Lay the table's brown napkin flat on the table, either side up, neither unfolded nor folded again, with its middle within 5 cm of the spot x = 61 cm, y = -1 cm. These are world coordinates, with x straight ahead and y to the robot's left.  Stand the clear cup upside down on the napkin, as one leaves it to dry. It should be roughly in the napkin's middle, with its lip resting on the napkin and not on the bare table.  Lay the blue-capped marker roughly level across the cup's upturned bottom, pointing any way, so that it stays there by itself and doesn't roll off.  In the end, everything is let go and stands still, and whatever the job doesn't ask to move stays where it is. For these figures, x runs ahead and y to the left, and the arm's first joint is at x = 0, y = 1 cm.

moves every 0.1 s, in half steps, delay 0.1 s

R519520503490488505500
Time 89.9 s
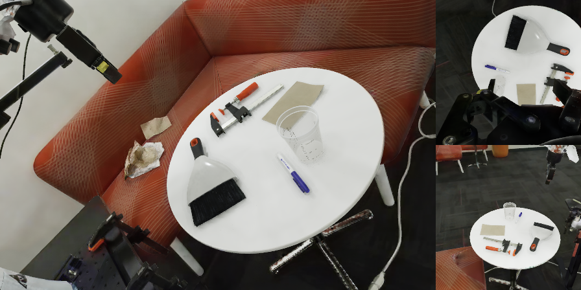C540 R425547363519598491448518584088e334443288

R537540506482478511500
R557558510476470516500
R573570513473468519500
R575566512474472517500
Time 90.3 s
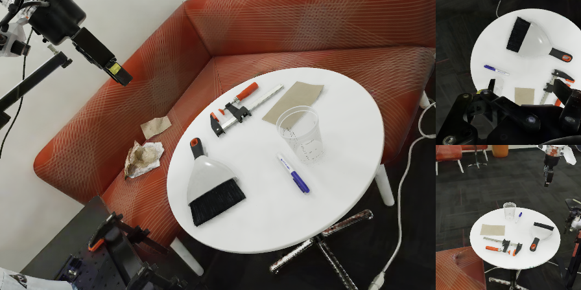C540 R428552364517598487440521577088e340442292

R580566511473472519500
R582566510471472518500
R577558509476474516500
R579560510476472516460
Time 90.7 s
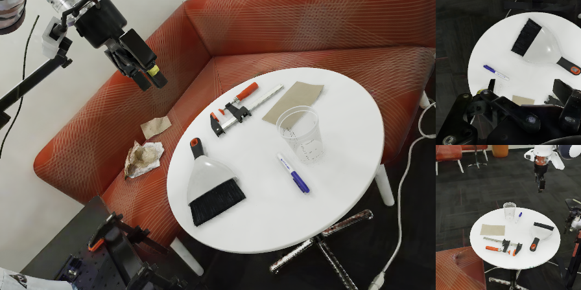C540 R436563366512597478428524566088e355444303

R580562508474472517460
R576556507474474515460
R579560510473472516468
R580564511473472516479
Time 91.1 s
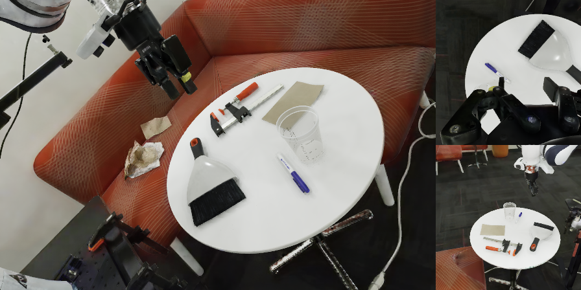C540 R445572367509595469419525553058e368450312

R576558510476474516489
R577562509476474516500
R580564508474472517500
R576560507476474516500
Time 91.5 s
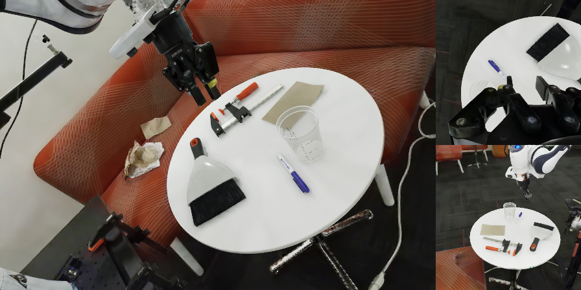C540 R454581369507591460411524539042e379458321

R577564509474472515500
R577566509474472515500
R573562508475474513500
R570560508475474513500
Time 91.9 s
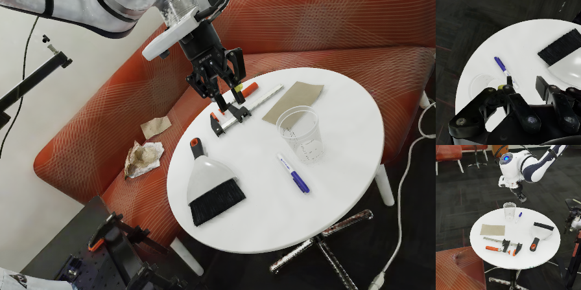C540 R463591369506587451405520525042e388468328

R564554505477476512500
R559546506478478510500
R551538505482482508500
R544528504483486507500
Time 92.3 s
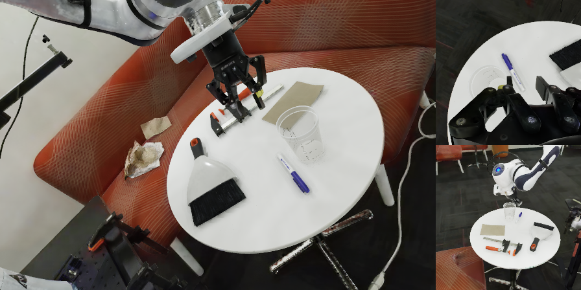C540 R470600370507583444402517512042e395479334

R537522500483486507500
R532516496483484507500
R528514495483484507500
R524512494485486508500
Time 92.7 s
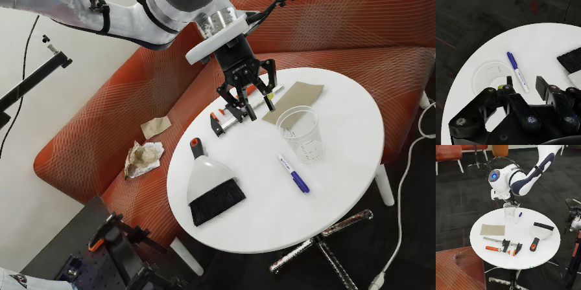C540 R473604370508580440401514505042e397486337

R524510494486486507500
R524510494485486505500
R521506494488488505500
R515502495489492504500
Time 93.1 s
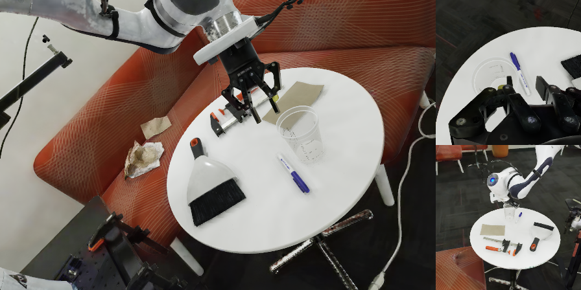C540 R475607370509577437401510498042e398490339

R514496496492494501500
R512494495493496499500
R512492495494498500500
R510492495494498500500
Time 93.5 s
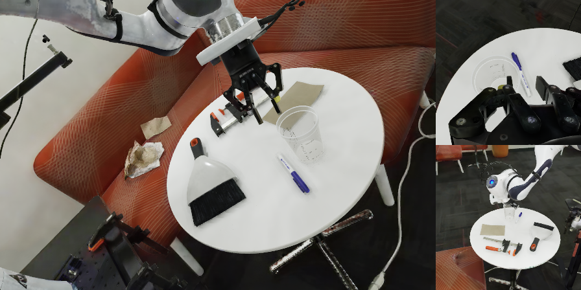C540 R475608370510576436401510496042e399492339

R508494497
R507498498
hold
hold
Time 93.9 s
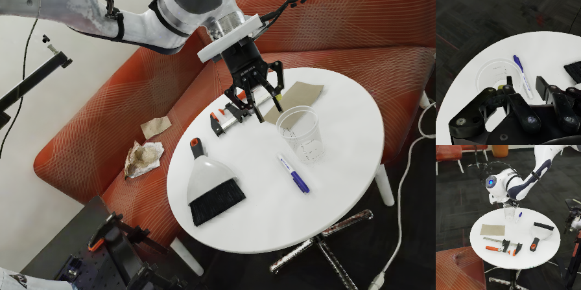C540 R477607369510575435401509495042e399493340

hold
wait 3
R499518486
R501538474
R502554464
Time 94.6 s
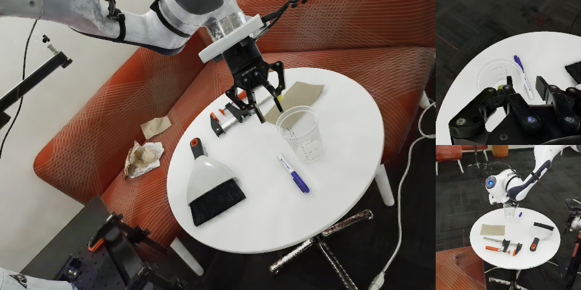C540 R477607369510575434401509495042e399494340

R503564463
R503560469
R501550474507500498500
R500532484507500498460
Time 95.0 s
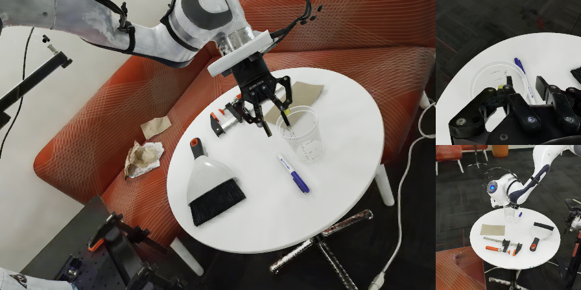C540 R478615364510573432400508495042e400497340

R498518493507500498460
R497510497507502498461
R496508499507502498472
R494508500507502498482
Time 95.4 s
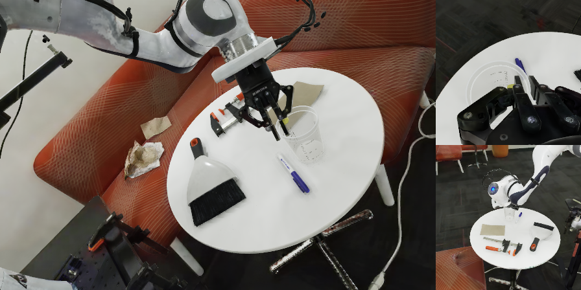C540 R478617362510573432400508494013e401498340

R494508500507502498492
R494508500507502498492
R494508500505502497492
R494508500
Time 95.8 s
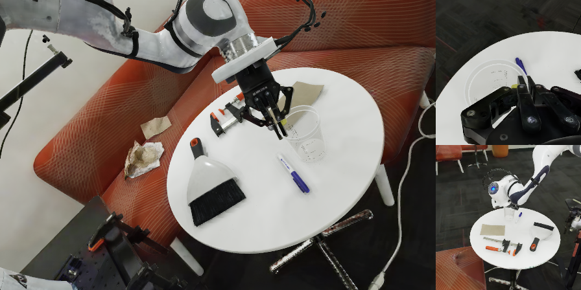C540 R478617362510574433400508495008e401497340

R494508500
R496508502
R496508502
R496482505
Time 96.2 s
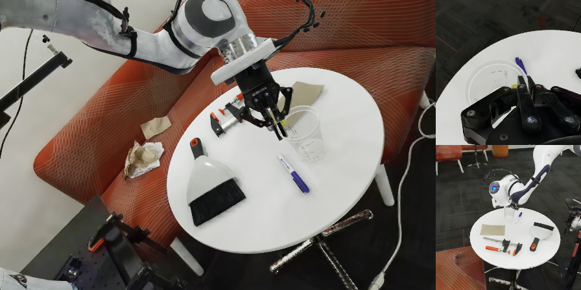C540 R478617362510574434401509495008e401496339

R495456506
R495444506517496504492
R495436506530494508492
R492426501542492513492
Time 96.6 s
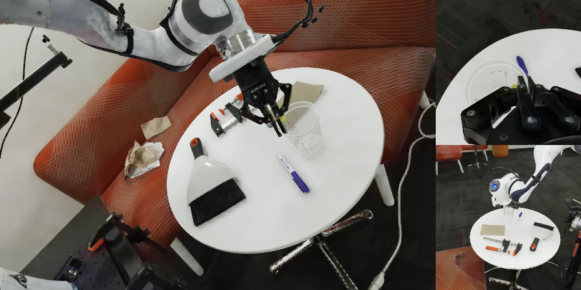C540 R479615364512577437401511495008e401493337

R487418491547490517492
R485414487548488518492
R481414486548488518492
R486424483548486518492
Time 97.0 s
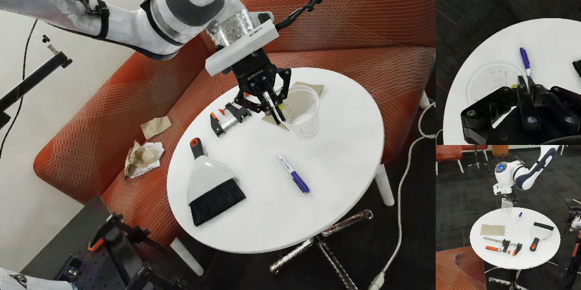C540 R481606364510590458401508493008e400479326

R491434479548486518492
R498470475548486515492
R504502474548484515492
R503532479548484515492
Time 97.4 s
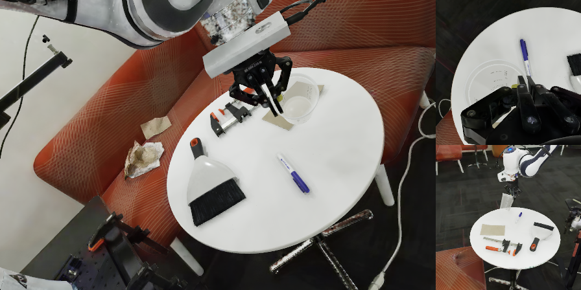C540 R482599362506598483401504490008e399470313

R503546487549484516492
R505554494551484515492
R510558501552484513492
R512560505552484513493
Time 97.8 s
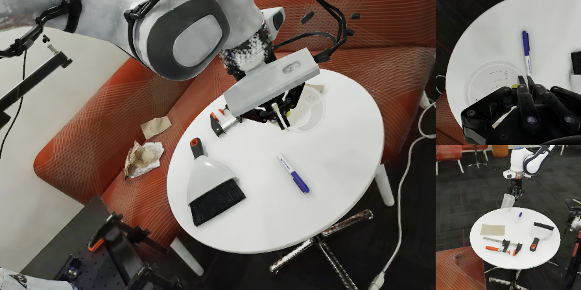C540 R483605358500600507401501485007e403470302

R515562507554484515493
R516562512555484513493
R519562514556484512493
R524562518558486513493
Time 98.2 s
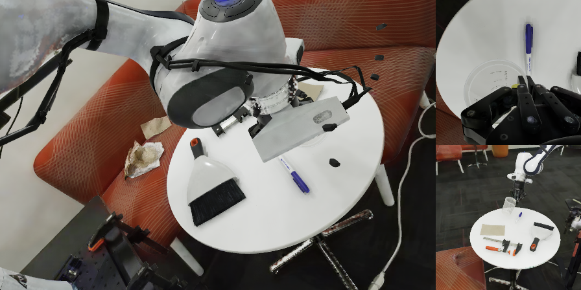C540 R482614355492595530402499479007e410478288

R527560521556486512493
R527546524546490508493
R524538524545490510493
R520530525543488511493
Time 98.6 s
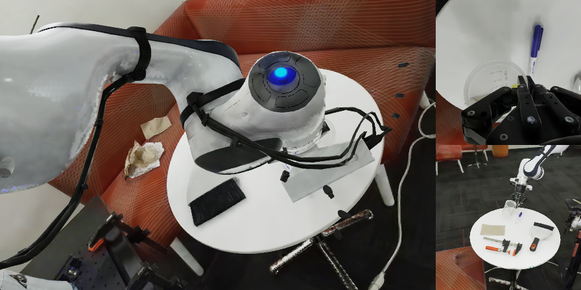C540 R483622355487586550403500476007e416491275

R516522524542488510493
R517520520530490508493
R515518516522492506493
R512516516515492505493
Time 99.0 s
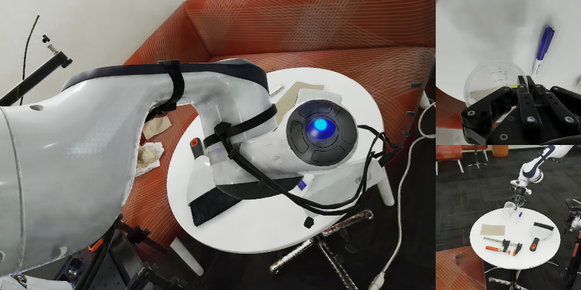C540 R484627356484578561404501474007e418501268

R510514516510492504493
R508514512510492504493
R508514509509492502493
R506510508507492504493
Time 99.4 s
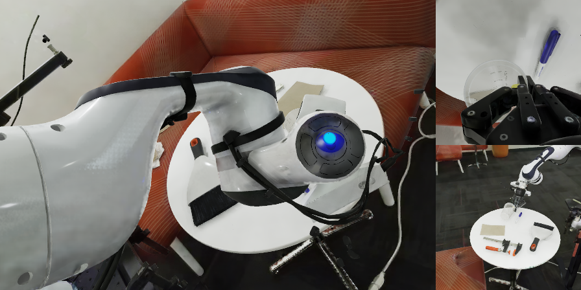C540 R484629357484576563403501474007e418505267

R508506507506492502493
R508504507506492502493
R508502507506492502493
R508502507506492502493
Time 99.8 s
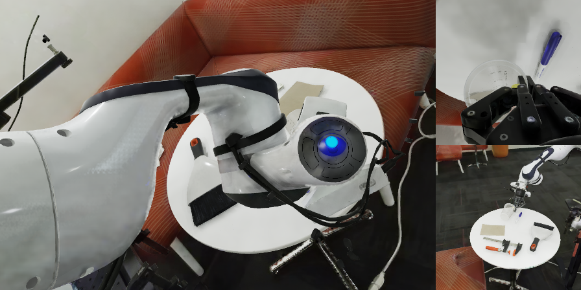C540 R484630357484576563404501474007e419506267

R508504507506492502493
R506504505503494503493
R504504501
R501504498
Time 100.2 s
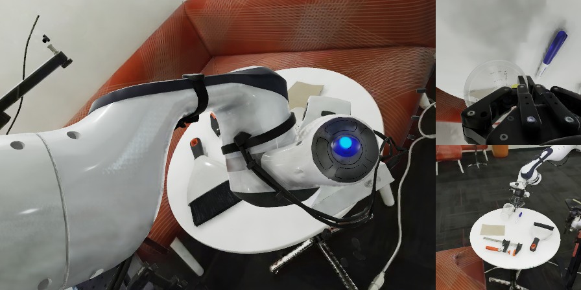C540 R485630358481574565404501470007e419507267

R498502496
R497502495
R497500495
R497500495
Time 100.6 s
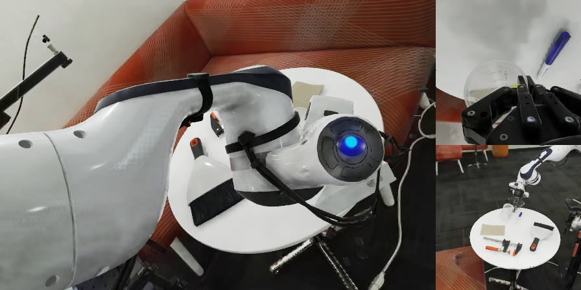C540 R485630359480573565405501470007e420508268

R498498496
R497498497
R498496499
R498496499
R498496499
R498496499
R497496497
R497498497
R497498497
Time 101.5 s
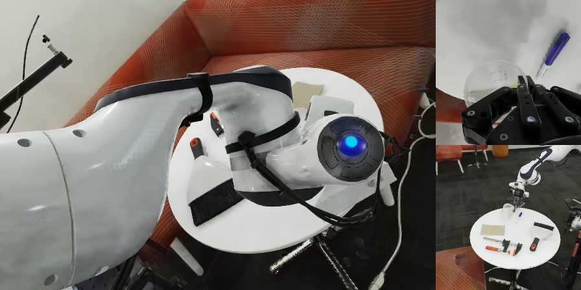C540 R486630358480574565405501470007e420508268

R496500499
R496500499
R496500499
R497512495497496500493
R499522489493490499493
R501520490494490498528
R505514494495492496528
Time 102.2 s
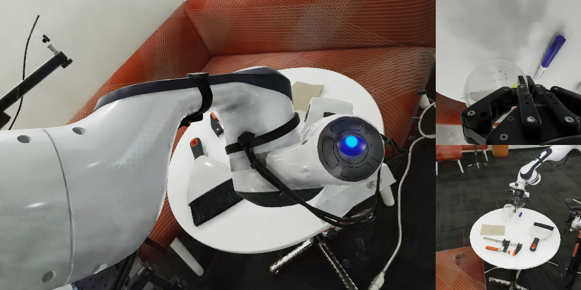C540 R484631357479574563405500468008e420508269

R510508498497494497527
R511506496497496497517
R511508496498496496507
R511508496
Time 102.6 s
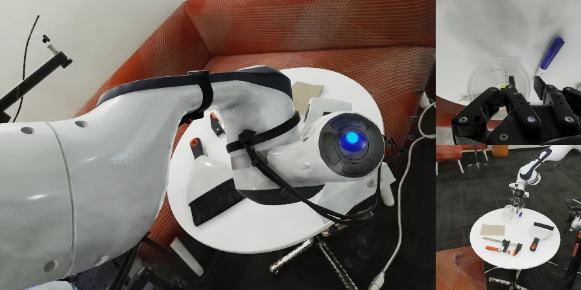C540 R484632357478575562406500467036e420507270

R507508498
R506506500
R503506503
R503506505
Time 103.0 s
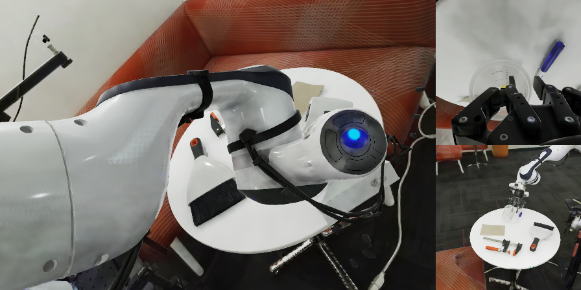C540 R485632356478576561406501465035e420507270

R502506504
R502506504
R511466475
R522426447
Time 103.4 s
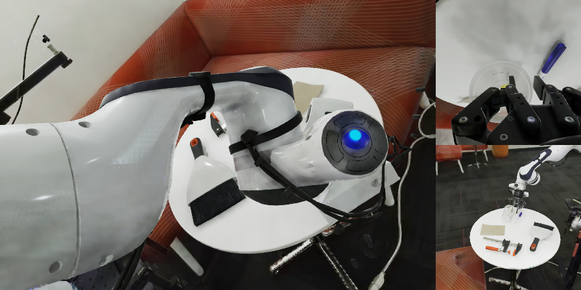C540 R485633356478576561406501465035e420508270

R522394447
R514374456
R497370503490498496500
R483376547477498493500
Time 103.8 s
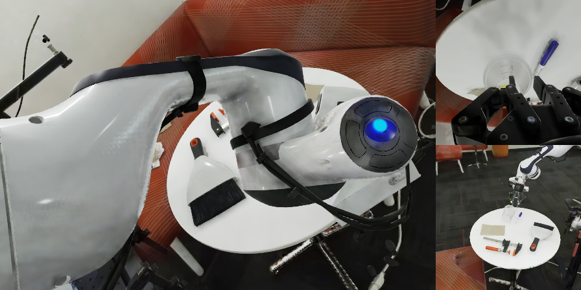C540 R491622350479576562406502465035e418503268

R469412582471500494518
R463444595466500494518
R467474590465502491515
R474502578465506488505
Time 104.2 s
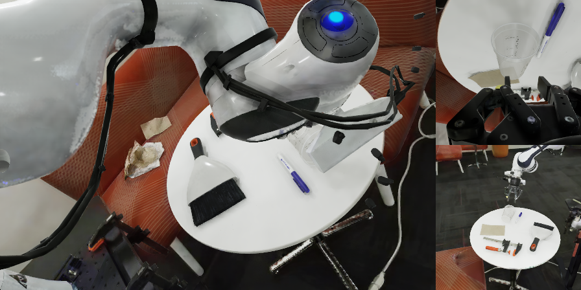C540 R489609363479582553408501462050e416492276

R481516571468506488500
R485520566469508487500
R491522569471508485500
R497524571471508485500
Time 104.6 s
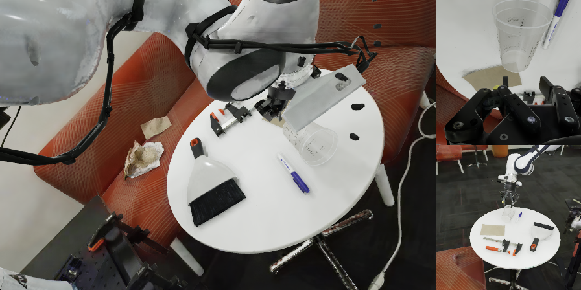C540 R485612377482590540408499460053e416490291

R500524574472506486500
R503528576473506485500
R504532578475508486500
R503538579476508488500
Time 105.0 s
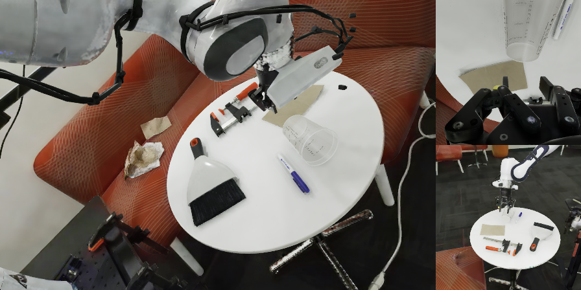C540 R483616389487595527409499459053e415491305

R503546576478508489500
R505550568479506490500
R505548555481506491500
R509542545484508494500
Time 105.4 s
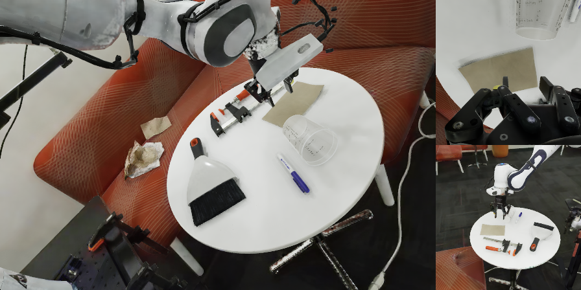C540 R481621400493598516409500459053e413496319

R510534535487508497500
R510530525488508495500
R510528519488508495500
R507526514488508495500
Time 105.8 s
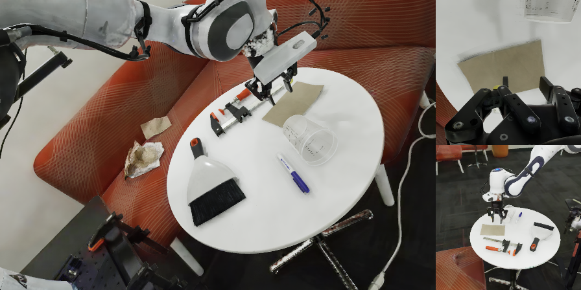C540 R481626406496600509409500459053e412501327

R505524512488508495500
R504522511488506495500
R505522510490506496500
R503522508490506496500
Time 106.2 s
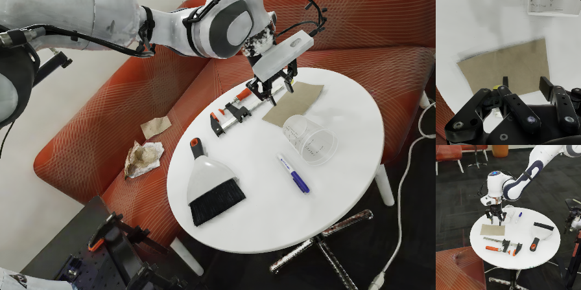C540 R482628408498600503409500458053e410505331

R505518504494508498500
R504514501496508499500
R504510498498508499500
R505508497500508500500
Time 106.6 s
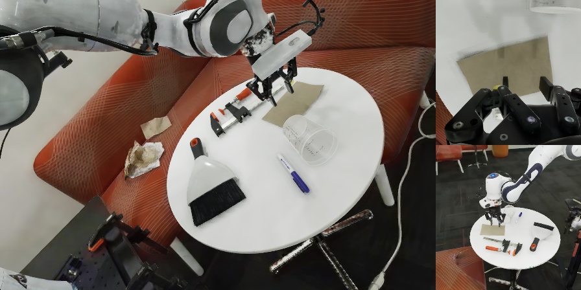C540 R482630409500600500409500458053e409508333

R503506497500508500500
R500506497500508500500
R500506497500506500500
R498504499
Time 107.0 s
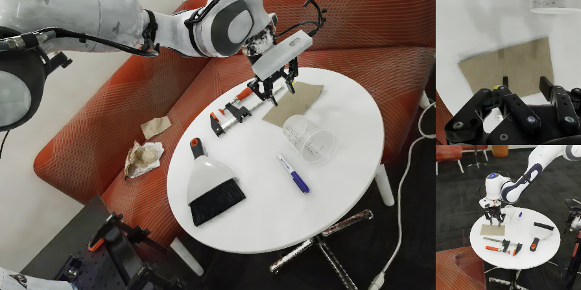C540 R482630409500600500408500460053e410508333

hold
hold
hold
hold
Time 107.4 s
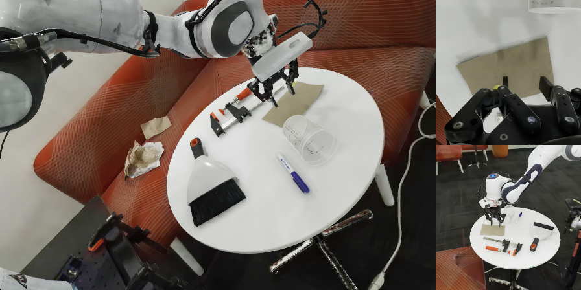C540 R482631409500600500408500461053e410509333

R503524500
R503548500
R503562500
R506566502
R508554507
R509540511
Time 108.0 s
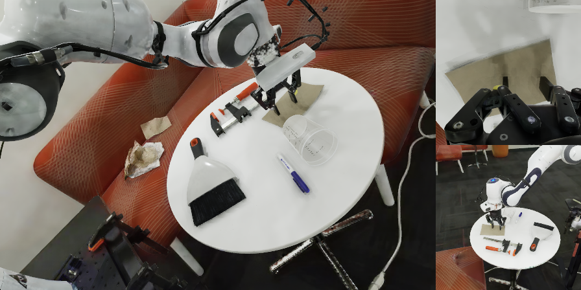C540 R481638407498600499408498462053e410513334

R511528512
R508524512
R487526494
R464526477
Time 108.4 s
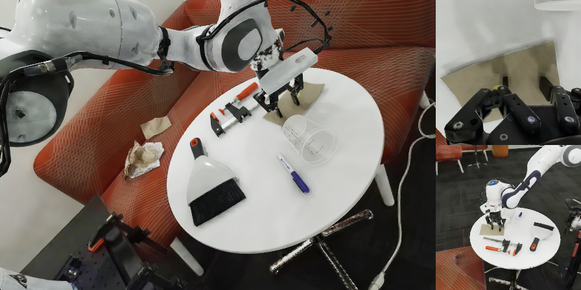C540 R482640408499600499407499462053e410516334

R439526460
R415524442
R397524429
R377526412496500507500
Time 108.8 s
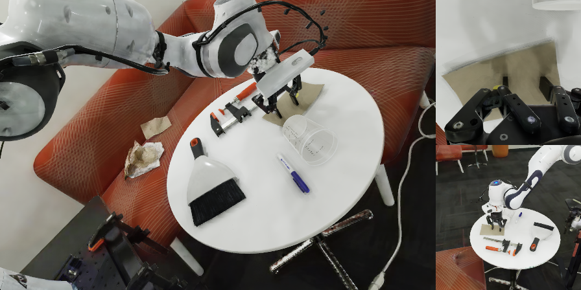C540 R481640407503600502408504462053e410511333

R367528403495500509500
R385528413495500509500
R387528413494500510500
R383528409495500509500
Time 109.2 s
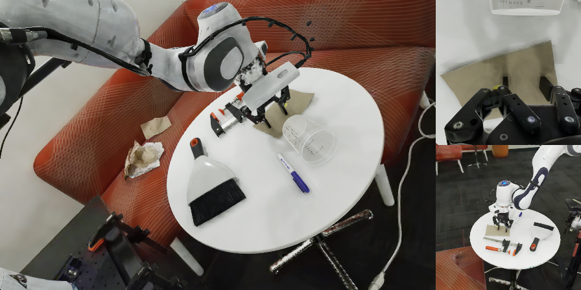C540 R472640402503600502408504462053e409502331

R375528403495500509500
R390528413495500509500
R390528413495500509500
R390528413495500509500
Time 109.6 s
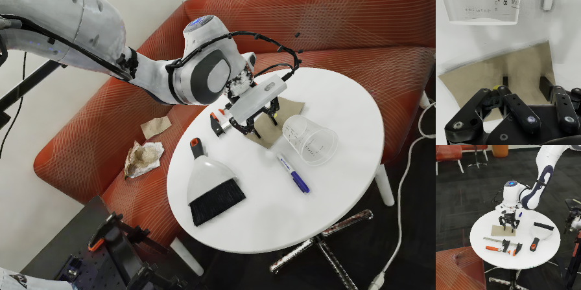C540 R463640396503600502408504462053e408495329

R384526410493500508500
R398526419493500508500
R414528431495500509500
R432494444495500509500
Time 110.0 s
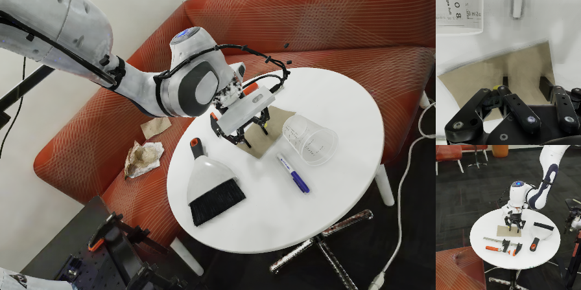C540 R456640390503600502408504462053e406490328

R443462453496500507500
R466442457482500500500
R492424464470500492500
R531410471458500485500
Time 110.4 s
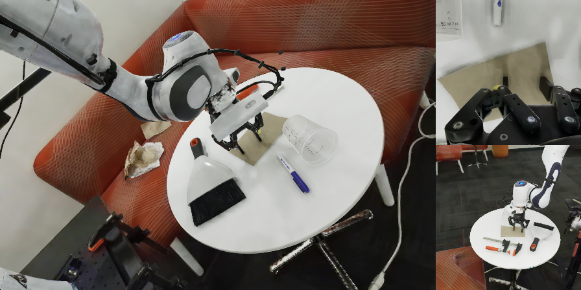C540 R452638385501600498408500461053e404486328

R559404477452500479500
R578412483452500479535
R587426485456500480535
R573450486465500485532
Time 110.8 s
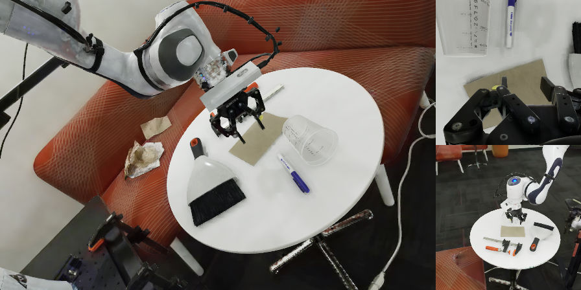C540 R460626382510596475408500461061e398482333

R576464486465502485522
R578474486464502487512
R572484491468500488500
R569490496471500488500
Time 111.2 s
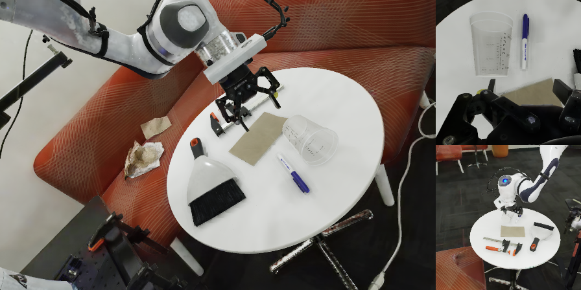C540 R471618380517589459408500461088e396485338

R562494498472500489500
R556496496475500492500
R549498498480500493500
R541500498481500494500
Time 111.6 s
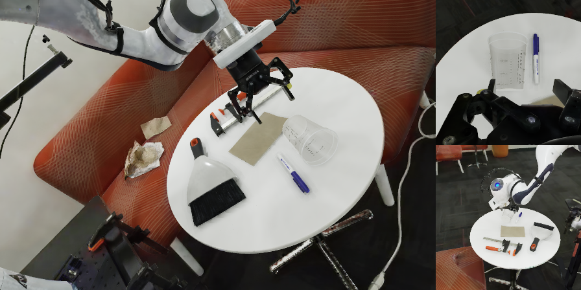C540 R480616378522582448408501462088e396493342

R528502501487498497500
R521506500486498498500
R517508499484498497500
R517510496481498497500
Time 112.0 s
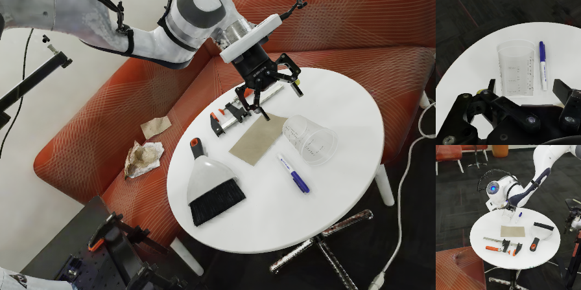C540 R485615378525578442407502462088e397499345

R517512496480498496500
R518514497480498496500
R515514497483498498500
R510512501487498499500
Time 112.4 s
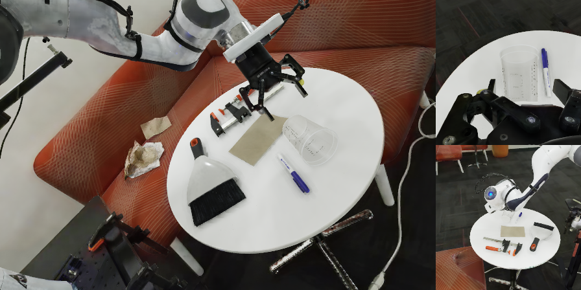C540 R487616377528571436408501462088e397505348

R507508501493498502500
R503504500
hold
hold
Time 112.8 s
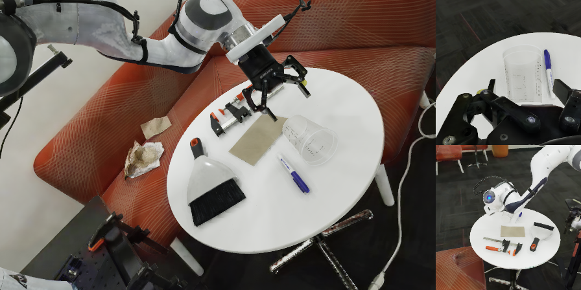C540 R488617377529569434408502462088e396509349

hold
R498504499
R497504500
hold
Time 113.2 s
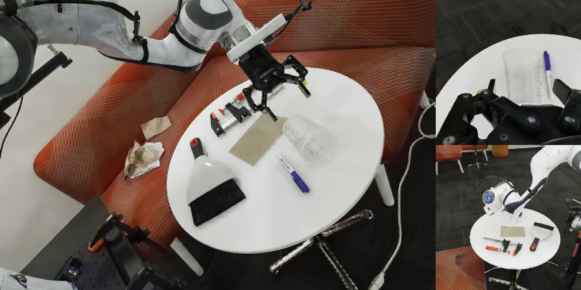C540 R488617377528569433408500461088e397509349

hold
hold
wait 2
R495524493
R496548486
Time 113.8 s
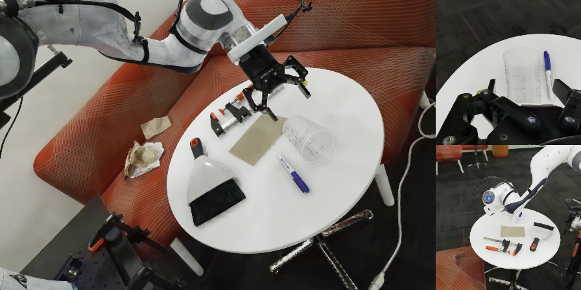C540 R488617377528569433408500461088e397510349

R497566482
R500578482
R505576485
R508570491507502495500
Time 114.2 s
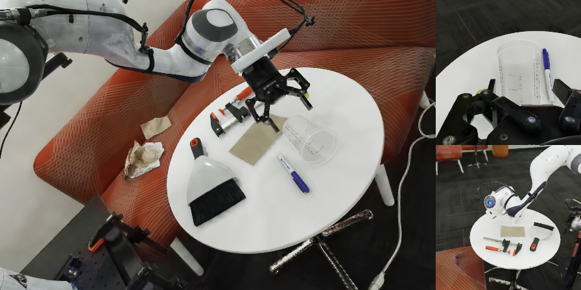C540 R487625374527567431408496461088e397514349

R510558495508504494500
R510548498508504494500
R509534502508502494460
R509522505510502495460
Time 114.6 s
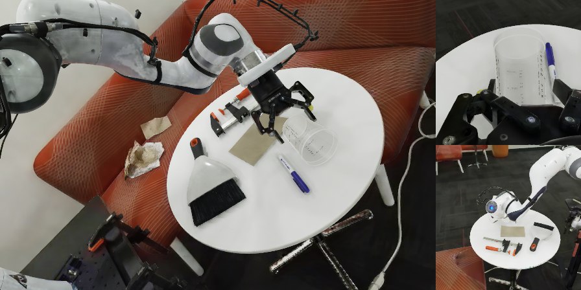C540 R486632372527567431408496461086e398518349

R510514506510502495460
R510510506508502497460
R509512505507504495460
R507512504507504495460
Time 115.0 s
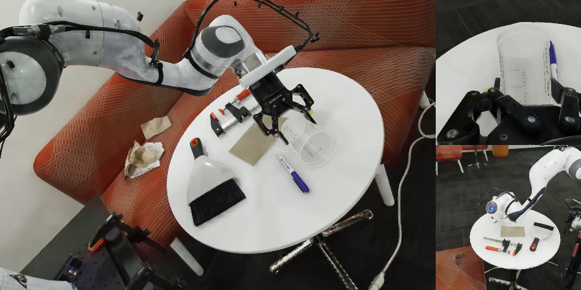C540 R487633372527567431408497461074e398519349

R506512502507502495490
R503512503505502497490
R500510503
R500512503
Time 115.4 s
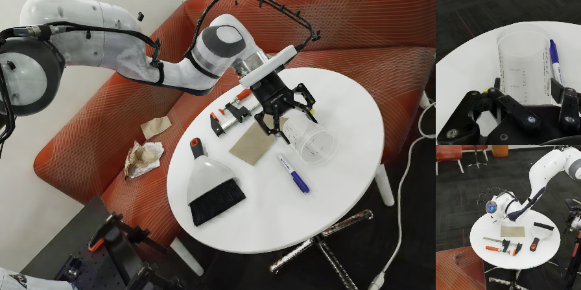C540 R488633372528568432408499462074e398520349

R500488503
R500464503
R497450503518498507490
R493438502531500513490
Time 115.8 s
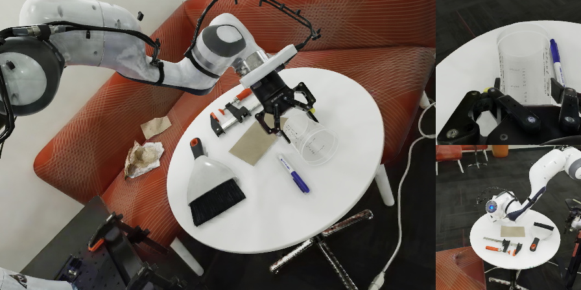C540 R489632373528569433408501462074e399518348

R480424499543500521490
R467414495547500528490
R453408496549496529490
R439408500549494529490
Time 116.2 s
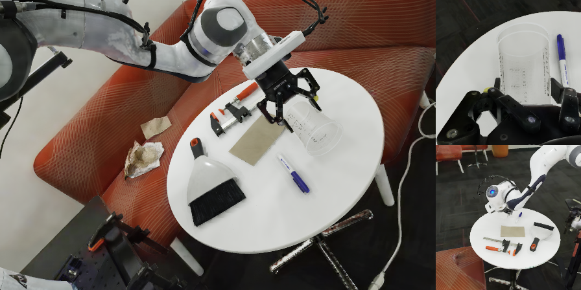C540 R492626376523583449407504464074e402506342

R427414505549494529490
R418420509547492528490
R414426510547492528490
R413430512546490526490
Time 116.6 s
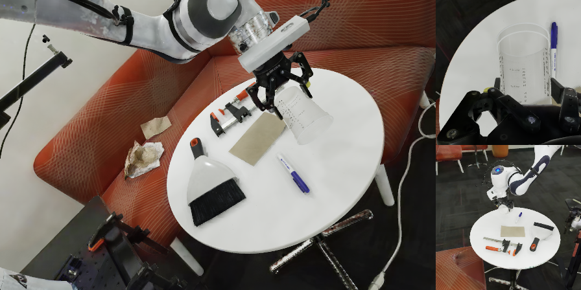C540 R488615379513595473406503465074e404489331

R412436513547490525490
R412440516547490525490
R409446519547490522490
R408452521547490522490
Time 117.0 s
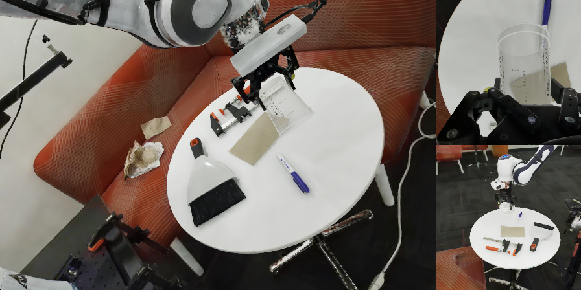C540 R481608384502600499406501466074e404479319

R408460524545490521490
R407468525547488519490
R407482525547488519490
R405492527547488519490
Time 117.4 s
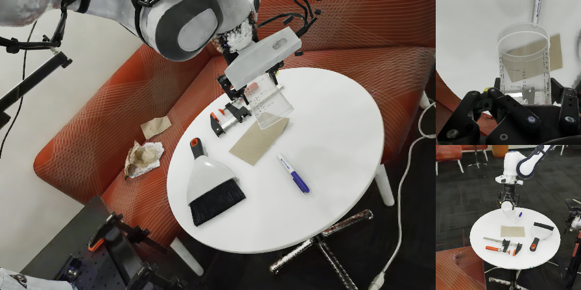C540 R473603389491597524406500466074e405475308

R412510525548490518490
R420528528548490518490
R432546526551490518490
R444552525549490516490
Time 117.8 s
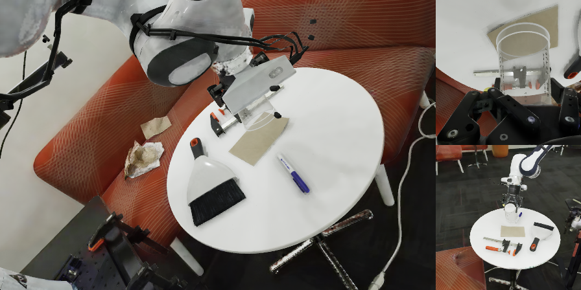C540 R464604393482587546406499465074e409478297

R458542521539492513490
R468534522539492513490
R472524523539492510490
R478516526537490509490
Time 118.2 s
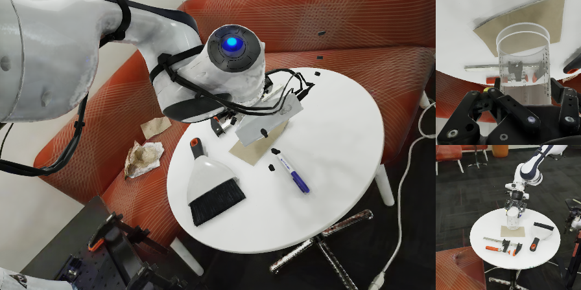C540 R459612393475574562406497465074e416490285

R482514521527492505490
R483512520519490503490
R482508521513490501490
R479504521507488498490
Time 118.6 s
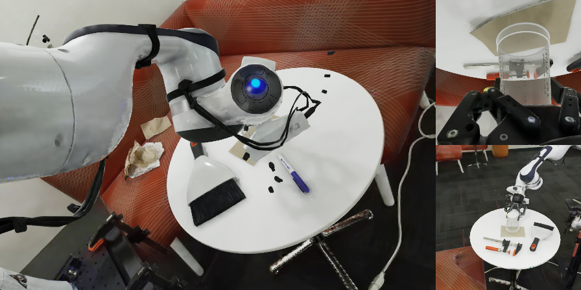C540 R460617394473566570406498466074e420500279

R479504519505488497490
R478502516504488498490
R480500514503488497490
R478496513503488497490
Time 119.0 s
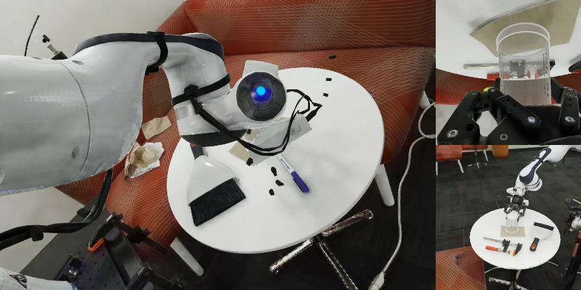C540 R460618395473564572406498466074e420502278

R478494513503488497490
R477494512501488496490
R477494512501488496490
R478494510503488497490
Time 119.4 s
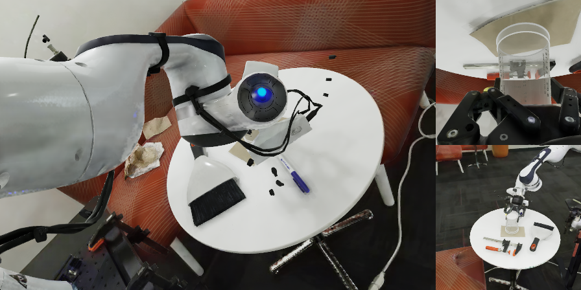C540 R459619395473564572406499466074e421503278

R482494506501492498490
R487496499
R494496495
R495498493
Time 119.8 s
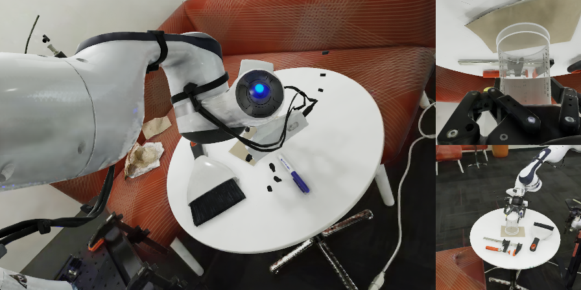C540 R457618397471564571407500462074e421503280

R498498493
R498498493
R499498492
R499498492
R500498494
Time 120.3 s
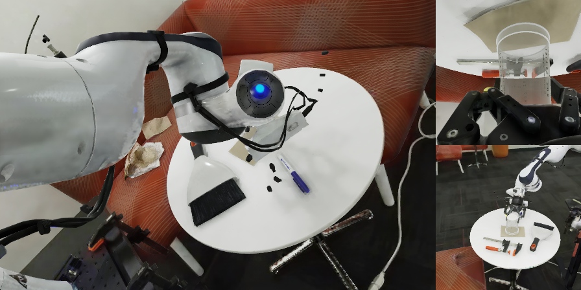C540 R457618397471564571408500462074e421503279

R498498496
R497498497
hold
hold
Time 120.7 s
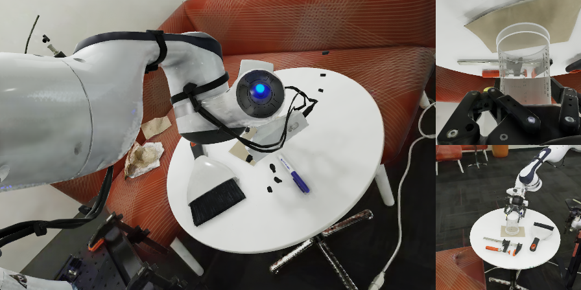C540 R457618396471564571408500462074e421502279

hold
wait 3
R503510497
R502518494
R504522493
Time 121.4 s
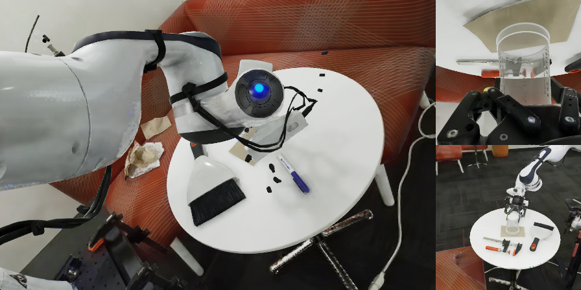C540 R457618396470564571408500462074e420502279

R504524493503500500490
R503520500
R502516504
R502512507
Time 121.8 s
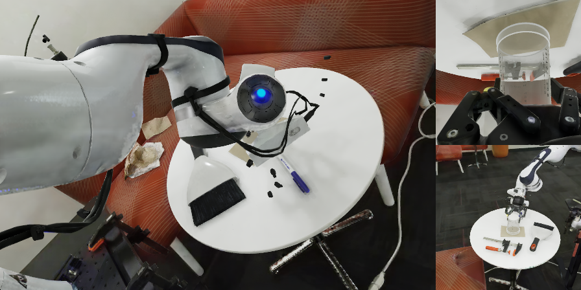C540 R457620394471565570408499462074e420502279

R502512507
R502510507
R505510507
R508508507
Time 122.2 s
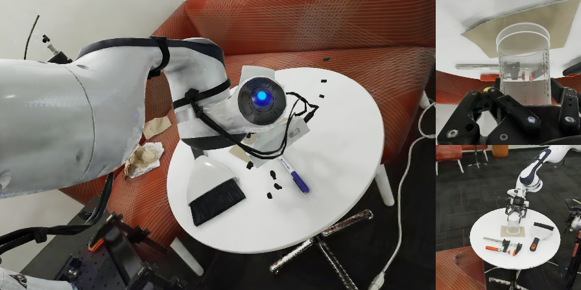C540 R456620394470564571408500461074e421503278

R509504505
R509500505
R506498505500500500514
R502496504500500500514
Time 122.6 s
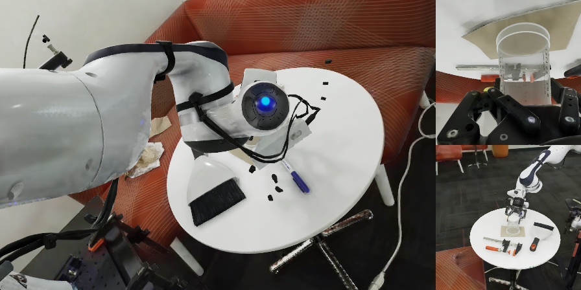C540 R457622394470563572408500462074e421505278

R499496504500500500514
R497498503500500500508
hold
hold
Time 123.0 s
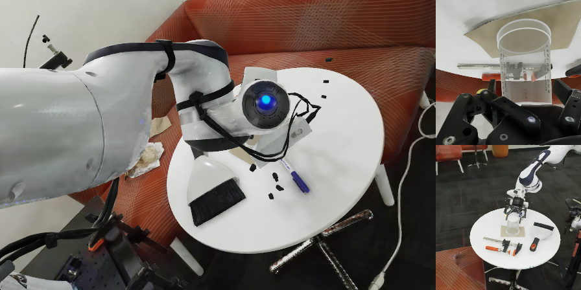C540 R457621395471563572408501462088e421505278

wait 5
R510458477
R518418455
R522416437483500496500
R518430421464500490500
R515466410448500487500
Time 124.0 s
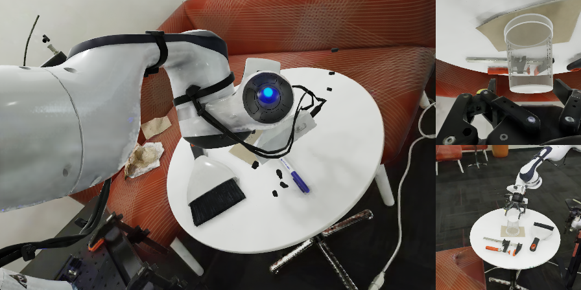C540 R462614392473563573407502463088e419501275

R512494404439498482500
R507506422449498485500
R515518418449500482460
R524526415449502482460
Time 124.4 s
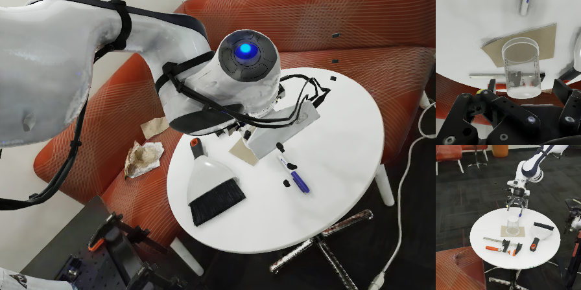C540 R465613381477579557407500462086e415488281

R520524428458504485460
R526526427456504480461
R528526429456504480471
R524522439462504483482
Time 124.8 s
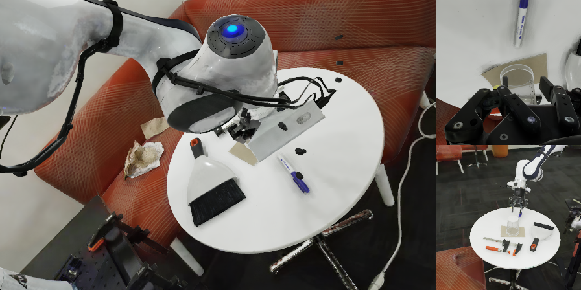C540 R468618371482590540407498463048e413482290

R523520446465504483492
R521518455469504484500
R521516457471504485500
R520514465475504486500
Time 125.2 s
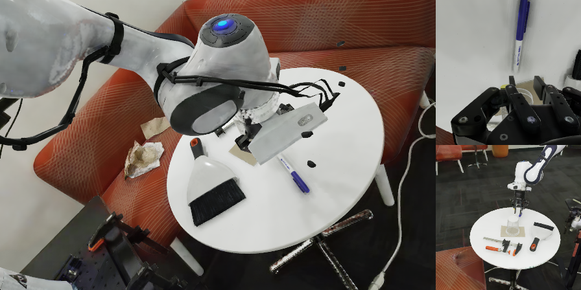C540 R470624364488596524407498463035e411480298

R519508472479504487500
R518504479479504487500
R519502484479504487500
R519502487478502486500
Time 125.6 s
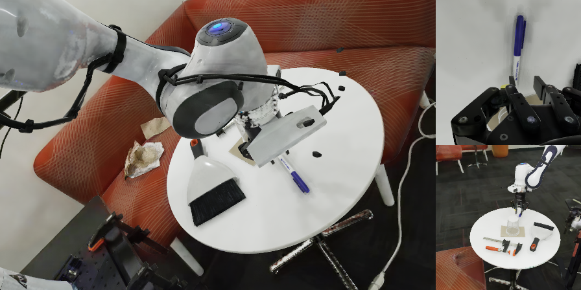C540 R471628359492599514407497464035e410480304

R518502492478502486500
R517502493478502486500
R517498496484504488500
R515492497489504491500
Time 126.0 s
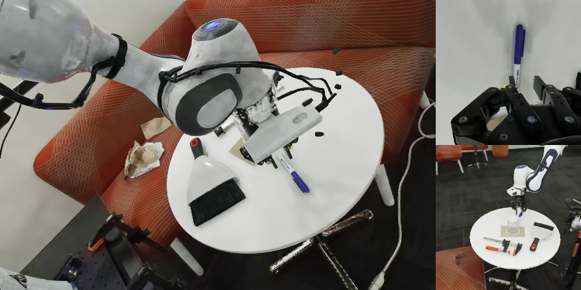C540 R472630358496600503407497464035e409481310

R514488499495502493500
R515488497497502495500
R514488496
R513488498
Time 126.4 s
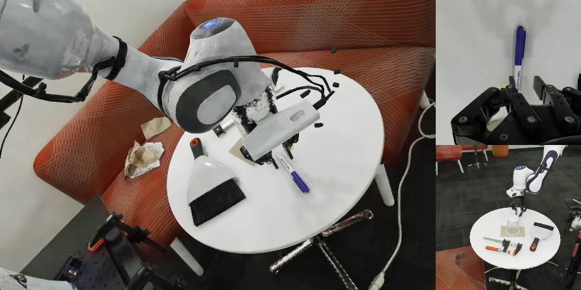C540 R473631358498600501406498465035e408481313

R508488499
R503490503
R500494503
hold
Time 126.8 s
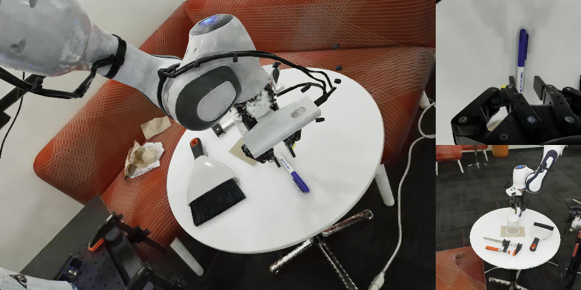C540 R474629358499600500406499466035e407480314

hold
R497502497
R497502497
R497502497
R496502499
R496502499
hold
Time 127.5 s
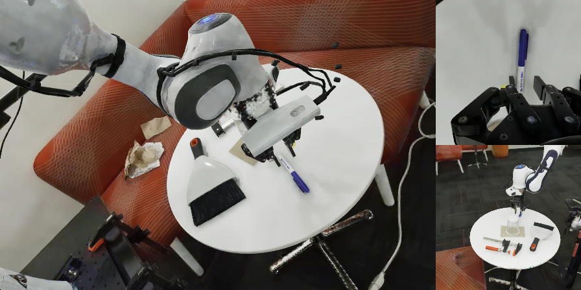C540 R474629358500600499406499466035e407480314

hold
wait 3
R500520500
R501542498
R501554498
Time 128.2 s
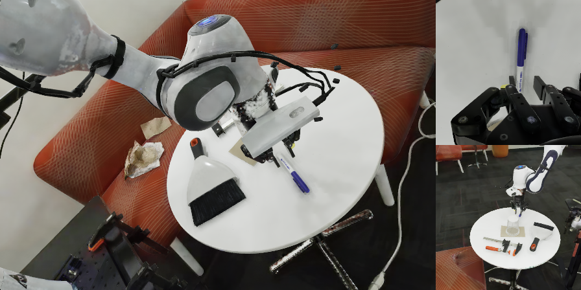C540 R474630358500600500406499466035e407481314

R503564500500502500500
R506556502
R510544506
R516528509500502497493
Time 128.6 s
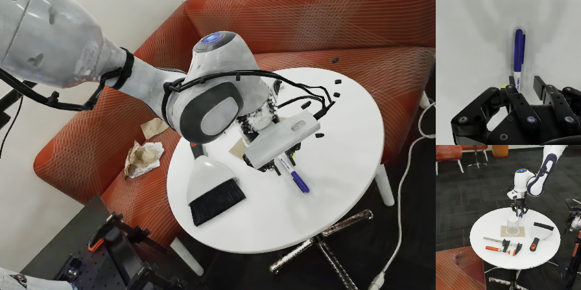C540 R472636356499600500406499466035e409483314

R518518510500500497493
R518514510498500499495
R516514509
R515514507
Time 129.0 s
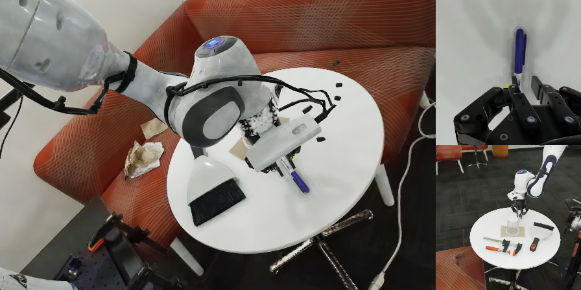C540 R472637357500600501406500467028e410485315

R510514506
R507512504
R503506503
R501502498
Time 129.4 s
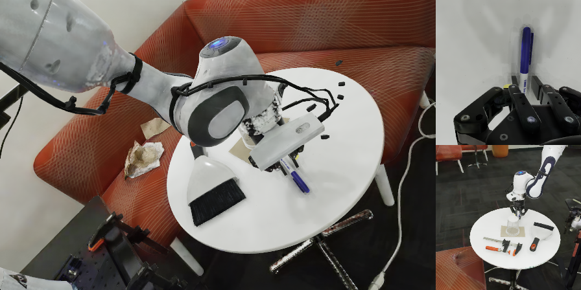C540 R474639358500600500406500466028e410487315

R498498496
R497496495499500502472
R495496496499500502472
R496496499500500500475
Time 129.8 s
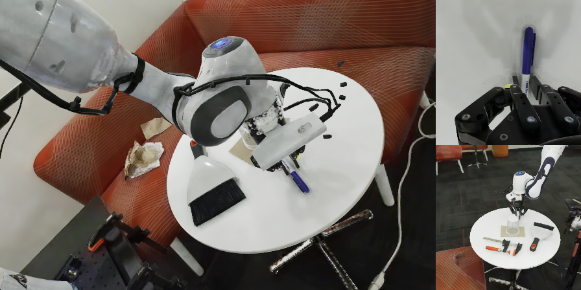C540 R474640358500600500406500467019e411488316

R496494499500500500486
R497494500500500500490
R497494500500500500490
R497494500500500500490
R497494500
R497494500
R496496499
R496496499
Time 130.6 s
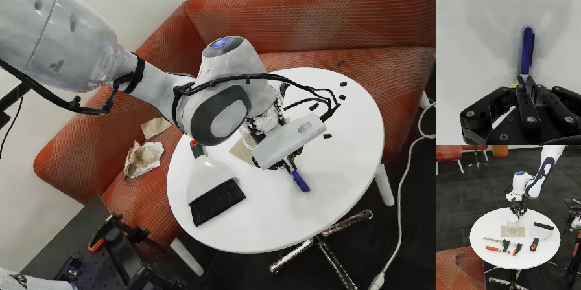C540 R474639358500600500406500467010e411487316

R494476498
R494454498
R494426498
R492406501
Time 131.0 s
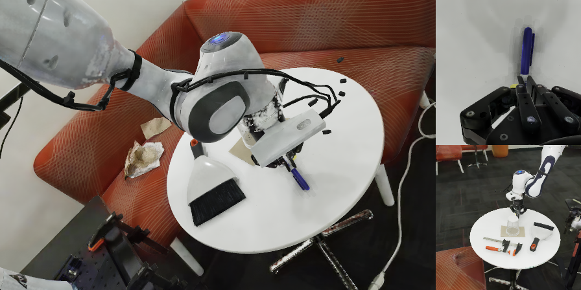C540 R475636358500600499406500466010e409485315

R486382509
R480366514
R474358527
R466358539505502504490
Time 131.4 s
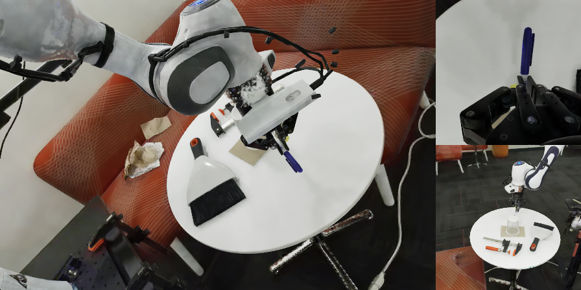C540 R475620359501600498406500466010e403475314

R455372561505502504490
R446388580506502502490
R444426589506502502490
R444456592505502504490
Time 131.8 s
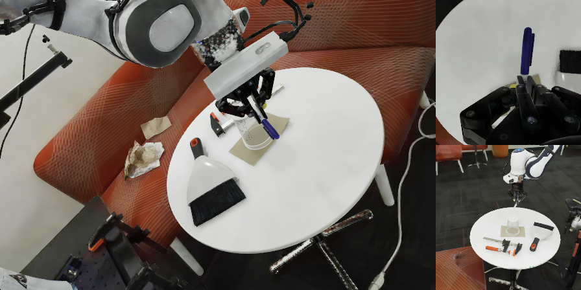C540 R471600368501600498406500466010e395465313

R450480589505502504490
R455502588505502504490
R463516592505502504490
R470522590505502504490
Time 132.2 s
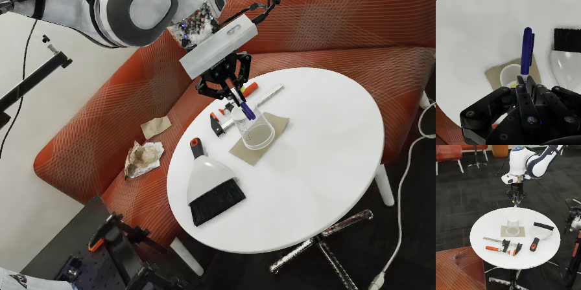C540 R462596381501600498406500466010e390463316

R485524572505502504490
R494536561
R501542551
R503546545
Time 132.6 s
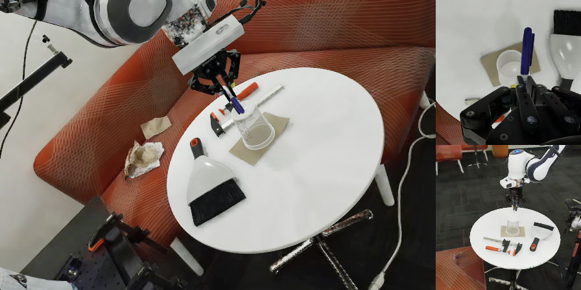C540 R457598389501600498406500466010e390465320

R505544544
R510538540
R514536533
R518534529
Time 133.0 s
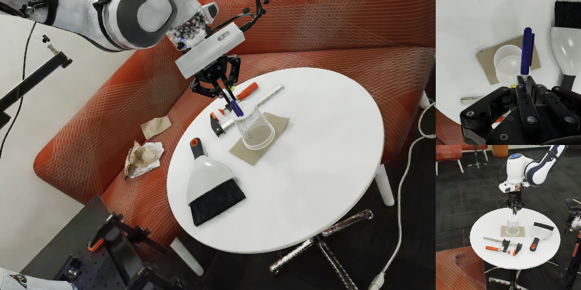C540 R455602392499600498406498467010e392467322

R520534523
R520534523505500497490
R520536523505500497490
R520532523505500497490
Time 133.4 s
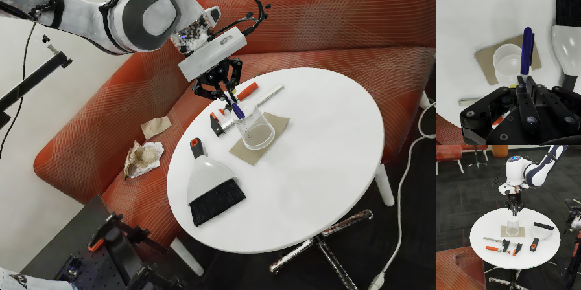C540 R455605393498600497406498467010e393469323

R521528521507500498490
R521522521507500498490
R521518521508500497490
R521516521508500497490
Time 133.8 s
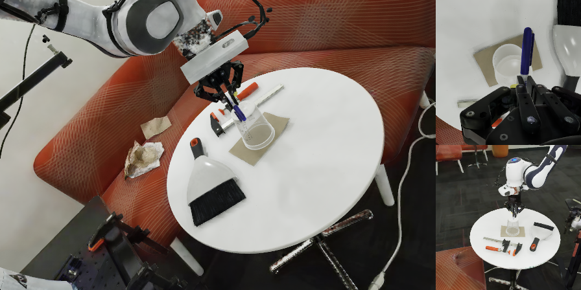C540 R455606393498600497406497467010e394470324

R520516520505500497490
R515516516
R511512512
R506508508
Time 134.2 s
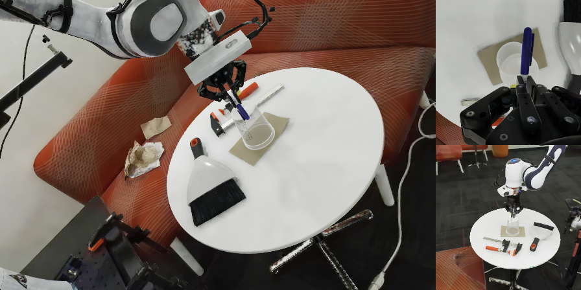C540 R457608395499600499406499467010e395471324

R505502504
hold
R498496499
R498496496
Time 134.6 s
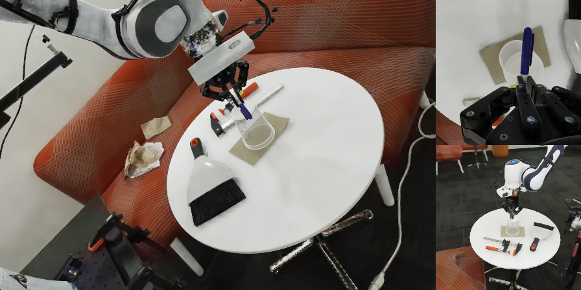C540 R458609396500600500406500467010e396473325

R497496495
R497496495
R497496495
R497496495
R497496495
R497496495
R495496496
R495496496
R495496496
R495496496
R495498496
R495498496
R497500497
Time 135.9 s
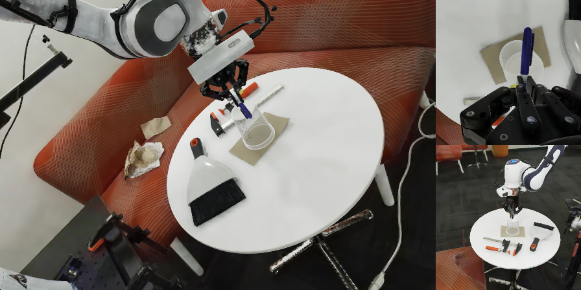C540 R458608396500600500406500467010e395473325

hold
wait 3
R500512497
R500522494
R500522497502500501525
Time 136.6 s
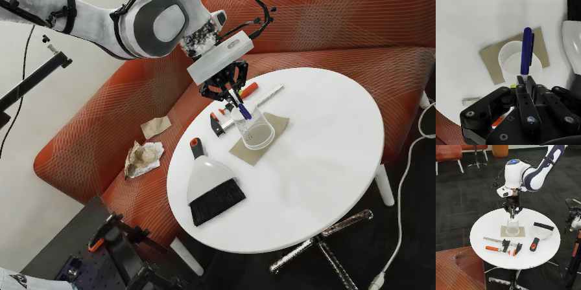C540 R457609395500600499406499467010e395472325

R503518500503500500525
R505514507503500500524
R506512508504500498514
R506512508504500498505
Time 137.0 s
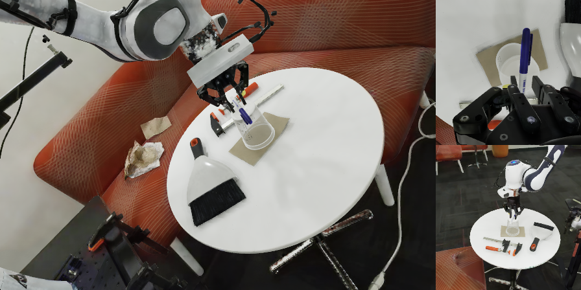C540 R456610394499600498406499466033e395472325

R506512508
R506512508
R506512508
R506508505
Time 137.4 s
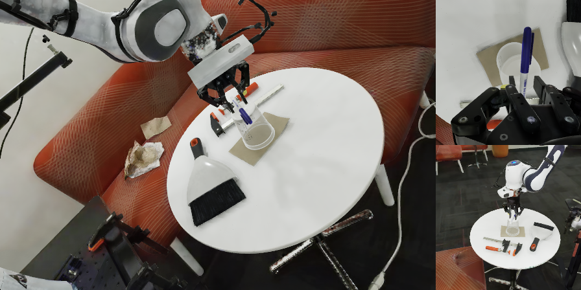C540 R457610395499600499406499466035e396473325

R505504504
R504500501
R504498501
R504460501
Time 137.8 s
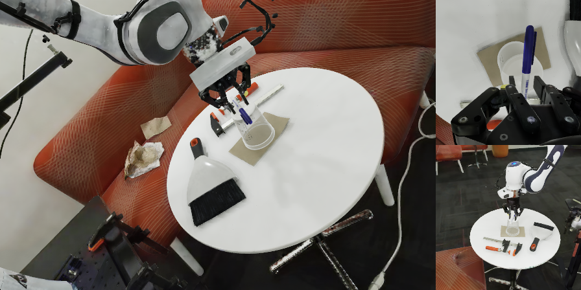C540 R457611395500600500406500466035e396473325

R502422501
R488390490
R468370475
R451370462
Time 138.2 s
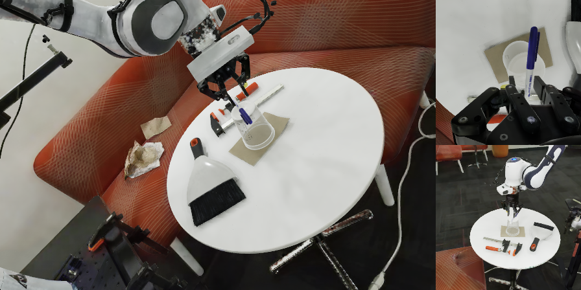C540 R459604396502600501406502466035e394470323

R437380453496502507500
R442416457496502507500
R449448467496502507500
R460476476498502506500
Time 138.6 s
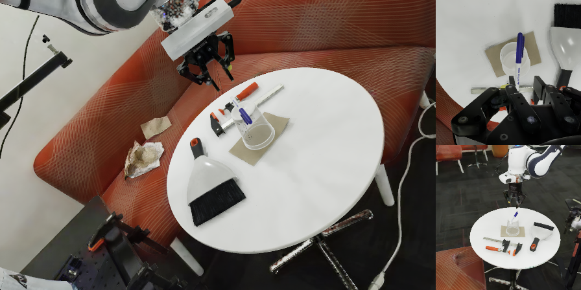C540 R457589393503600501406503466035e387461318

R465490483499502507500
R471494488499502507500
R474490491499502507500
R480488493
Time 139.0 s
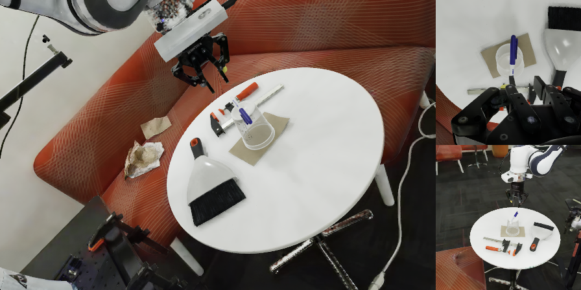C540 R454588391501600500406502467035e385459317

R485488495
R493490496
R497496497
hold
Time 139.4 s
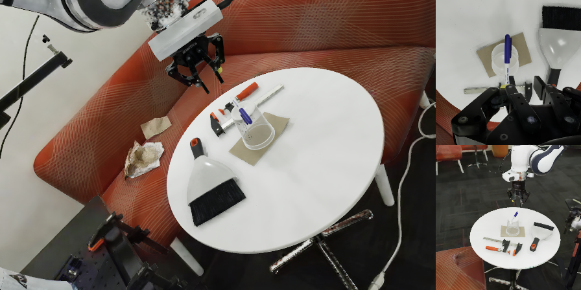C540 R452586390500600500406500467035e383458316

hold
R502504501
R503502503
R503502503
R503502503
R503502503
R503502503
R503502503
R503502503
R503502503
R503502503
R503502503
R503502503
R503502503
R503502503
R503502503
R503500503
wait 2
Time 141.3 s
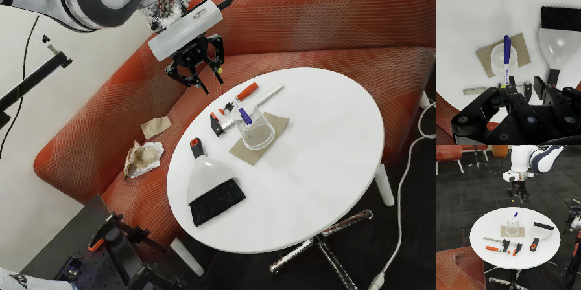C540 R452587390499600500406499467035e383458316

hold
hold
hold
hold
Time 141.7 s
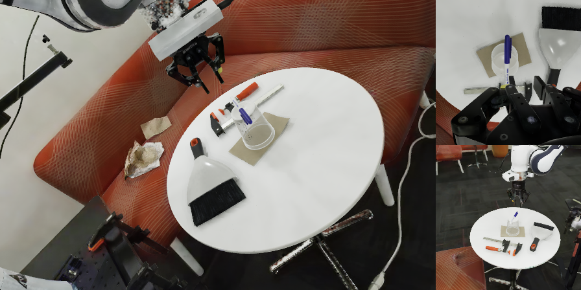C540 R452587390499600500406499467035e384458316

hold
hold
hold
hold
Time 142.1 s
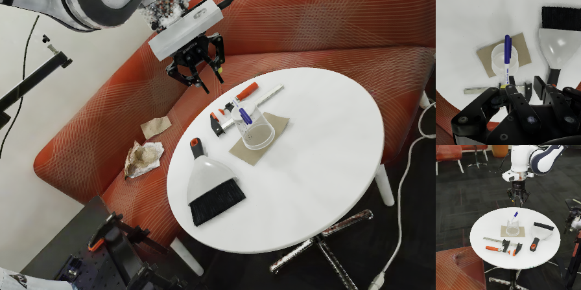C540 R452587390499600500406499467035e384458316

done
